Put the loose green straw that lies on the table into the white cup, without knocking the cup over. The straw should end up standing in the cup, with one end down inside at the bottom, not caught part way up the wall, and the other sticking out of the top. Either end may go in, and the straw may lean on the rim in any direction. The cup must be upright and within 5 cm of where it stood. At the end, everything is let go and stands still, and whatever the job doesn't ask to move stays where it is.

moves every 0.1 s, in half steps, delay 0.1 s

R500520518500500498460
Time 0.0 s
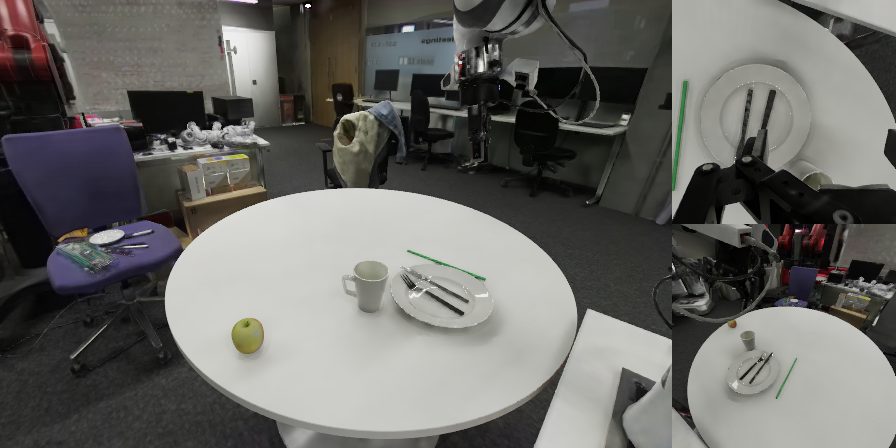C526 R576549414507594467451475416087e626463334

R503540536501502496460
R504562557501502494460
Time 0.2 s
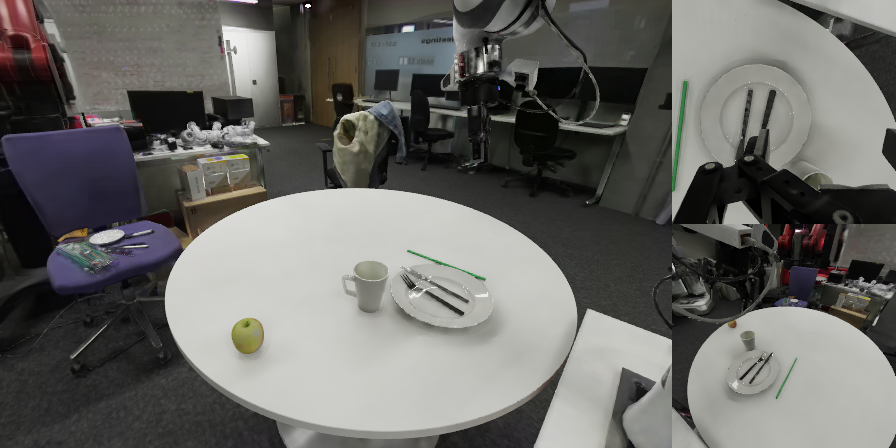C526 R576551415507594467451475417076e625463335

R507574568500502492460
R507578577500500492465
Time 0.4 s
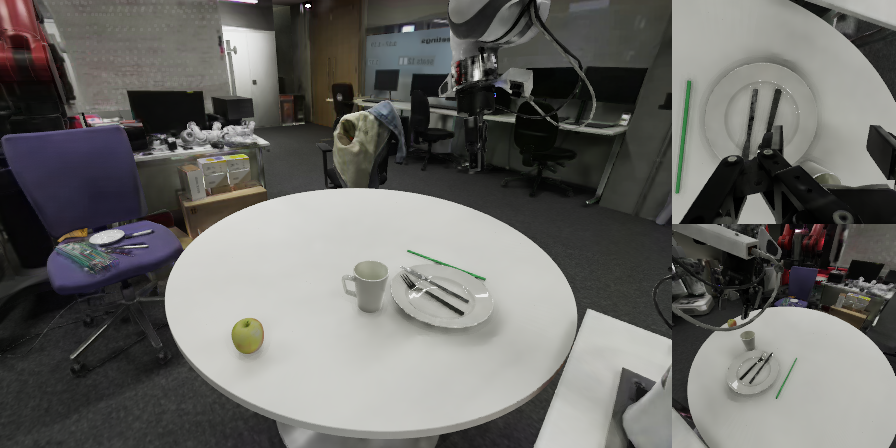C526 R576556418508594467450476417057e622464338

R505556563501500494474
R505554563501500494484
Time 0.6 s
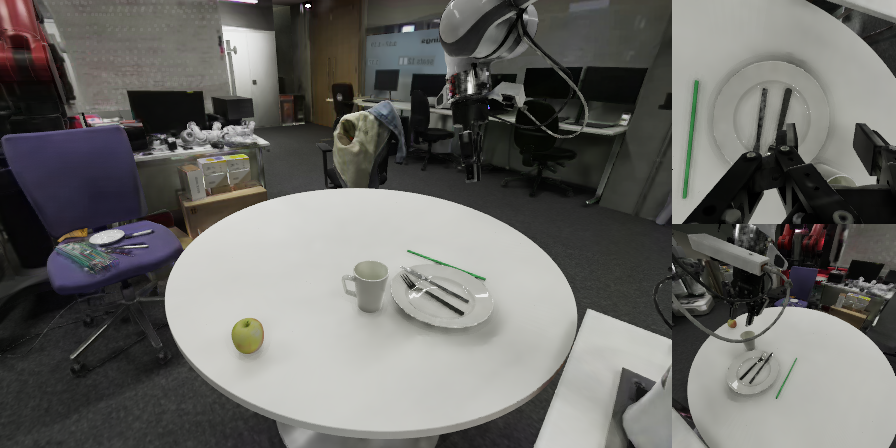C526 R577562423511594467449477417039e618465342

R504554565501500494493
R503562571501500494500
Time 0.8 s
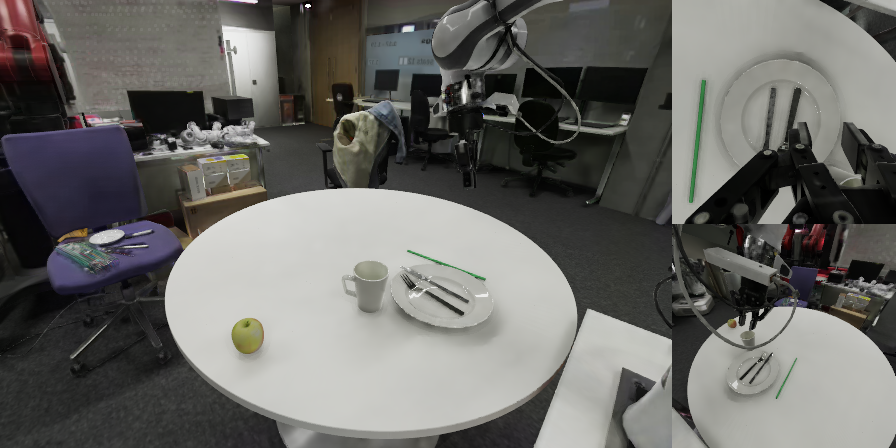C526 R577566426512594467448478418032e615466345

R502548557
R502554559501500494500
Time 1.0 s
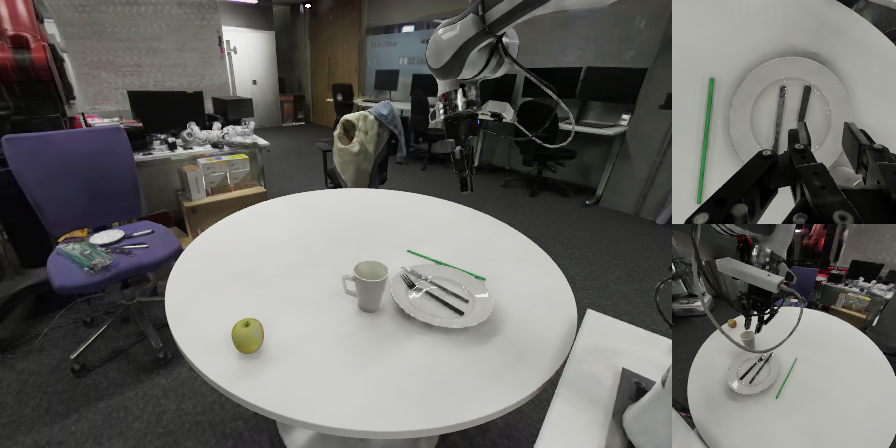C526 R578570430514593467447479418032e612468349

R501560562501500494500
R502568567501502494500
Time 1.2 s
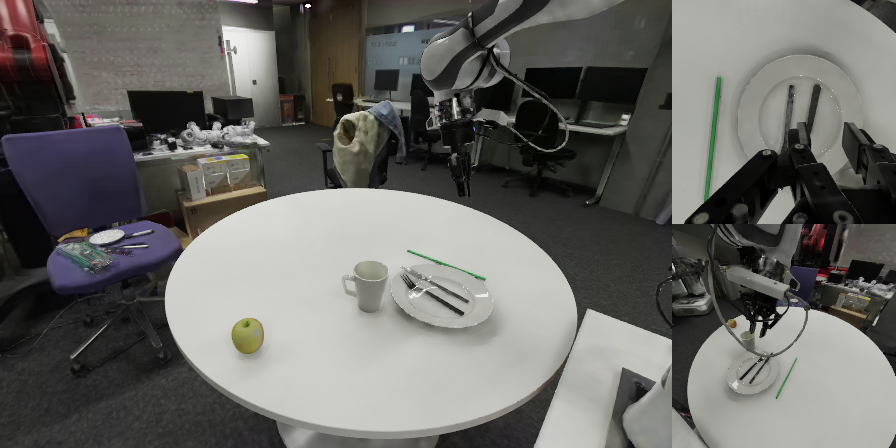C526 R578574433516593467447480418032e609470352

R501552555
R502558557499500496500
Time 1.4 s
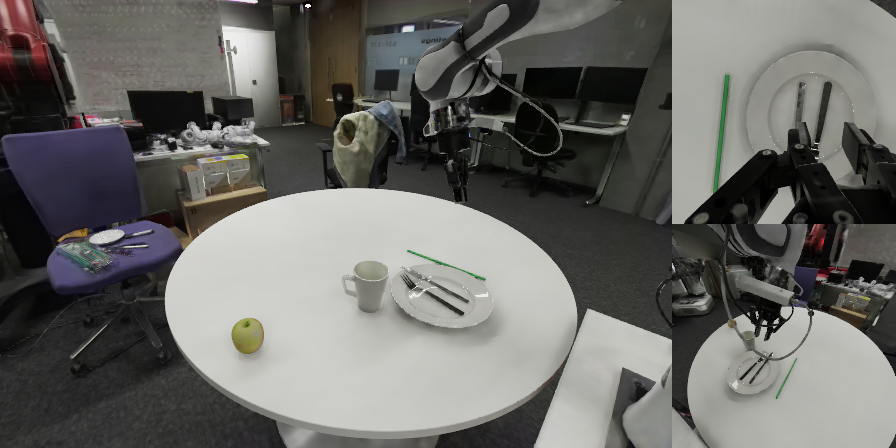C526 R578579436518593467446482418032e606472355

R498562560499502496500
R498570566501502494500
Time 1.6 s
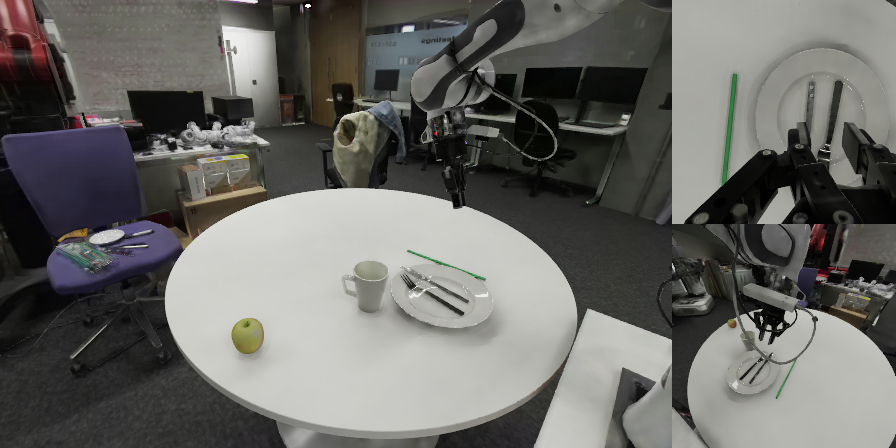C526 R579583439520592467445483418032e603475359

R497554554
R497560554499502496500
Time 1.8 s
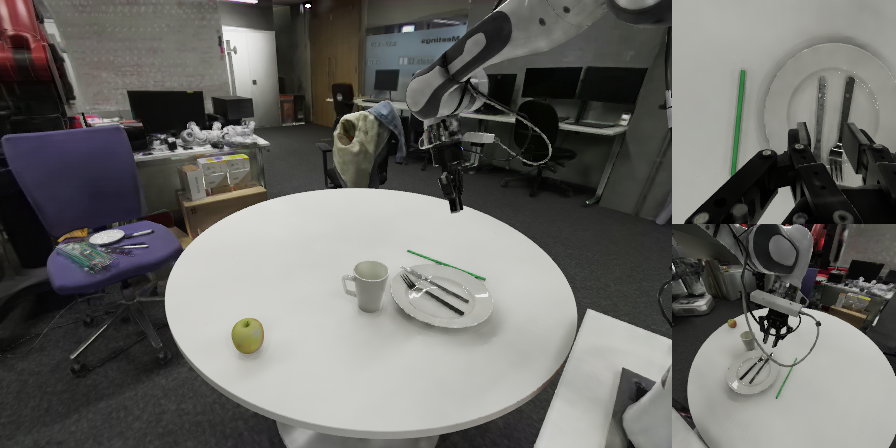C526 R579588443522592467445484418032e601478362

R497564556499502494500
R497574565501504494500
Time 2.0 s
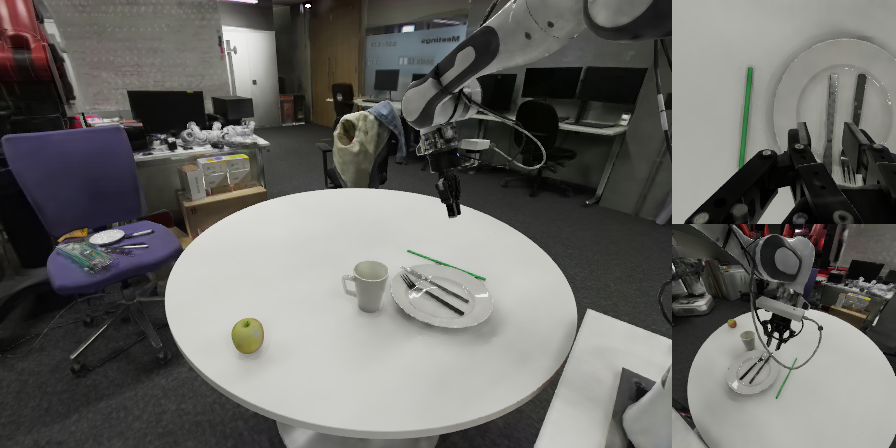C526 R579593446524591467444485419032e598481366

R496558552
R496564552501504494500
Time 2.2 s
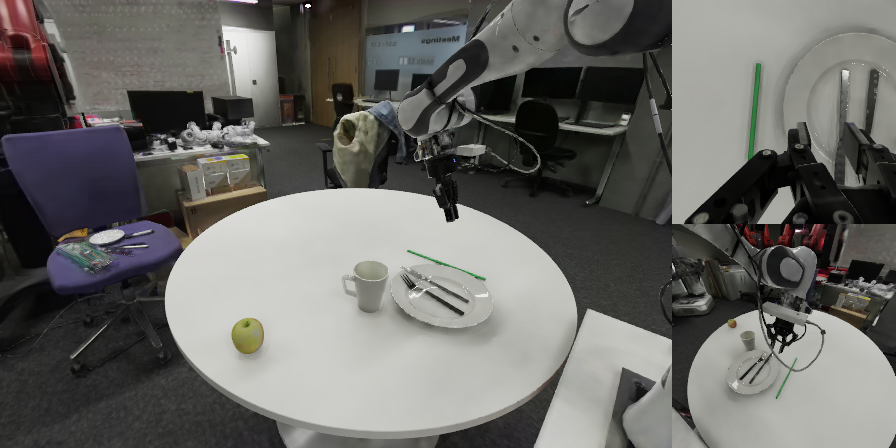C526 R580598449526591467443486419032e596485369

R496568552500504492500
R496576559500506490500
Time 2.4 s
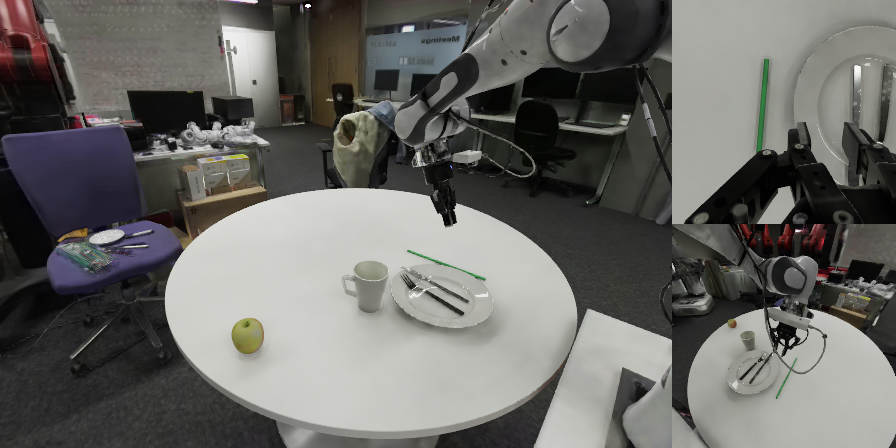C526 R580603452528590467443488419032e593490373

R495560548501506494500
R495568547501506489500
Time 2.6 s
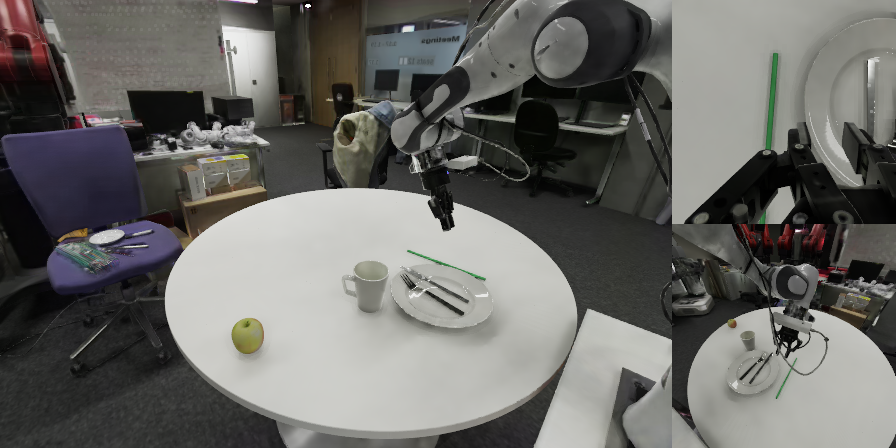C526 R580607455530589467443489419032e592494376

R495572545501508487500
R495574545501508487500
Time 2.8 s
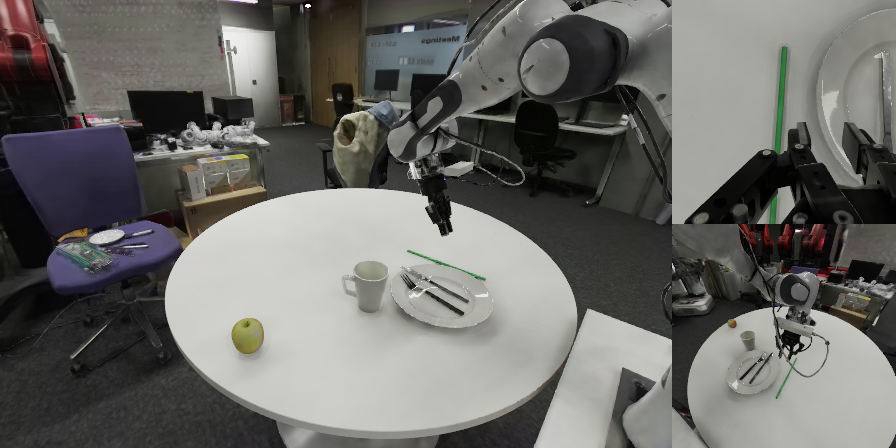C526 R580612457532589467442491419032e590498378

R496562540501508487500
R497556532499508488500
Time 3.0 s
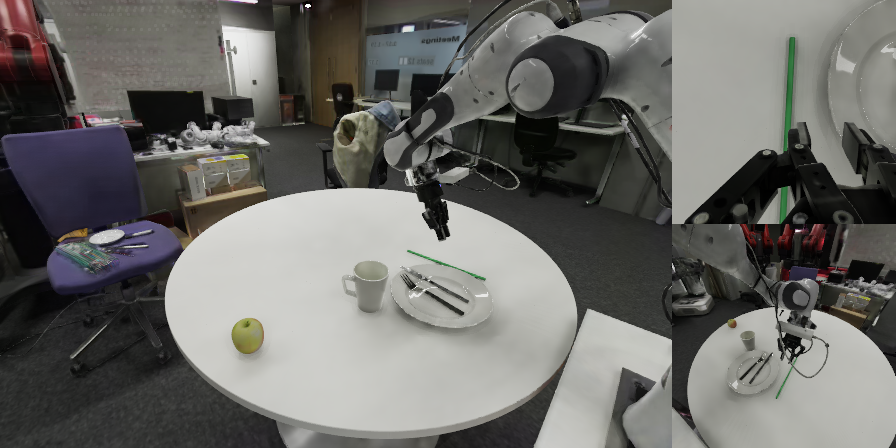C526 R580618460535588467441493420032e588503381

R498546525499508488500
R498538519499508488500
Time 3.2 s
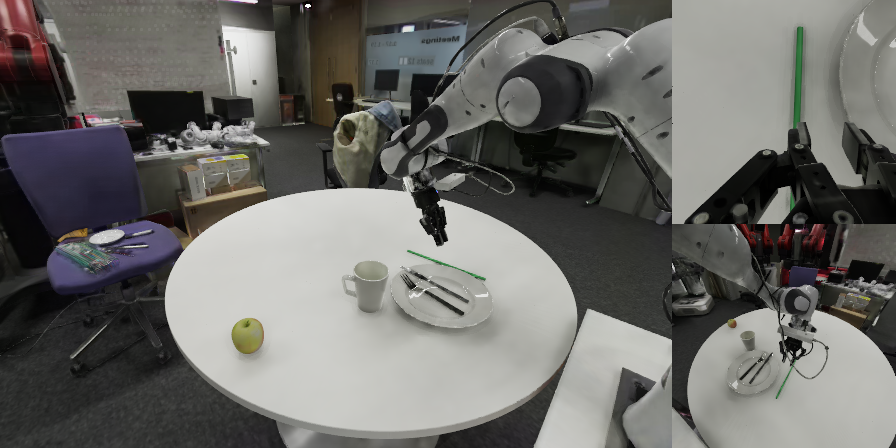C526 R580622461537587467440495420032e587508383

R500530516499508488500
R501524514498506490500
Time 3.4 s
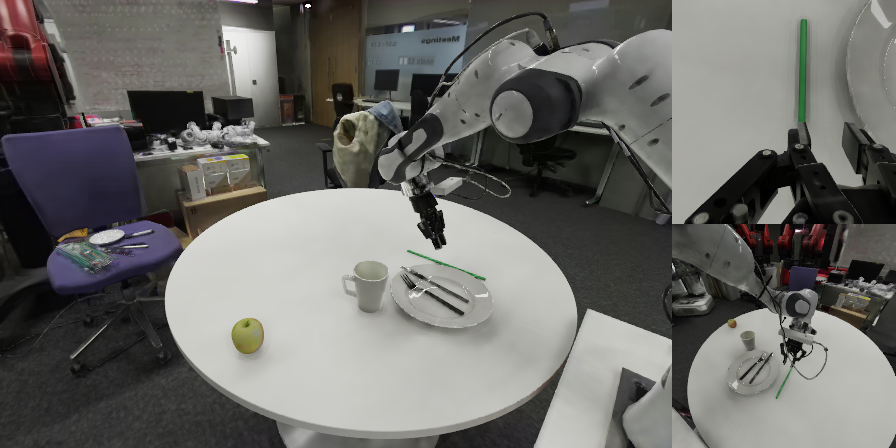C526 R580625462538586467439496421032e586511384

R503518512498506490500
R505516511498506490500
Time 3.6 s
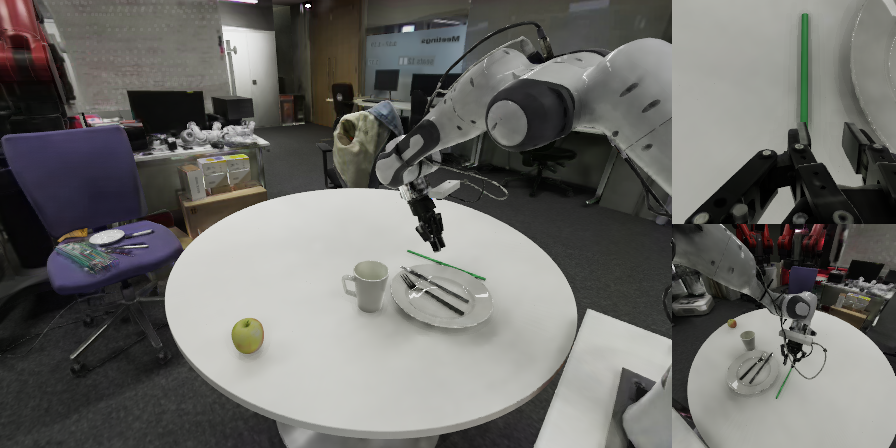C526 R579627463540585466439497421032e585514385

R505514511500506492500
R504514509500504492500
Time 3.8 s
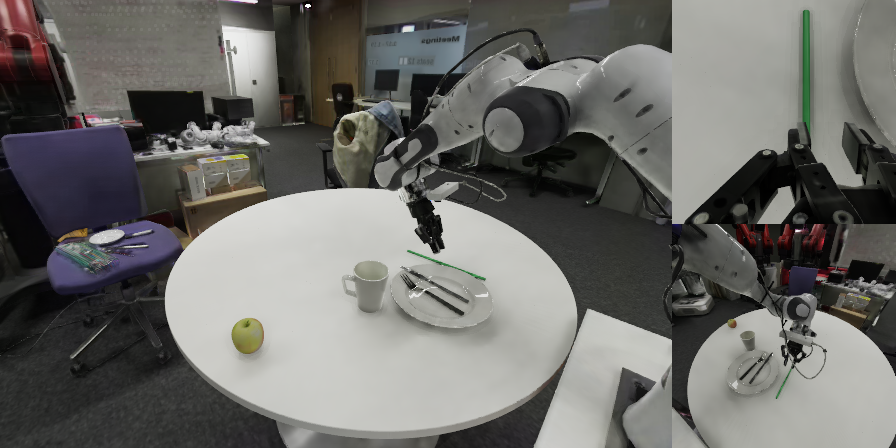C526 R579629463540585466438498421032e585516386

R506512509500504492500
R506506507498504492500
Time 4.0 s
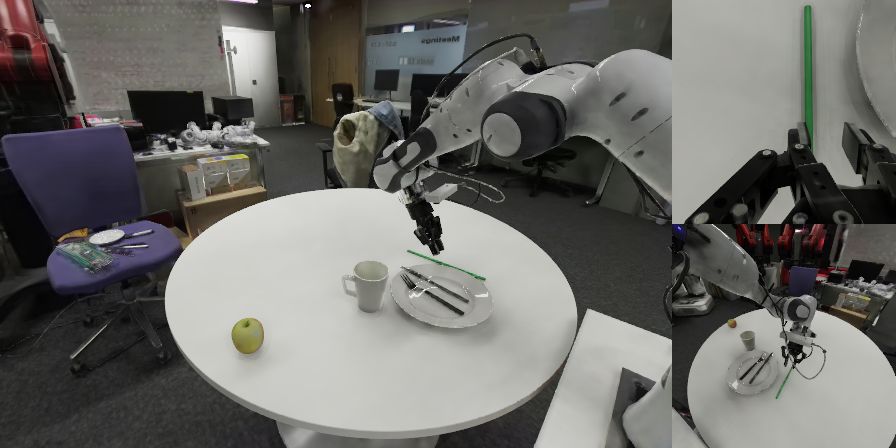C526 R579631463541585466438499422032e584518387

R507500504499504494500
R507496504499504494500
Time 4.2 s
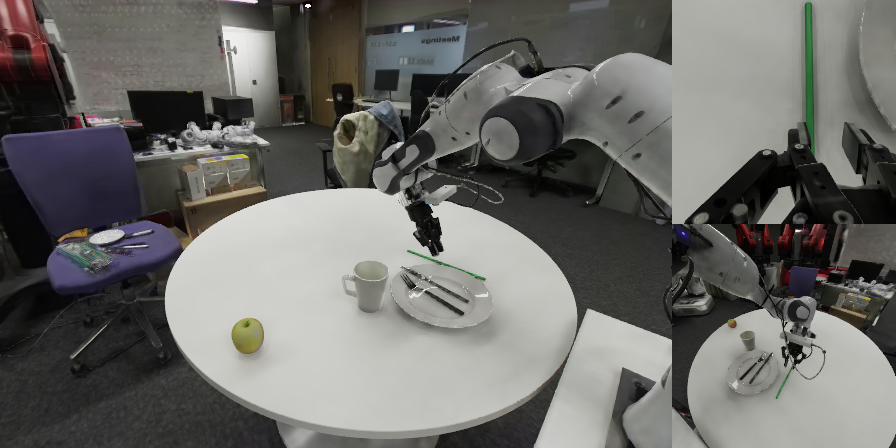C526 R579631464542584466438499422032e584519387

R507492504499504494500
R507492502499504496500
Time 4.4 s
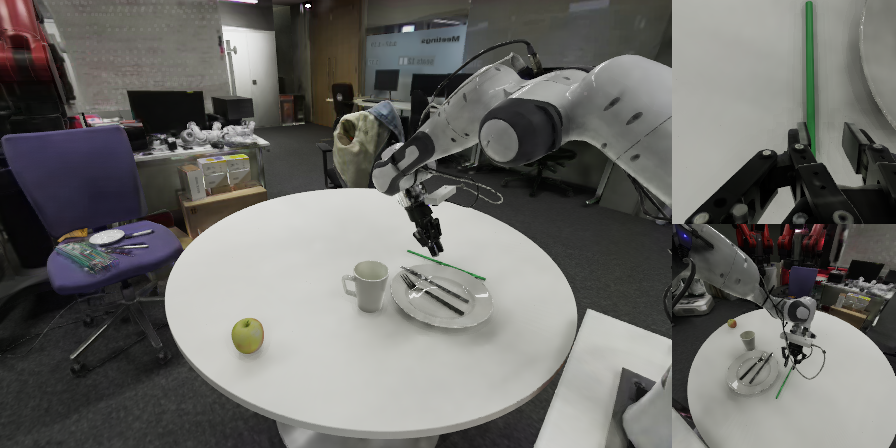C526 R579631464542584466438499422032e584519387

R507492502
R507496502
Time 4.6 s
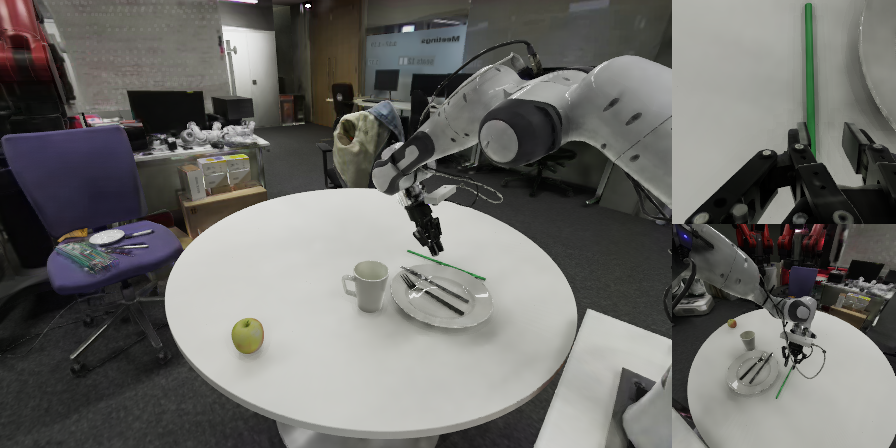C526 R579631464542584465437499422032e584519387

R505498503
hold
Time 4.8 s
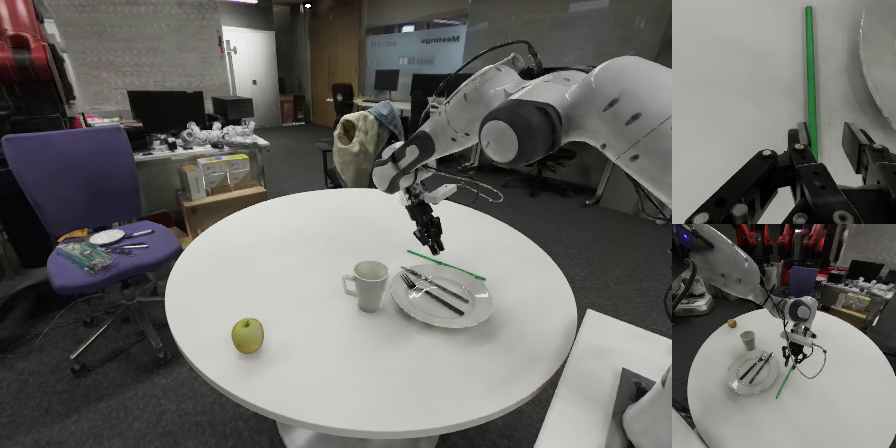C526 R580630464542584465436500423032e585520387

hold
hold
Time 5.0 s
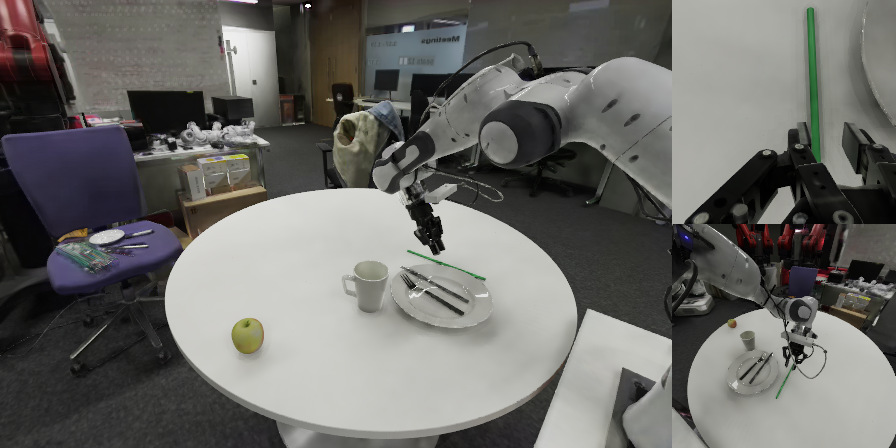C526 R580630464543583465436500423032e585520388

hold
hold
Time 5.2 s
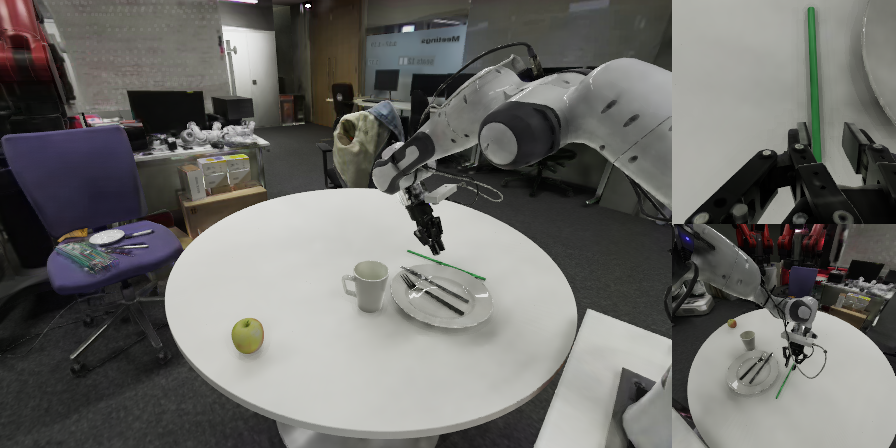C526 R580631464543583465436500423032e585521388

hold
R500504498
R500510502
R500512502
R501518504
R501520506
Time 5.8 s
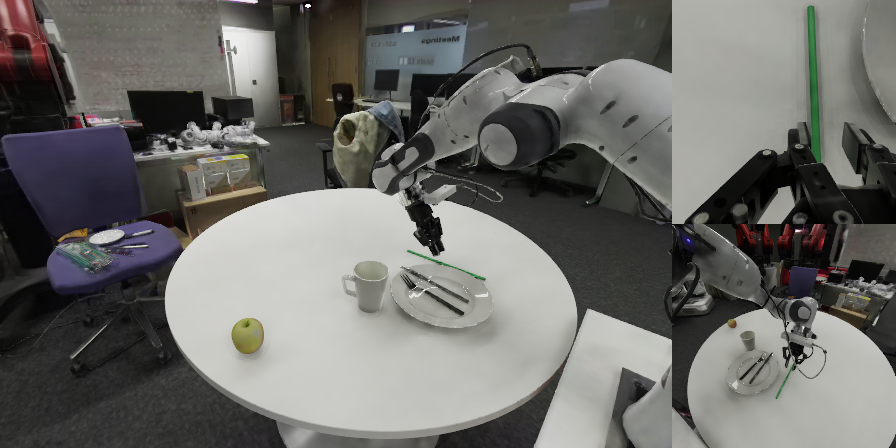C526 R580632464543583465436500423032e584521388

R499520506
R499520506
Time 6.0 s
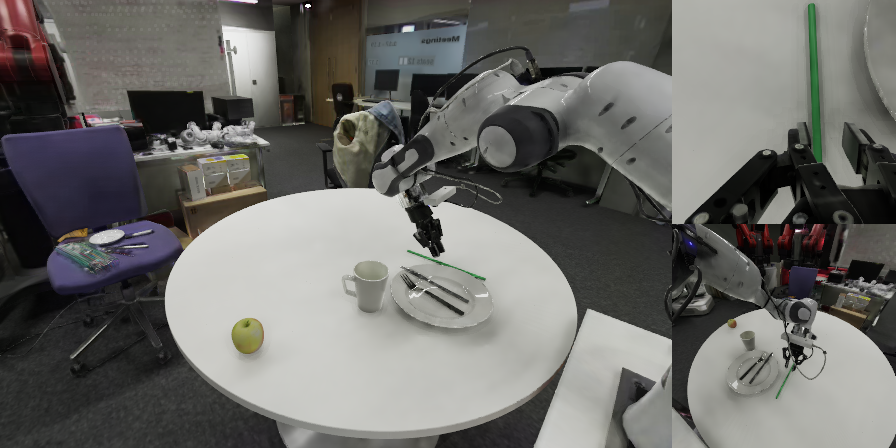C526 R581633464543583464436500423032e585522388

R499520506
R498518507
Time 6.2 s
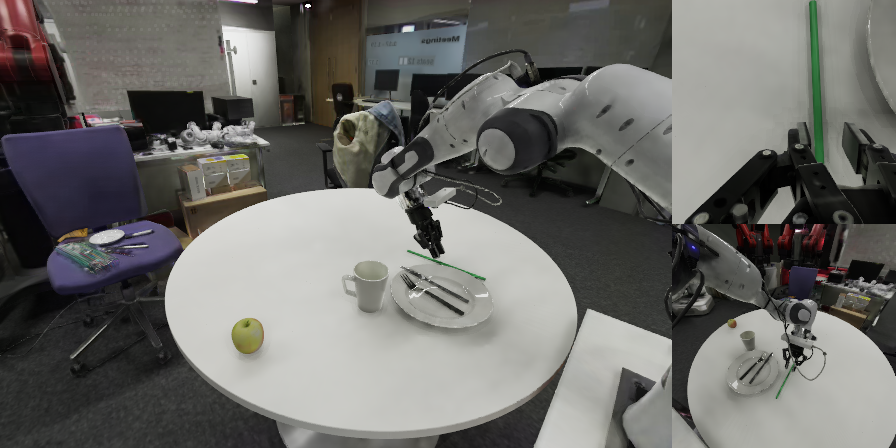C526 R581634464543583464437500423032e585523389

R498520507
R498522507
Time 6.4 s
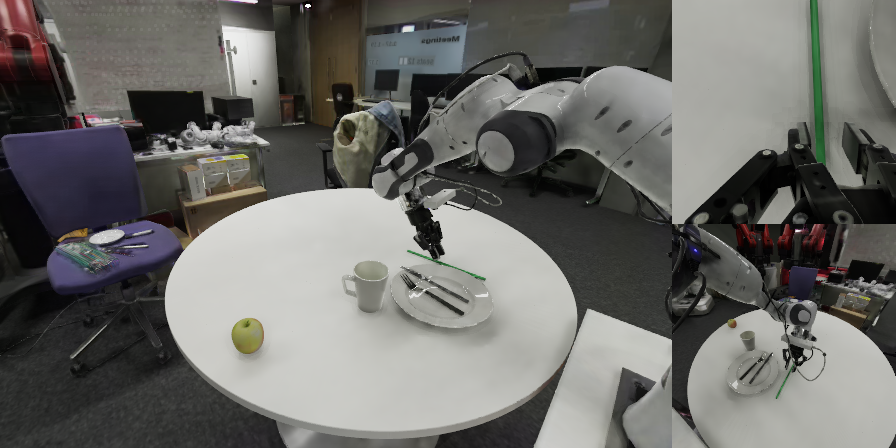C526 R581635464543583464437500423032e585524389

R498522507
R498522507
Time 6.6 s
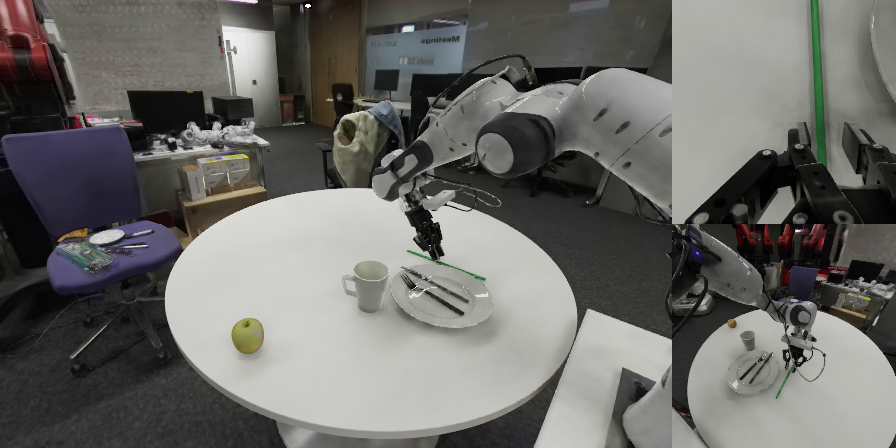C526 R581636464544582464437500423032e585525389

R496524507
R496524507
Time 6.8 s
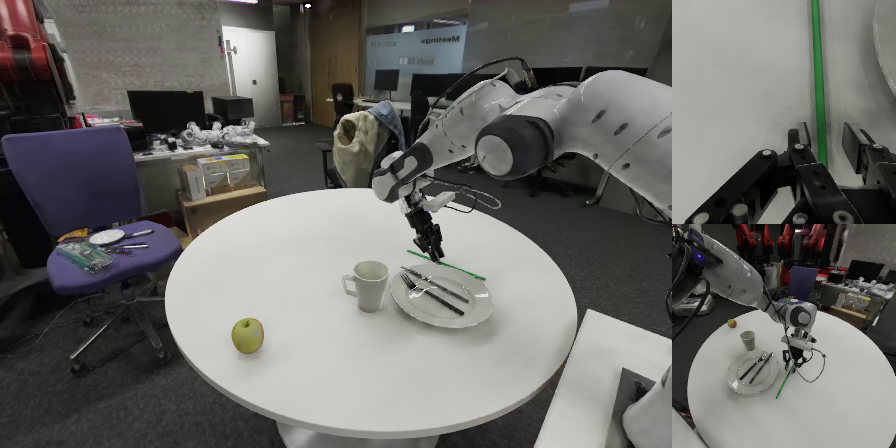C526 R581637464544582464436500423032e585526389

R496526509
R496526509
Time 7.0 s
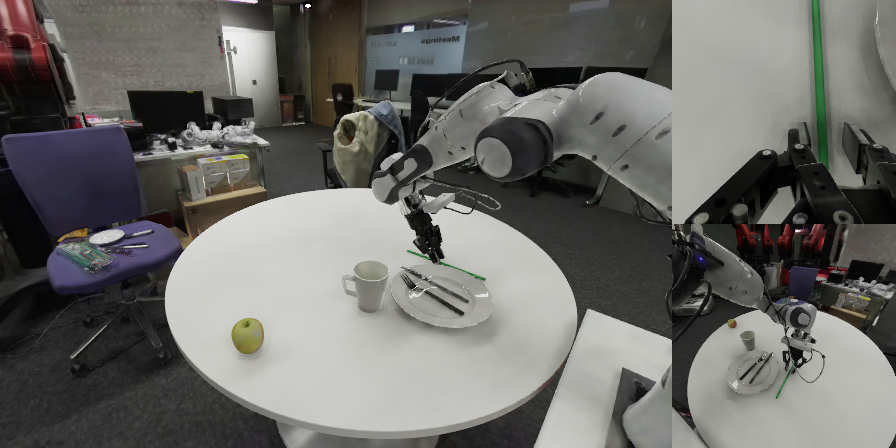C526 R581639464544582463436500423032e584527390

R494528510
R494528510
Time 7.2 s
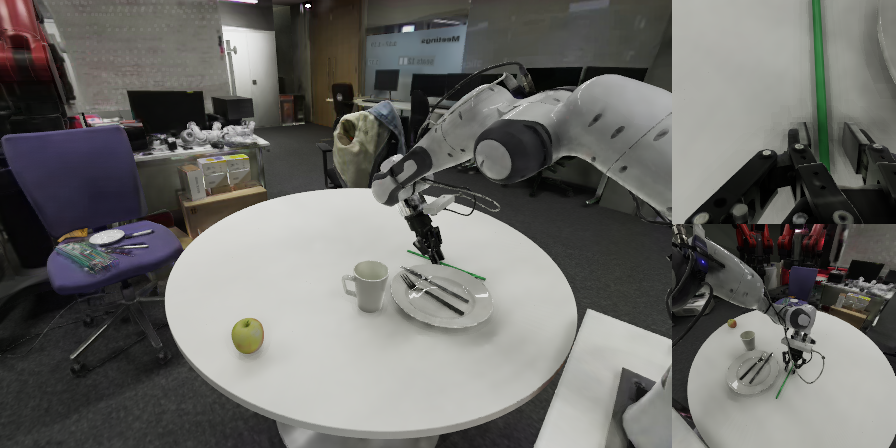C526 R581639464544582463436500423032e585527390

R494534510
R500500500500500500500
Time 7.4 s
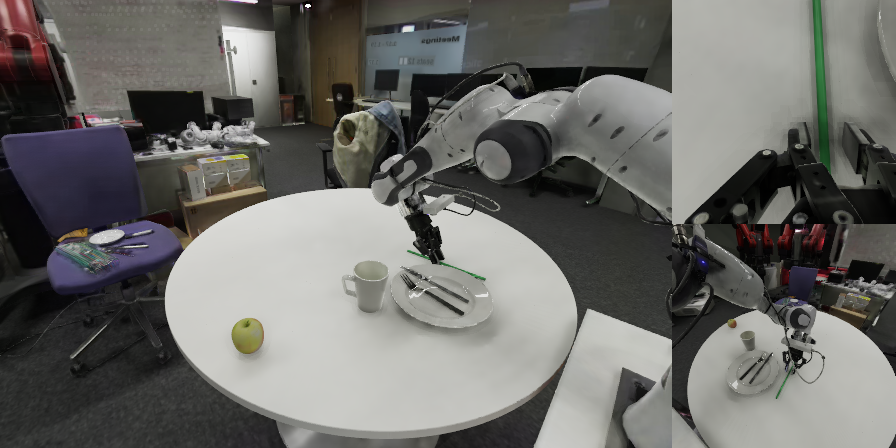C526 R581639464544582463436500423032e585527390

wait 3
R500500500500500500468
R500498500500500500468
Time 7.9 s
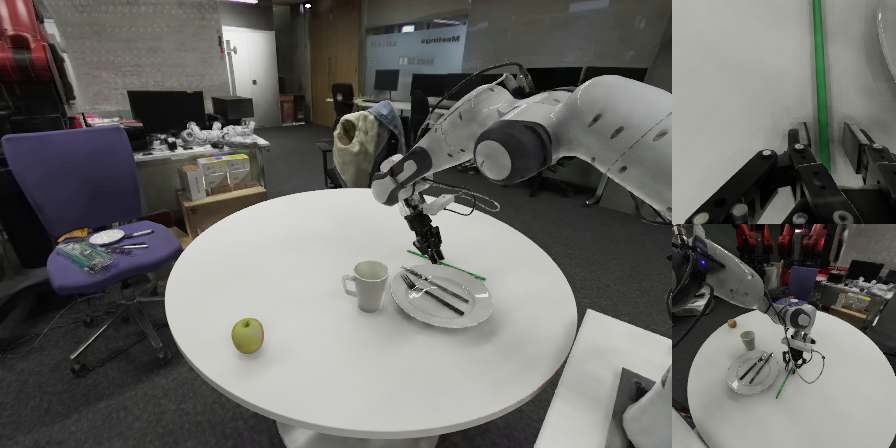C526 R581639464544582463436500423025e585527390

R500498500500500500470
R500500500500500500480
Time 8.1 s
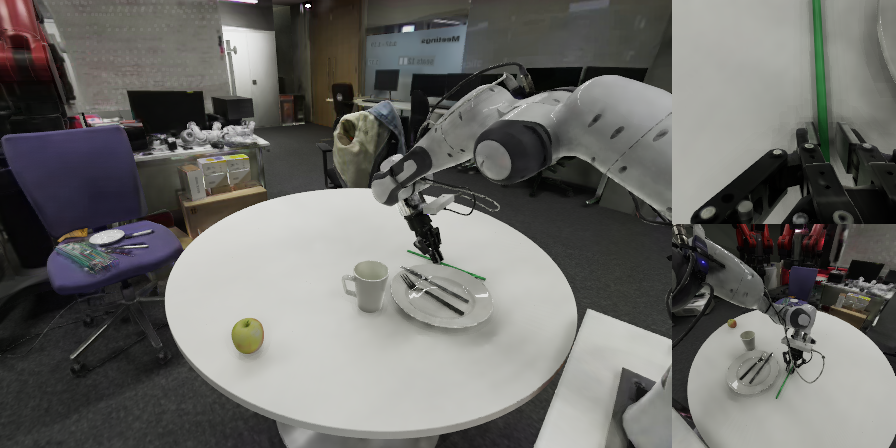C526 R581639464544582463436500423011e585527390

R500500500500500500488
R500500500500500500495
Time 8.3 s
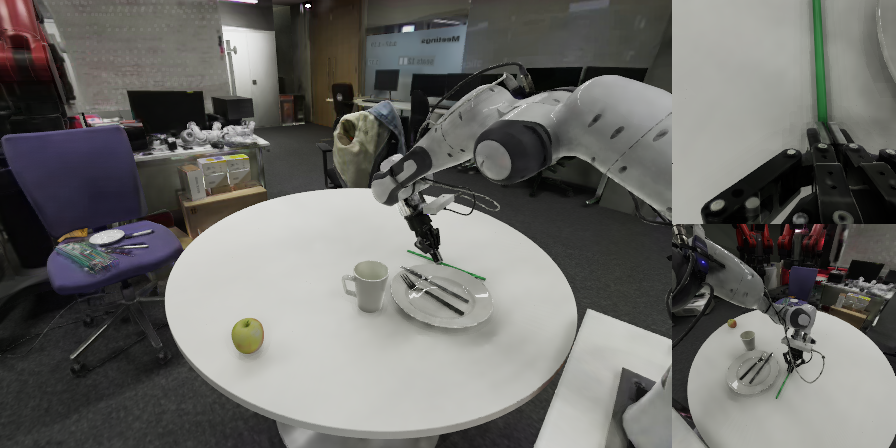C526 R581639464544582463436500423004e585527390

R500500500500500500495
R500500500500500500495
R498472500503502503495
R496444499506504509495
R483400496515508519495
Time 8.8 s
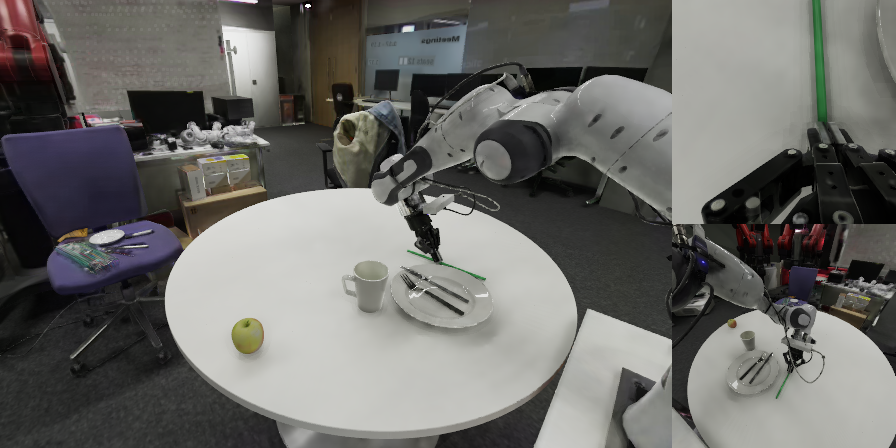C526 R580636465543583464436500423004e585525389

R470364487523510527496
R451344469529514534495
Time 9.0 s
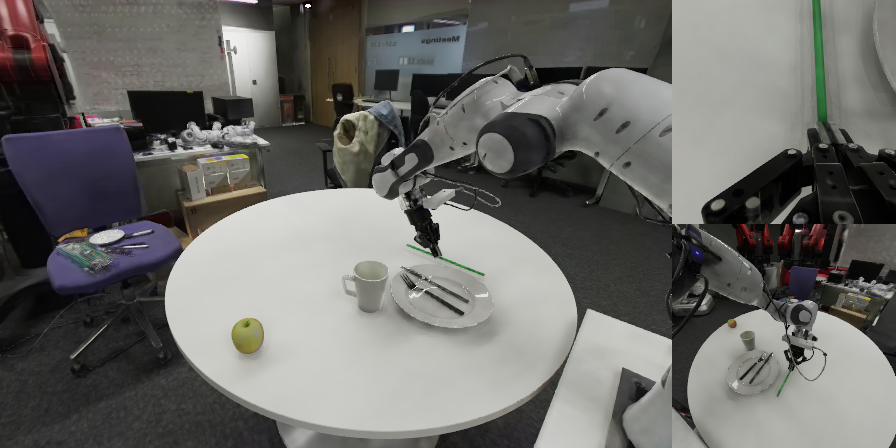C526 R579630467540586468435502424004e586519388

R436340448530516538496
R422352427530516540495
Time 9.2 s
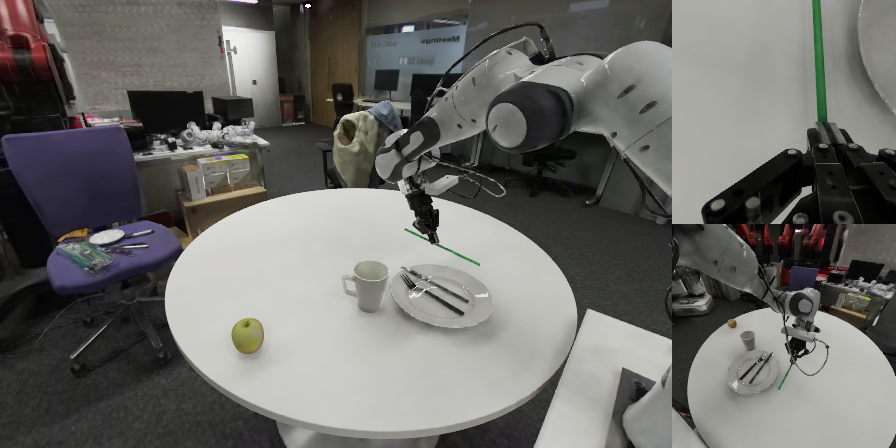C526 R575618468533591474433503426004e587508383

R415366416530516538495
R411382409530516538495
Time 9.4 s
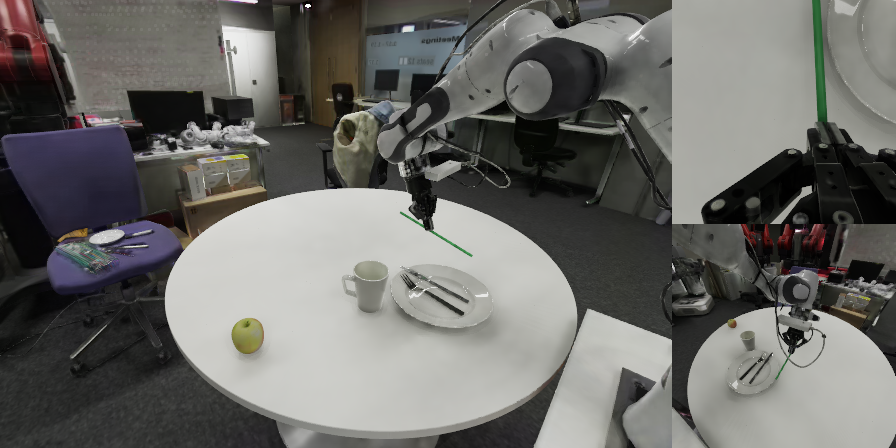C526 R567607465524595480430503428004e589496376

R409394405532516537496
R406402402534516539495
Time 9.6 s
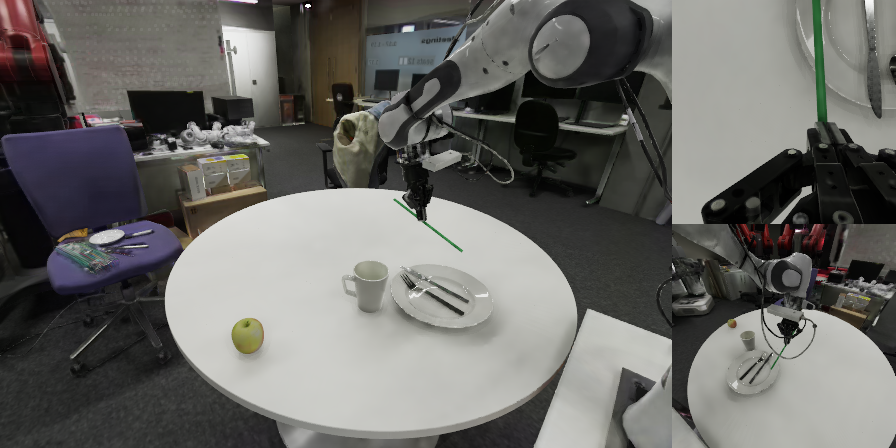C526 R559599461516598488428503431004e591487368

R403408400534516539495
R414422404531514536495
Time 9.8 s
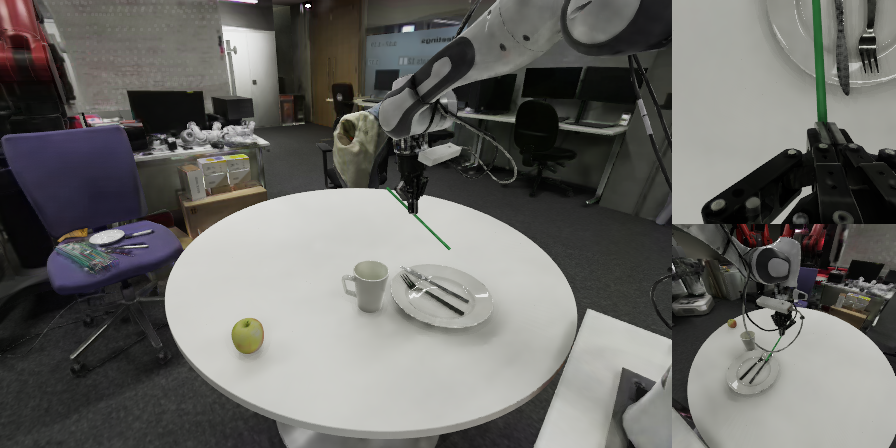C526 R551592457508600497425504433004e595480361

R428436409527514533495
R441446418526512529495
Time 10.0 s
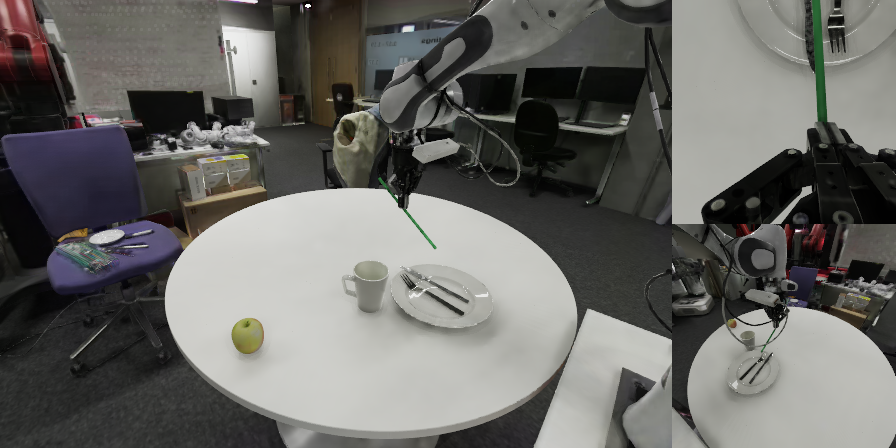C526 R542585450499600505422502437004e599474353

R466464436519508520496
R466466438521508519495
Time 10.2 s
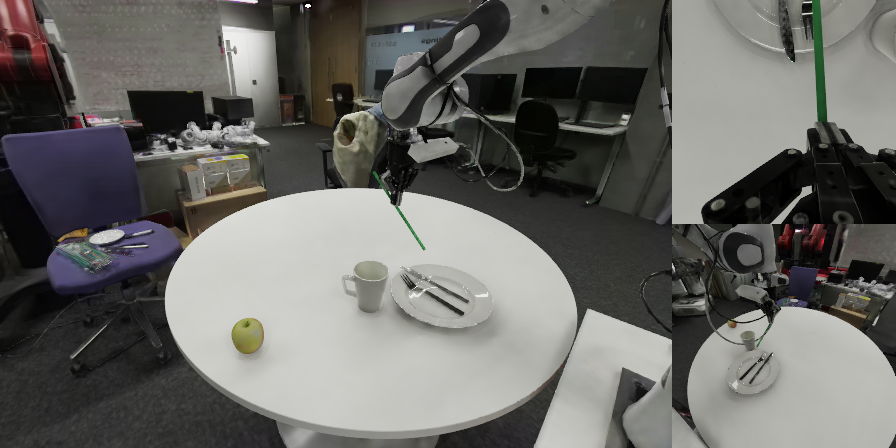C526 R538583447495599509421502438004e601472350

R460466438524508521496
R448462432526510522496
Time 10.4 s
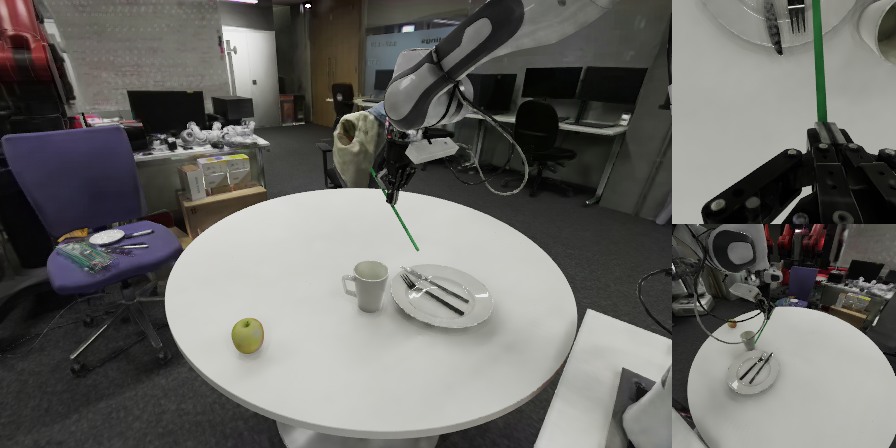C526 R535581444492599515420502440004e603470347

R463470441519506518496
R463472435521506519496
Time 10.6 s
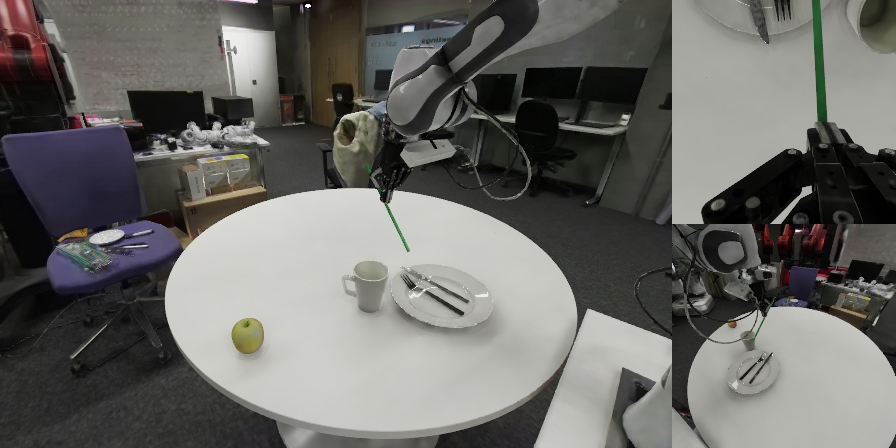C526 R529579440488597521418502442004e605468344

R469474440523508519496
R468476438526508520496
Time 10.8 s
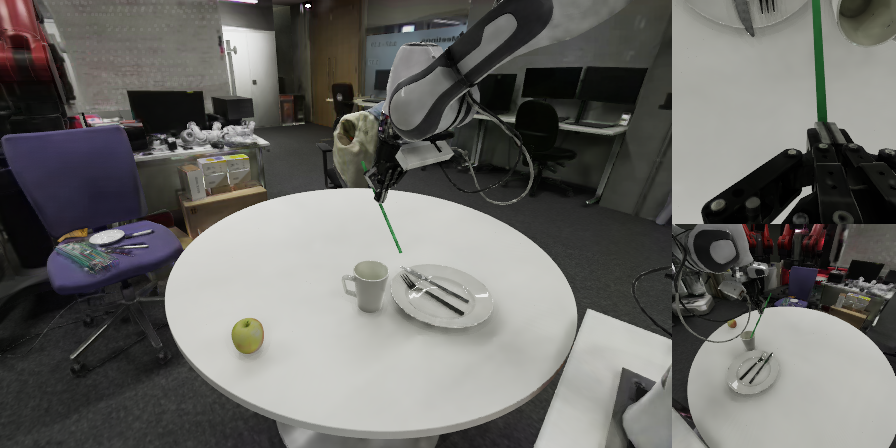C526 R526577438485595527417503444004e607467342

R473480441519506518495
R480484443516504517495
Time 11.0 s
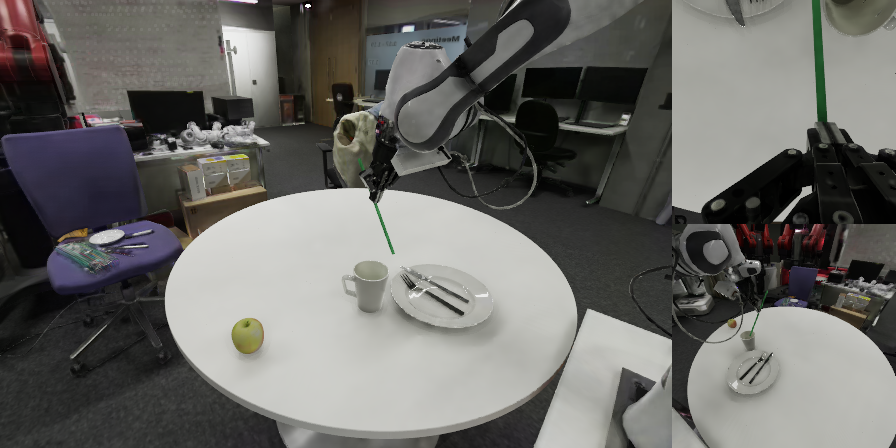C526 R523576434483593533416503446004e609466340

R488486451516504515496
R491488457514504515496
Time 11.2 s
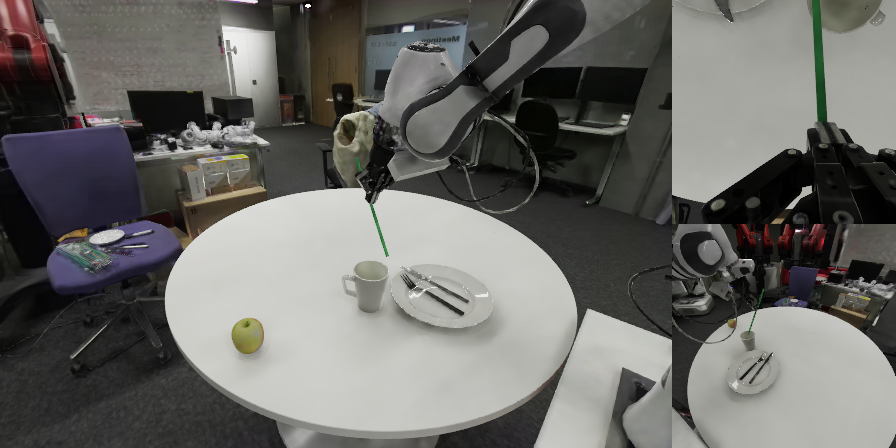C526 R521575432481591537415504447004e610466339

R494492458512502514496
R497492462509502512496
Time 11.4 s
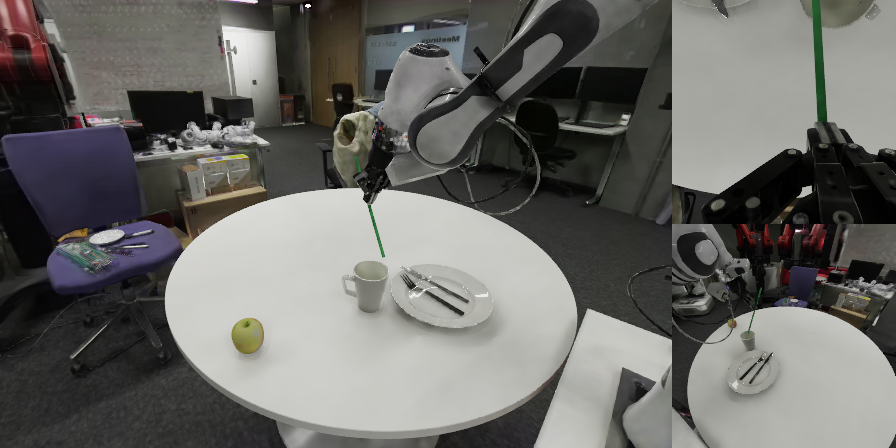C526 R519575430479589541414504448004e611465338

R497492464509502512496
R495492464507500513496
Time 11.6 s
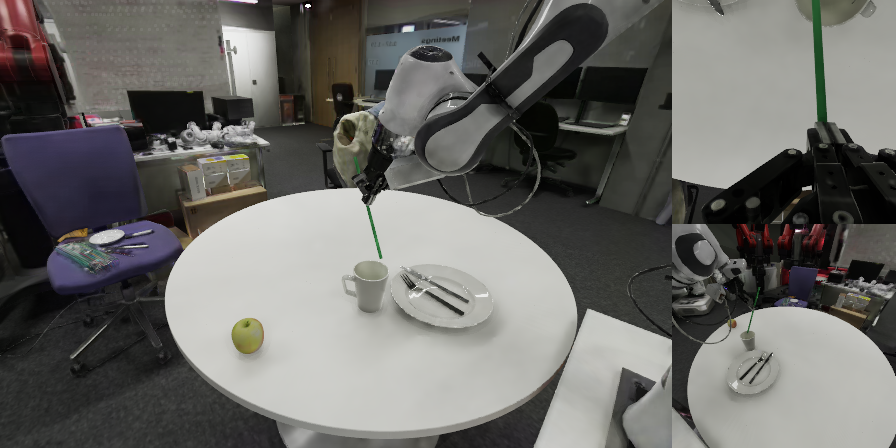C526 R519575429479588543414504450004e611465338

R495492464507500511496
R498492467504500509496
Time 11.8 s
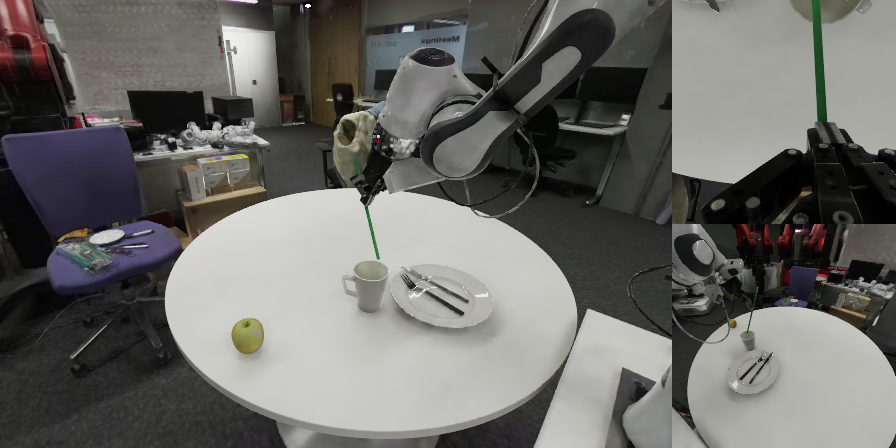C526 R518575428477586545413503450004e612465338

R502492473504500507496
R504494476502498508496
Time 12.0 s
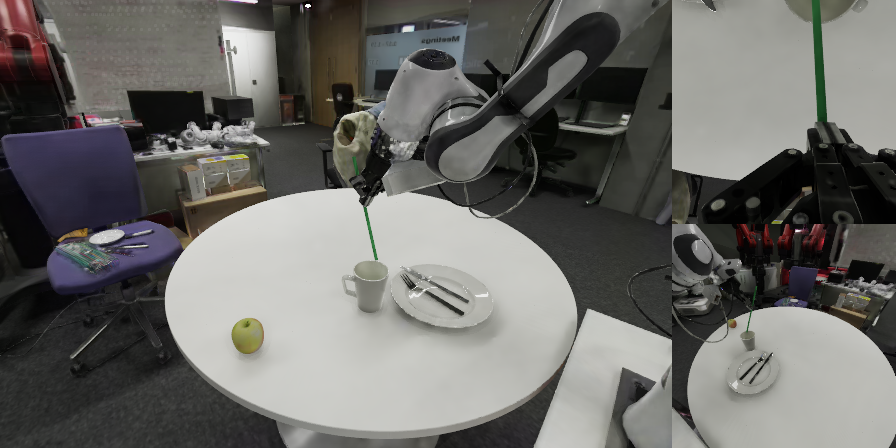C526 R517574427477585547413504451004e612465338

R507494480499498506496
R509496479499496506496
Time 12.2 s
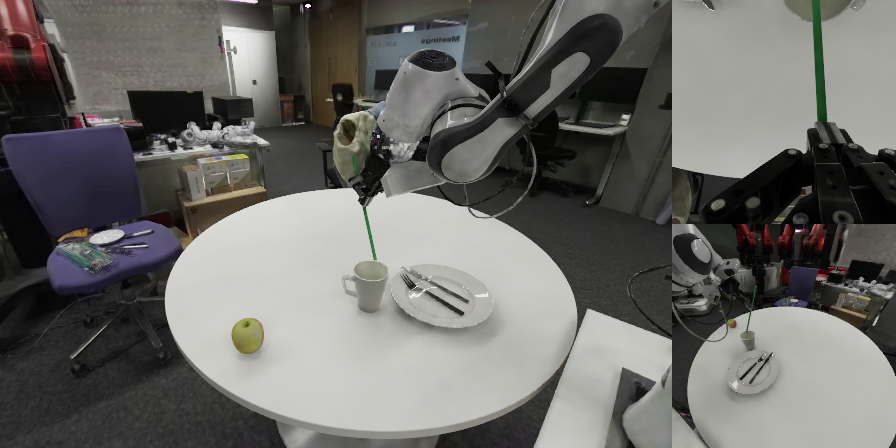C526 R517574427477585547413503451004e612465337

R510496481499496506496
R510496483
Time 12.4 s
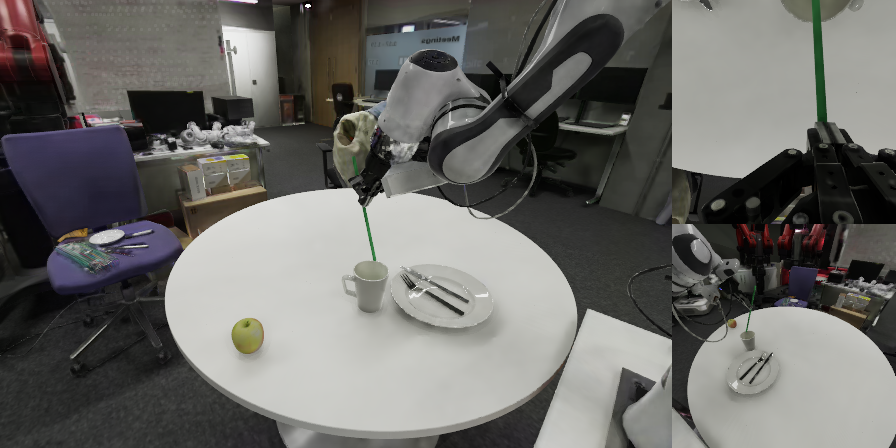C526 R517574426475585547413502450004e613465337

R510496489
R507496496
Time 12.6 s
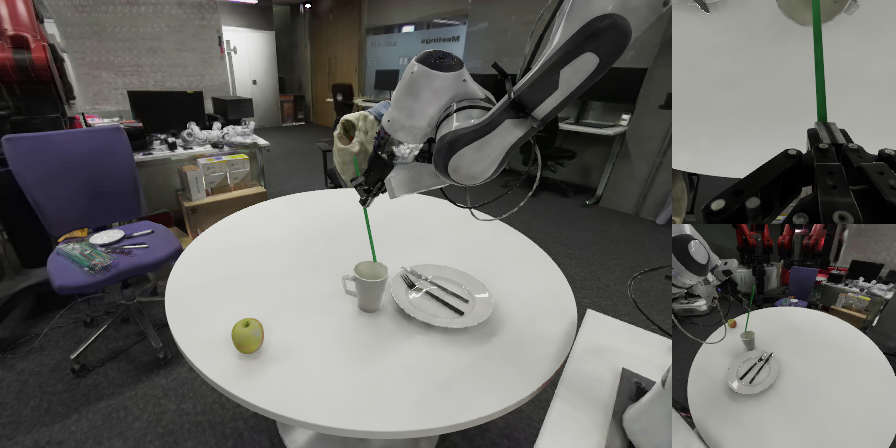C526 R518574424474585546414501450004e614464336

hold
hold
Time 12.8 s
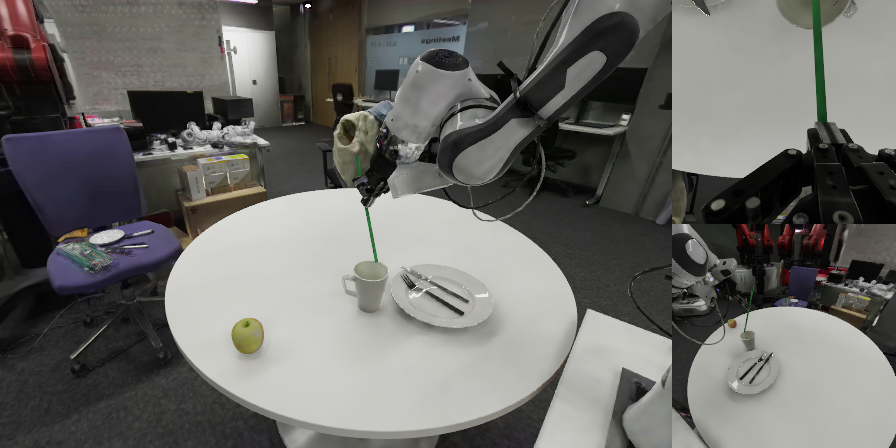C526 R518573424474585546414501450004e615464336

R497502505
R497502505
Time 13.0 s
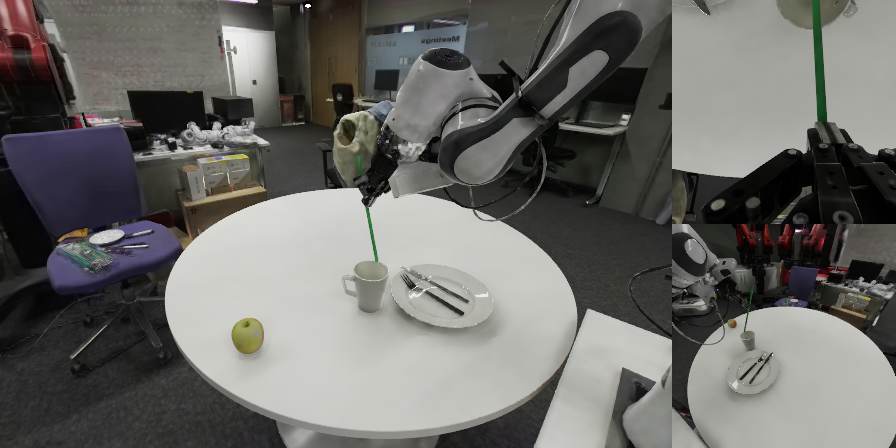C526 R518574424474585546413501450004e615464336

R497502505
R497502505
R497502505
R497502505
R497502503
R497502503
R497502503
R497502503
R495502503
R495502503
R497500503
hold
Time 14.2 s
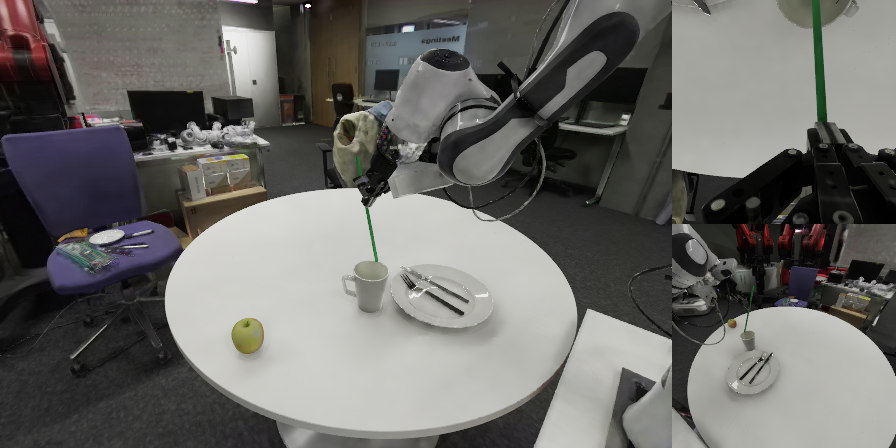C526 R518574424474585546414501450004e614464336

hold
hold
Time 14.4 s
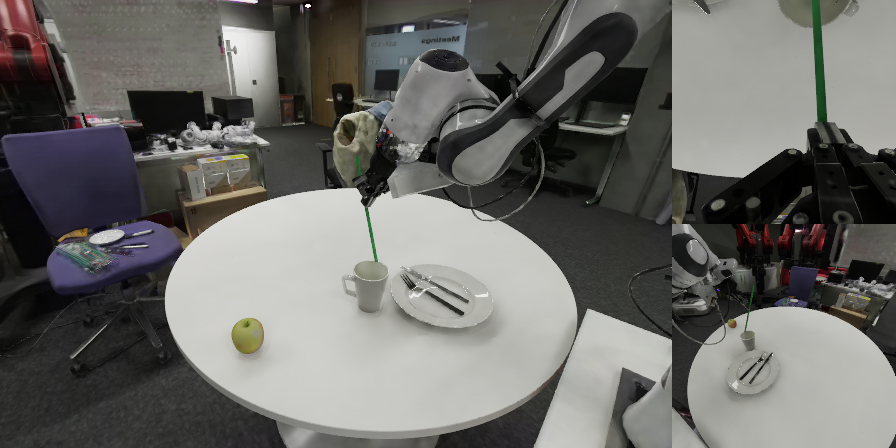C526 R518574425474584547414501449004e614465337

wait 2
R497516503
R493532506
R492560508
R490582511
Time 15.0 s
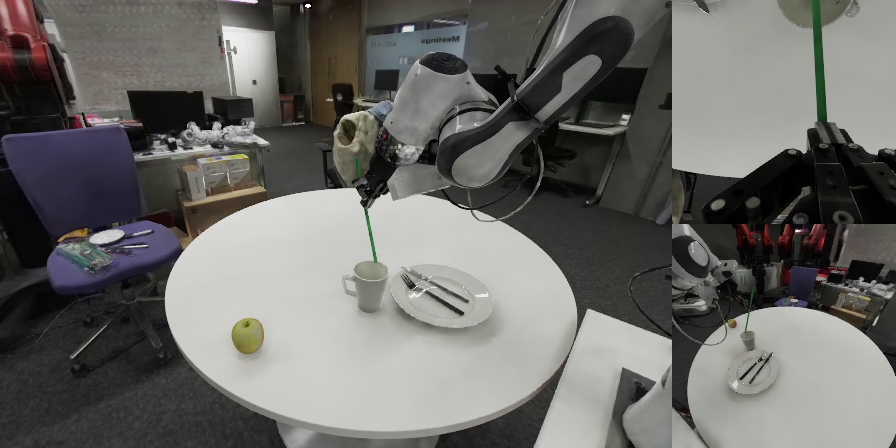C526 R517577425473584546415502448004e612465338

R492596510
R492596510
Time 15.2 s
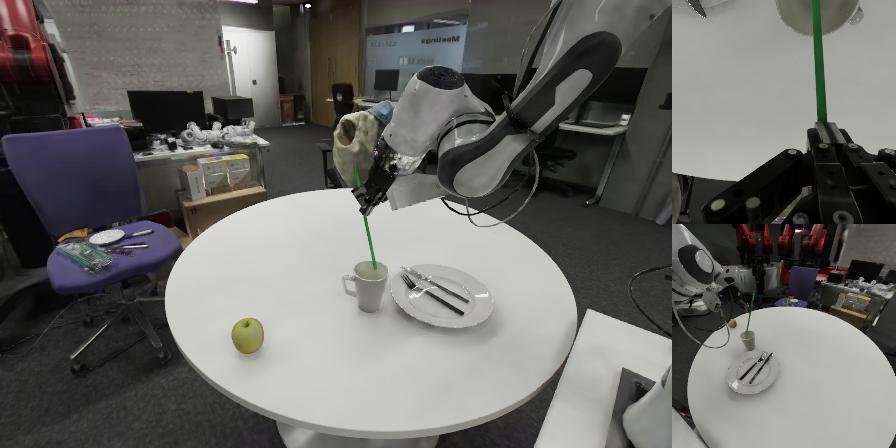C526 R517585425474585546415502448004e607467341

R494572508498506500496
R493558506499506502496
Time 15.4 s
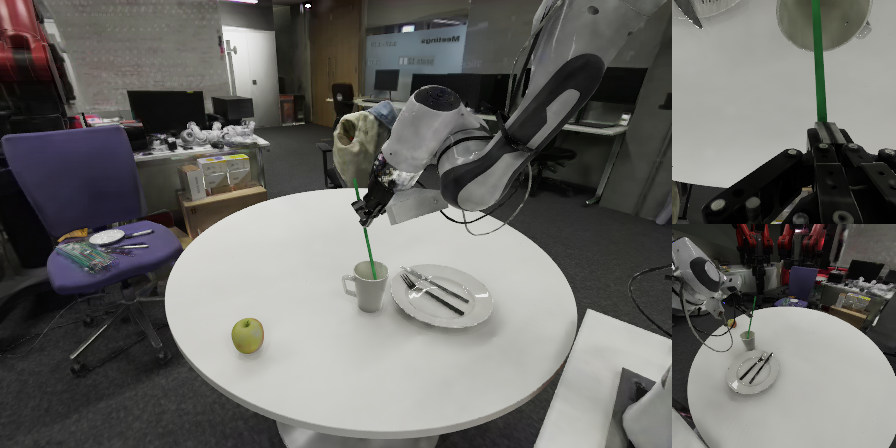C526 R518591426474585546415502448004e603469343

R490546502
R492542500
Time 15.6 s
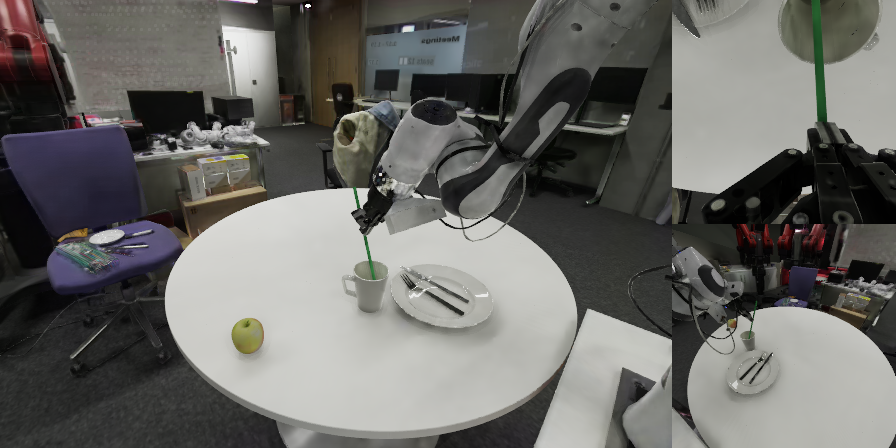C526 R517594426474585546415502448004e601470344

R495538497
R496528499
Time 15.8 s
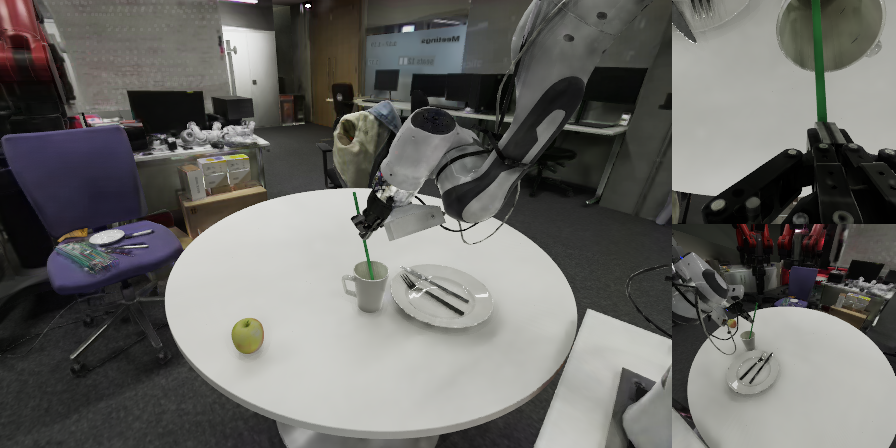C526 R518598425474585546415502448004e598471346

R496522499
R494518499
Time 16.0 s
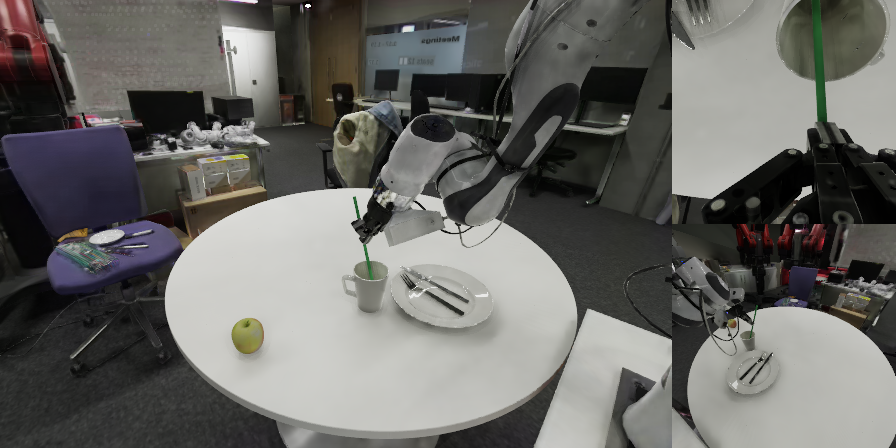C526 R518599425474585546415502448004e597472346

R495518497
R495518497
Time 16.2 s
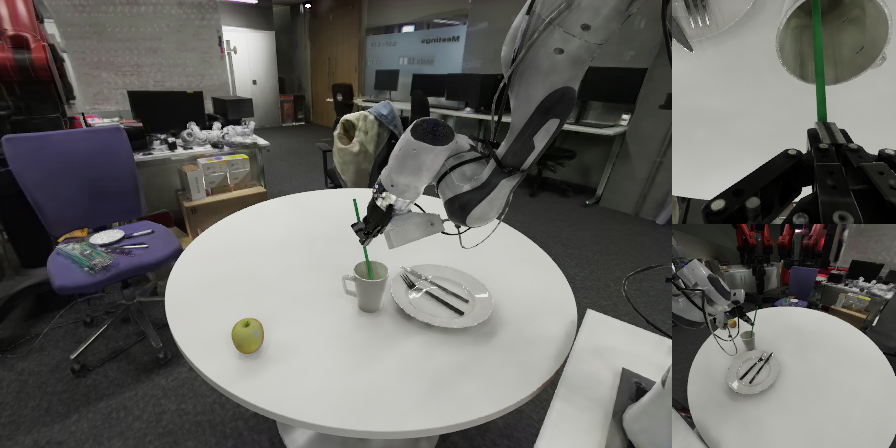C526 R518601425474585546414502448004e595473346

R497520497
R498518499
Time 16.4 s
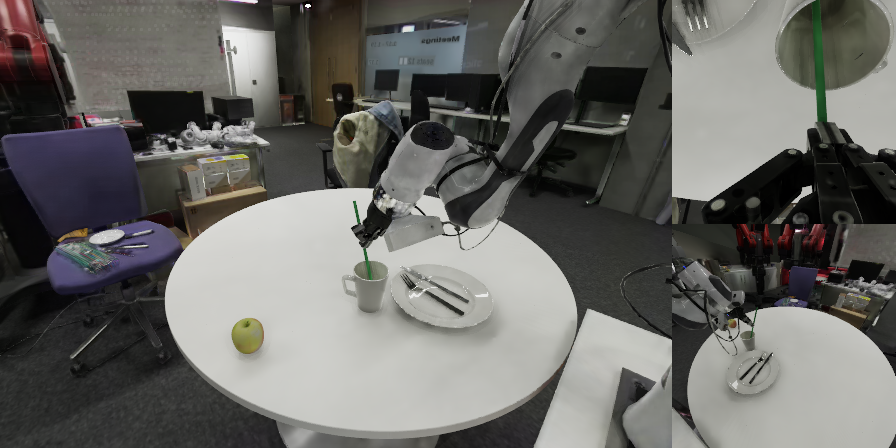C526 R518602425474585546414502448004e594473346

R496512499
R494506499
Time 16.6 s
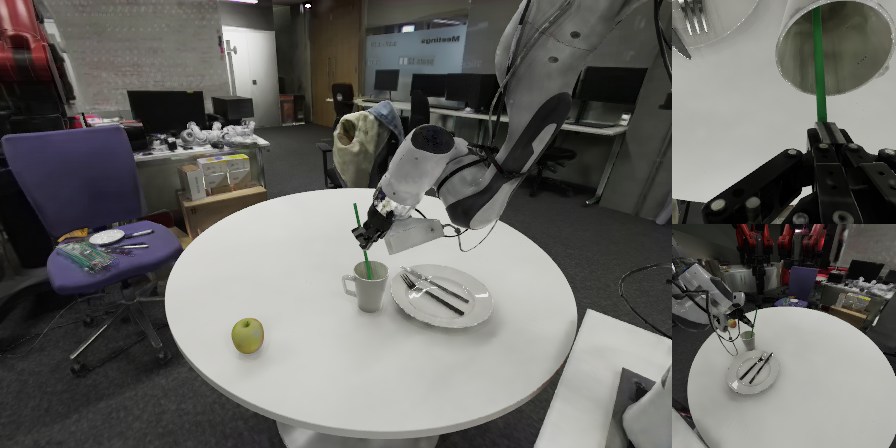C526 R518603425474585546414502448004e593474346

R494500499
R496498499
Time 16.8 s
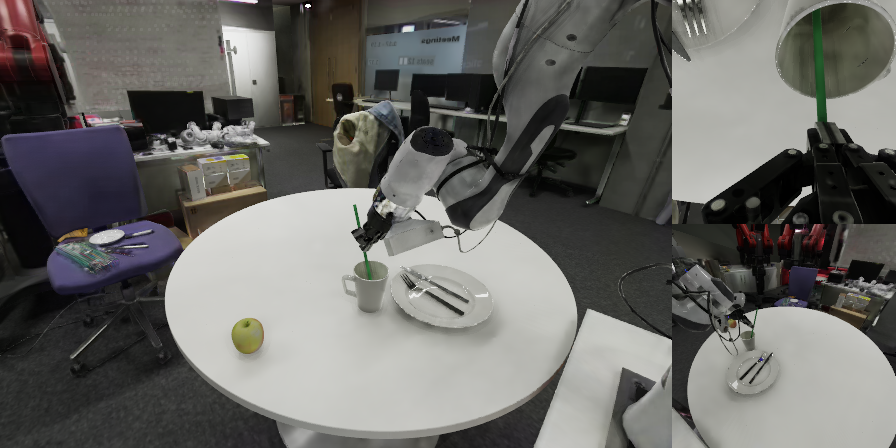C526 R518604425474585546414502448004e592474346

R496498499
hold
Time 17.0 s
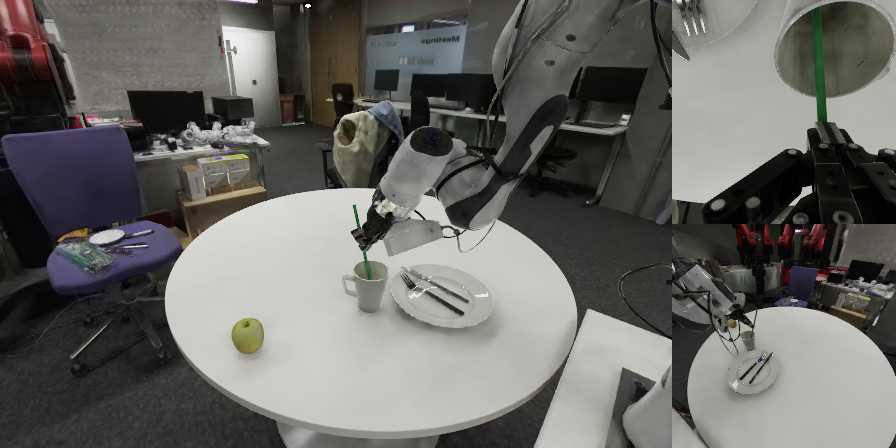C526 R518604425474585546414502449004e592474346

hold
hold
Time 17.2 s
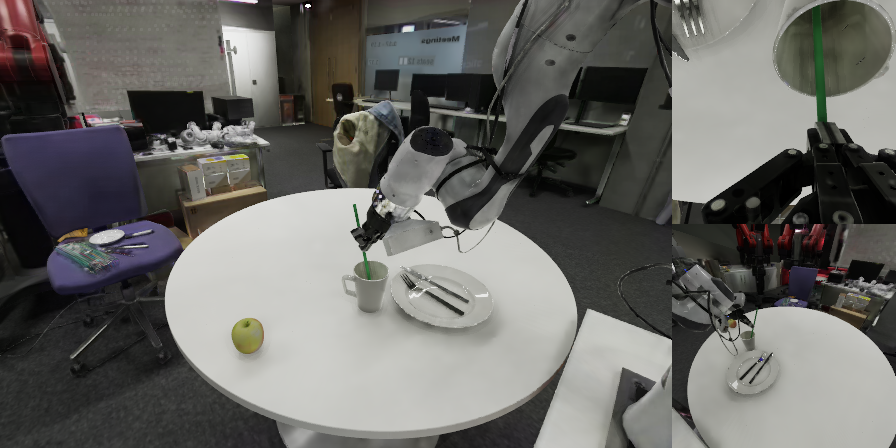C526 R517603425474585546414501449004e592474346

hold
hold
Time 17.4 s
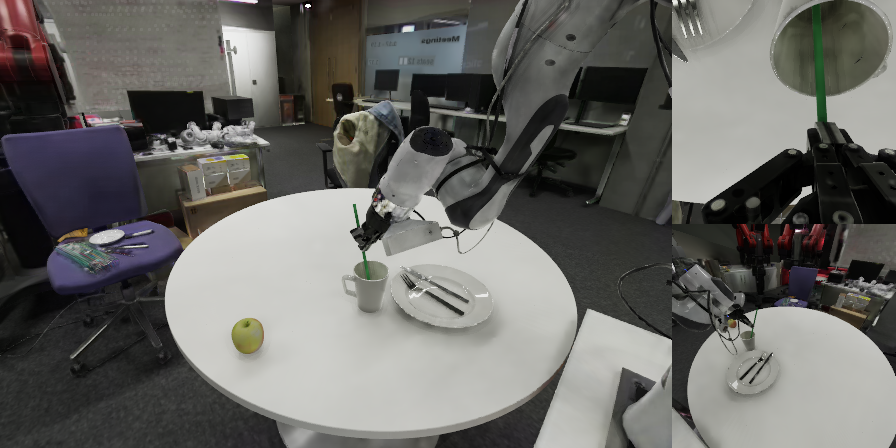C526 R517603425474585546413501450004e592474346

R502500500500500500540
R502502500500500500540
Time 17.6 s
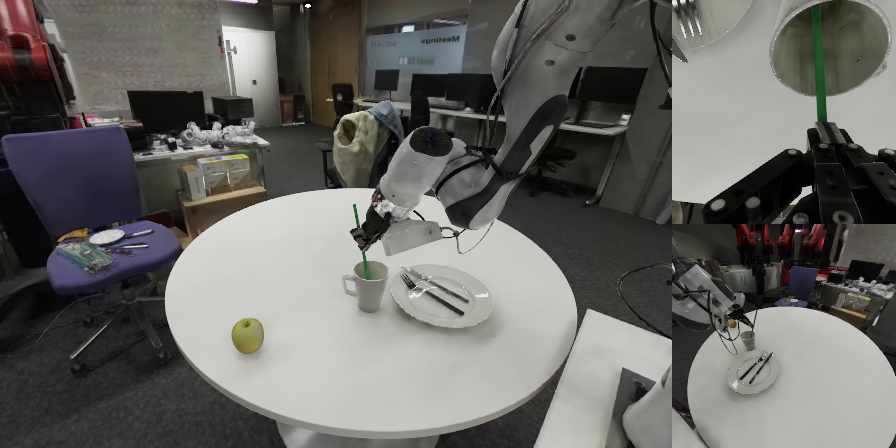C526 R517604425474585546413501450005e592474346

R502500500500500500540
R500498498500500500540
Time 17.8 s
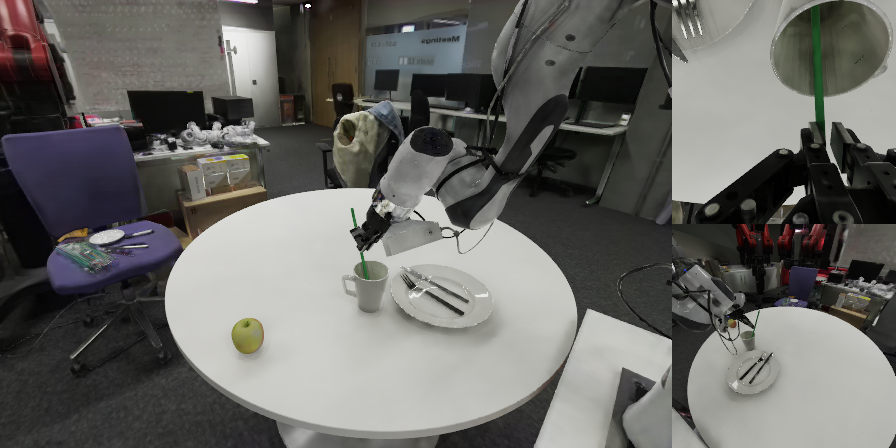C526 R517604425474585546413501450027e592474346

R502484493500500500540
R505472488500500500540
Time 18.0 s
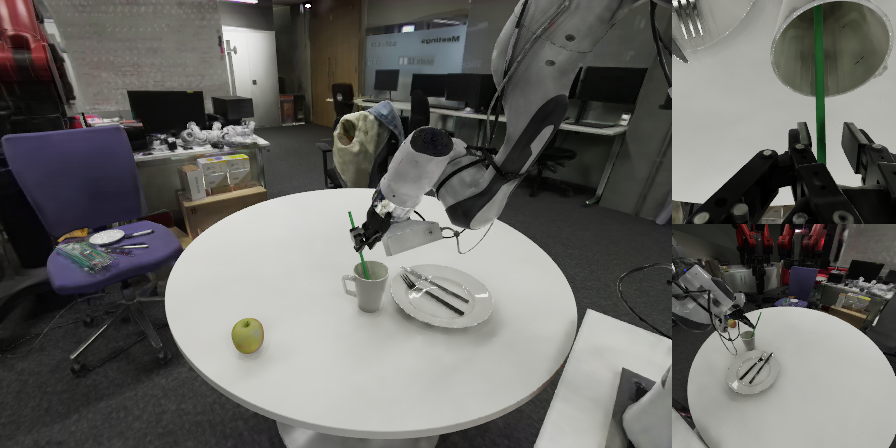C526 R517604425474585546413501450040e592474346

R513442476500500500540
R520414466500500498539
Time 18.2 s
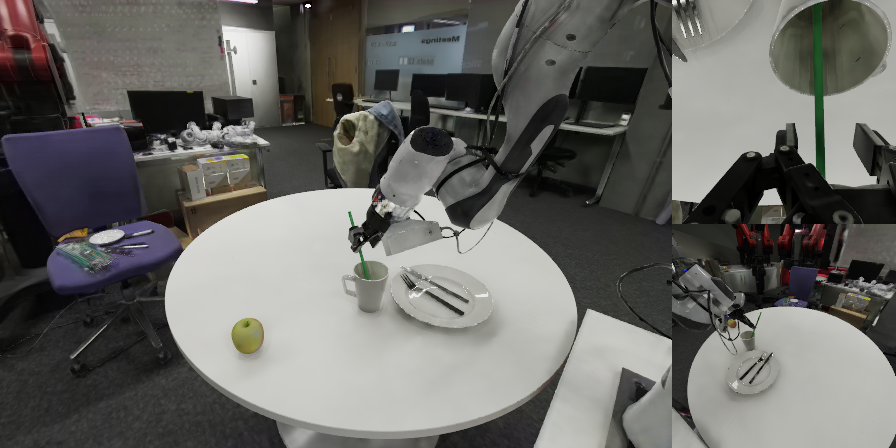C526 R516602425473584547414500450057e593473346

R535396456499500496530
R549386447499500496521
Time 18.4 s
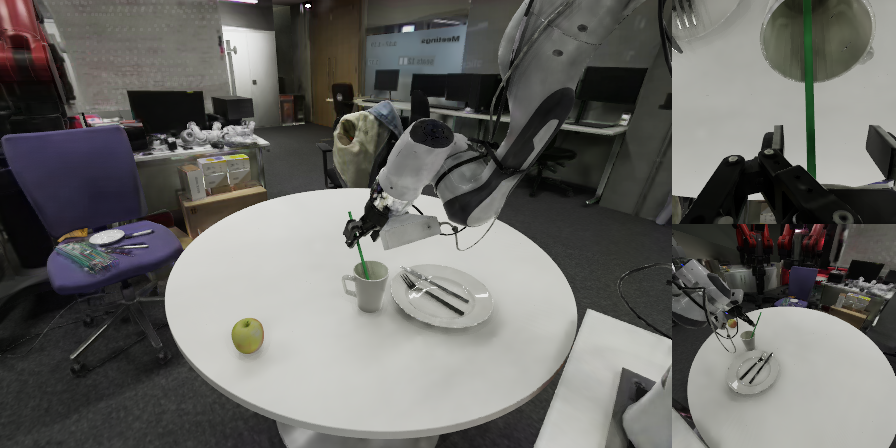C526 R515596424472584547413500450074e598471344

R553402448499500494513
R554422452499500494500
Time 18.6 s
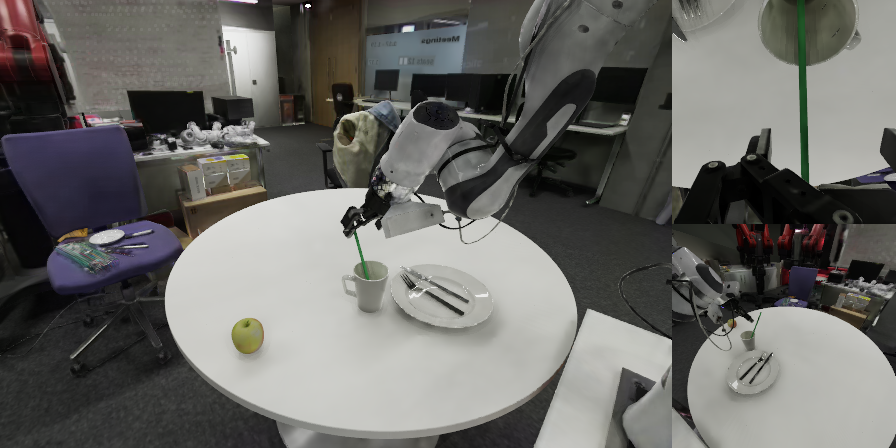C526 R516588421472583548413499450087e605468341

R546454462497500495500
R540478471496500493500
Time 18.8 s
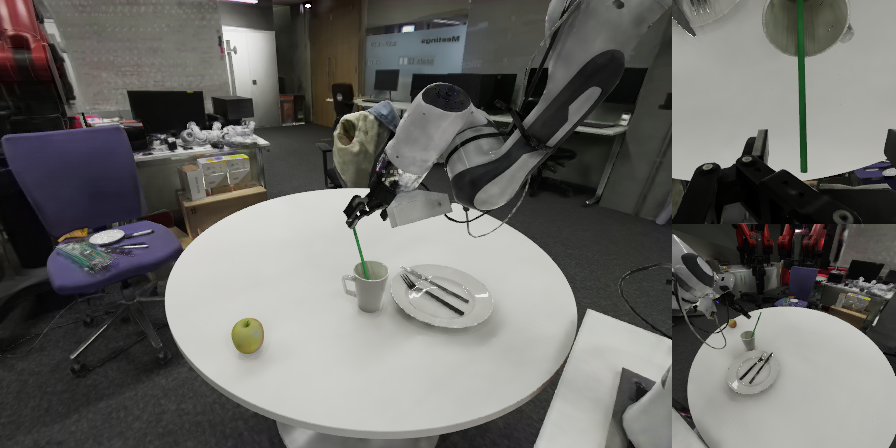C526 R518583419472583548413499450087e610466338

R534494479496500493500
R527500483496500493500
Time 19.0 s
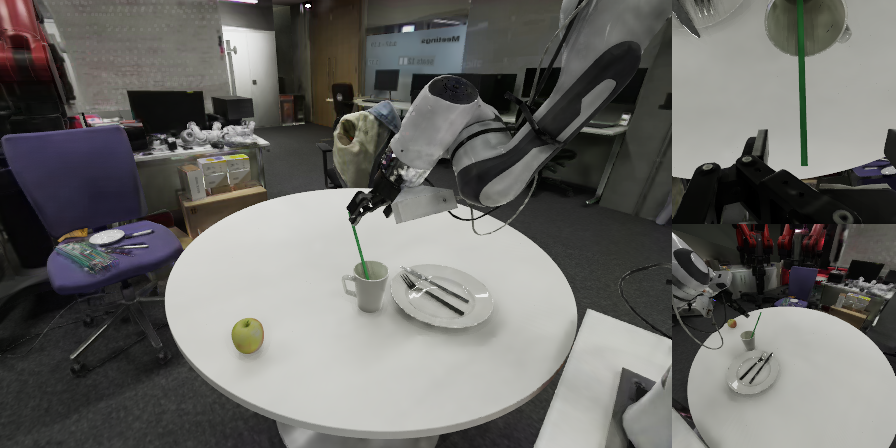C526 R519582418472583547413499450087e613465338

R523500486498500492500
R523498486499500494500
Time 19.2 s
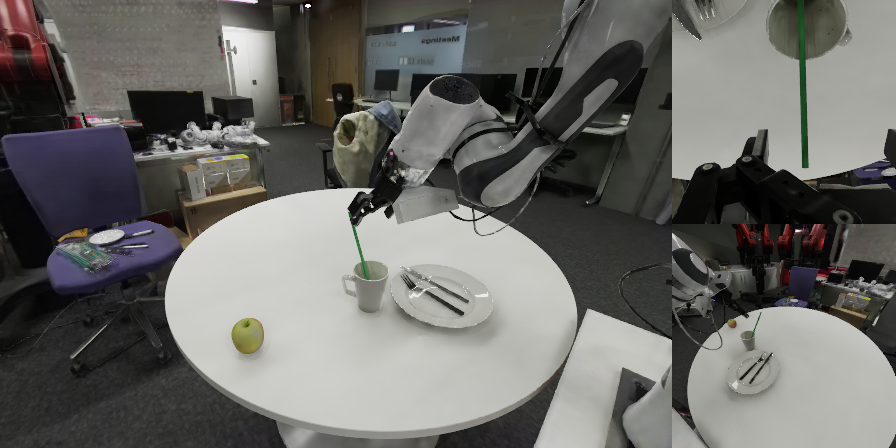C526 R520583418473584547413500450087e613465337

R520496489
R517494492
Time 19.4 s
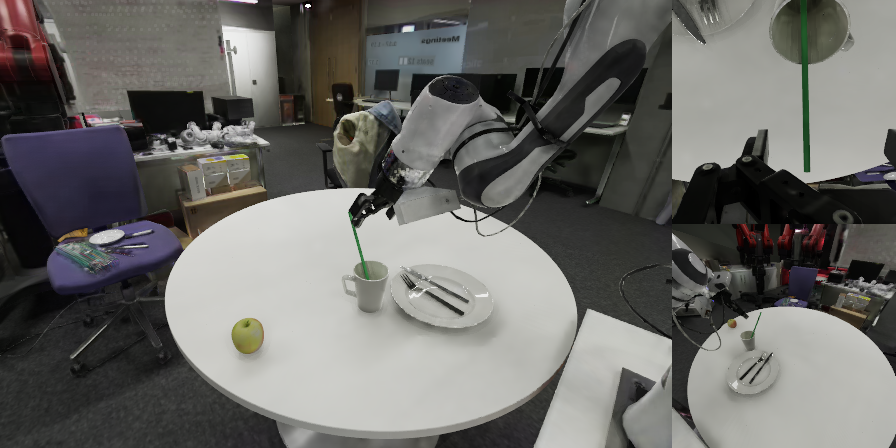C526 R521583417474584547413501450087e614465337

R510494498
R504496499
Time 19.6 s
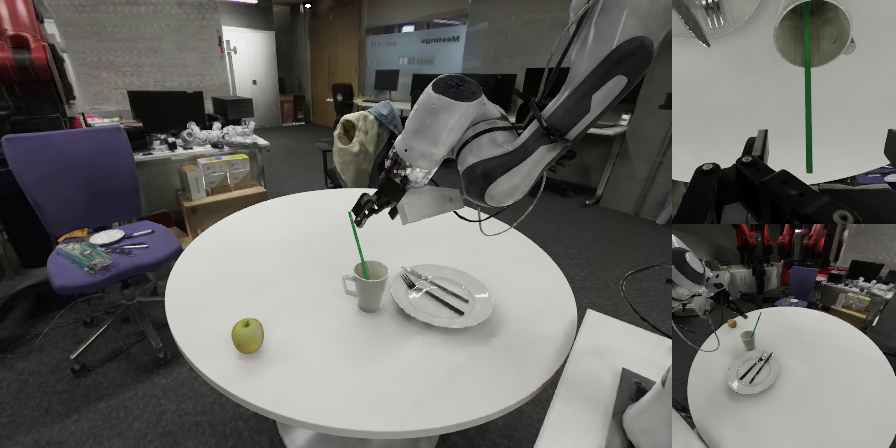C526 R522582416474585547413501450087e615464336

hold
hold
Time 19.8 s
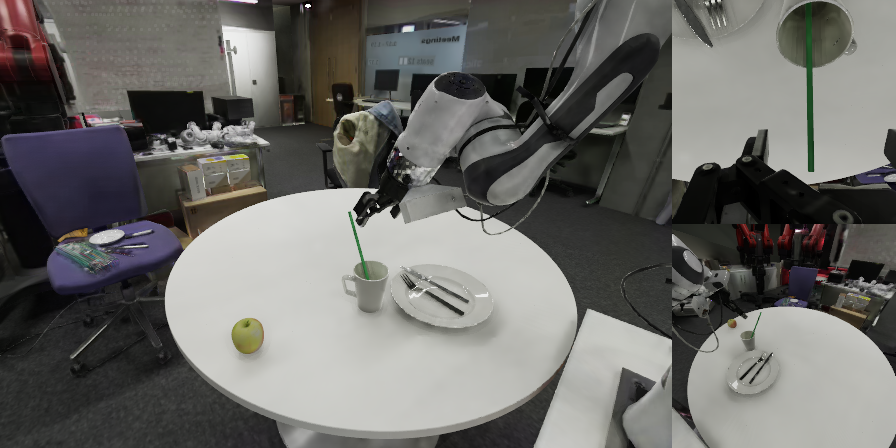C526 R523582416474584547413501450087e616464336

R496504501
R497504503
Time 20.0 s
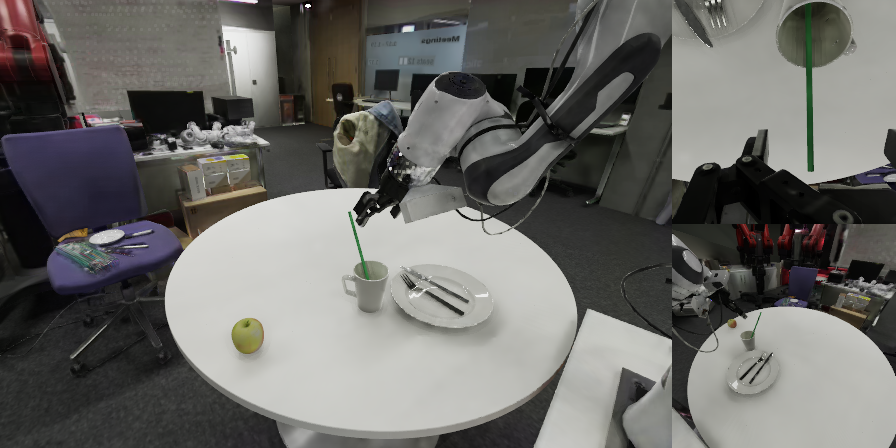C526 R523582416474585547413501450087e616464336

R497504503
R497504503
R497504503
R497504503
R497504503
R497502503
R497502503
R497500503
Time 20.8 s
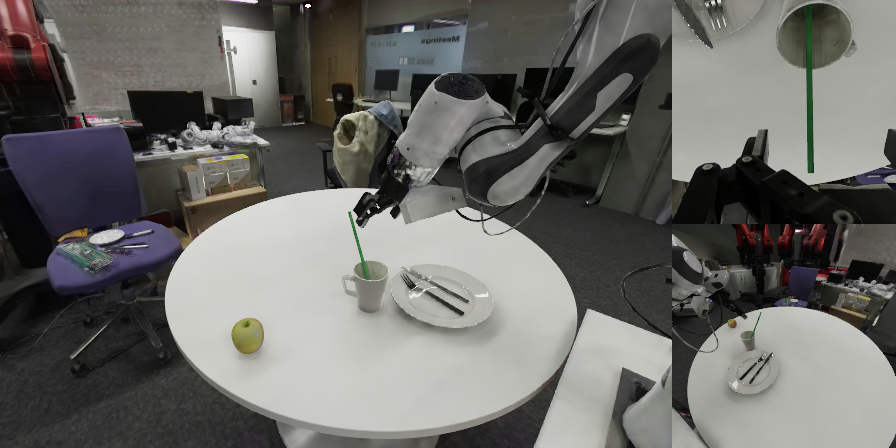C526 R523582416474585547413501450087e616464336

R497500503
R497498503
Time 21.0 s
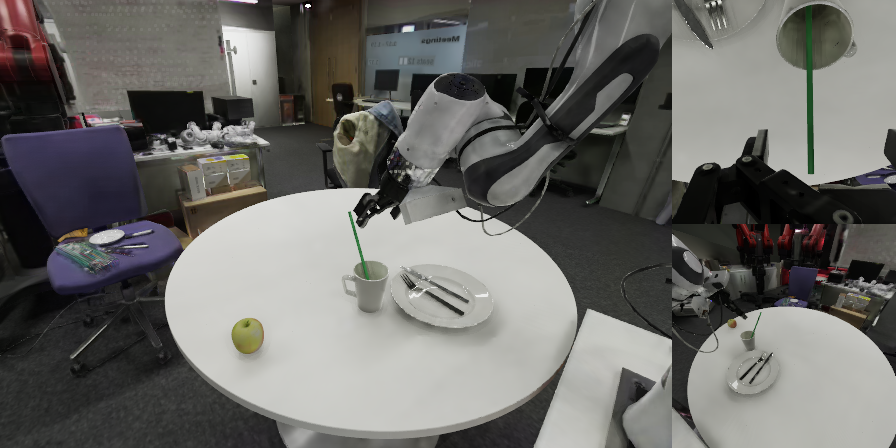C526 R523582416474585547413501450087e616464336

R497498503
R497498503
hold
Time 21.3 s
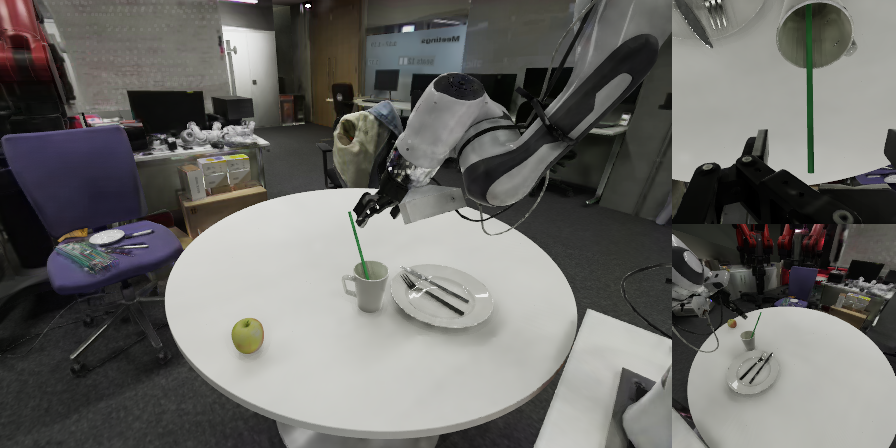C526 R522582416474585547413501450087e616464336

hold
hold
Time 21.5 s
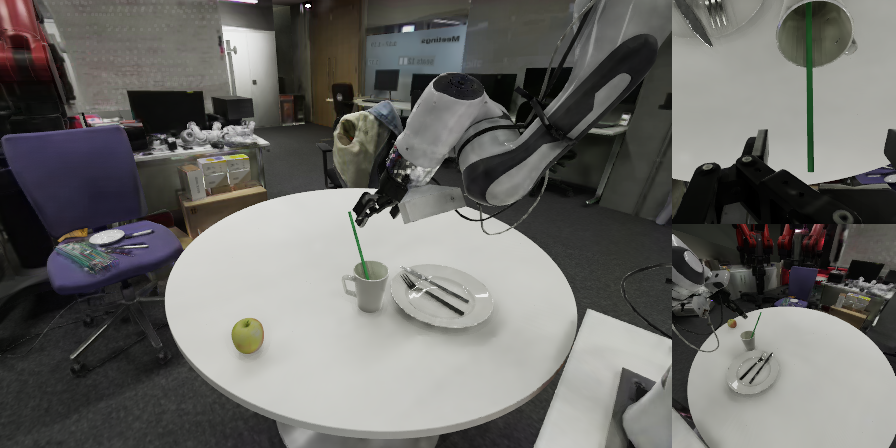C526 R522582417474585547413501450087e616464336

hold
hold
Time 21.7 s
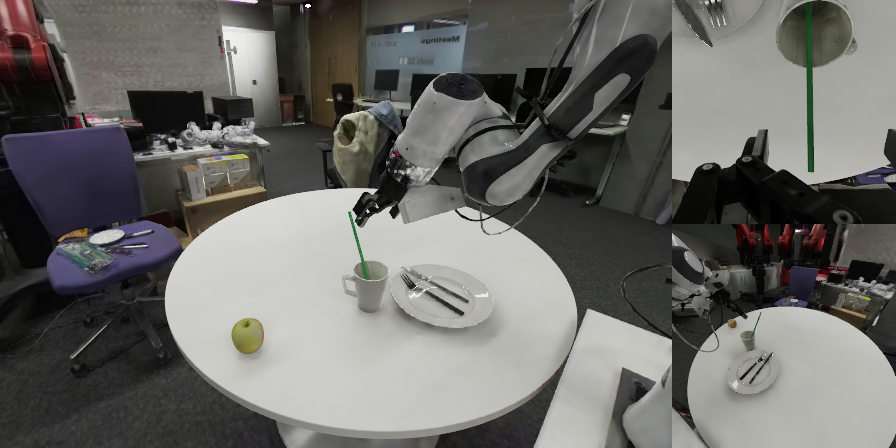C526 R522582417474585547413501450087e616464336

hold
hold
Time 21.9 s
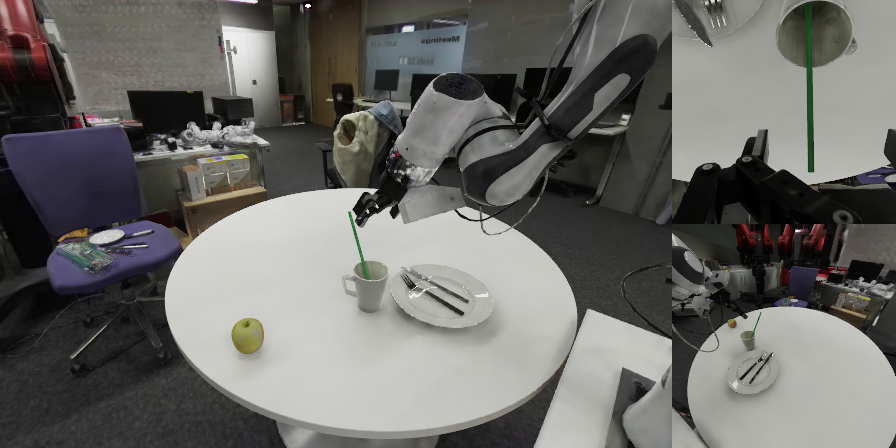C526 R522582417474585547413501450087e616464336

hold
hold
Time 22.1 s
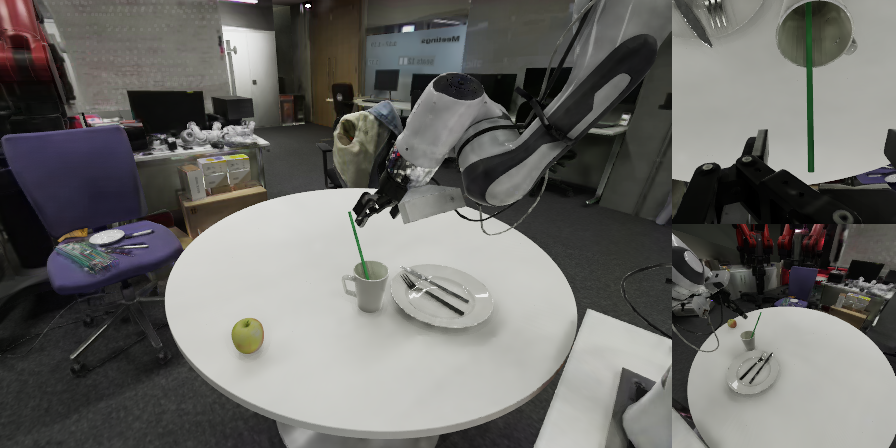C526 R522582417474585547413501450087e616464336

hold
hold
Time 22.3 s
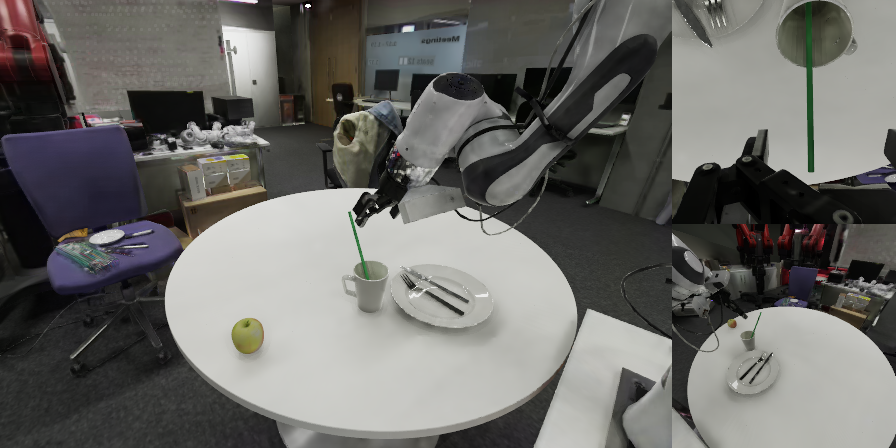C526 R522582417474585547413501450087e616464336

hold
hold
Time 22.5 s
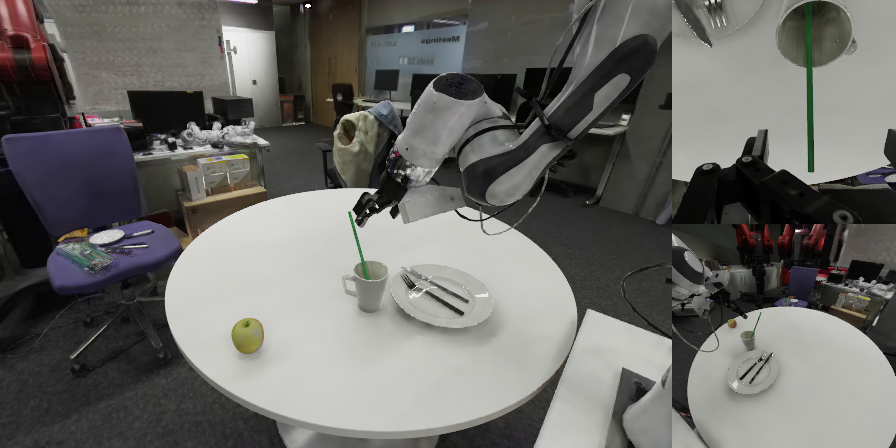C526 R522582417474585547413501450087e616464336

done
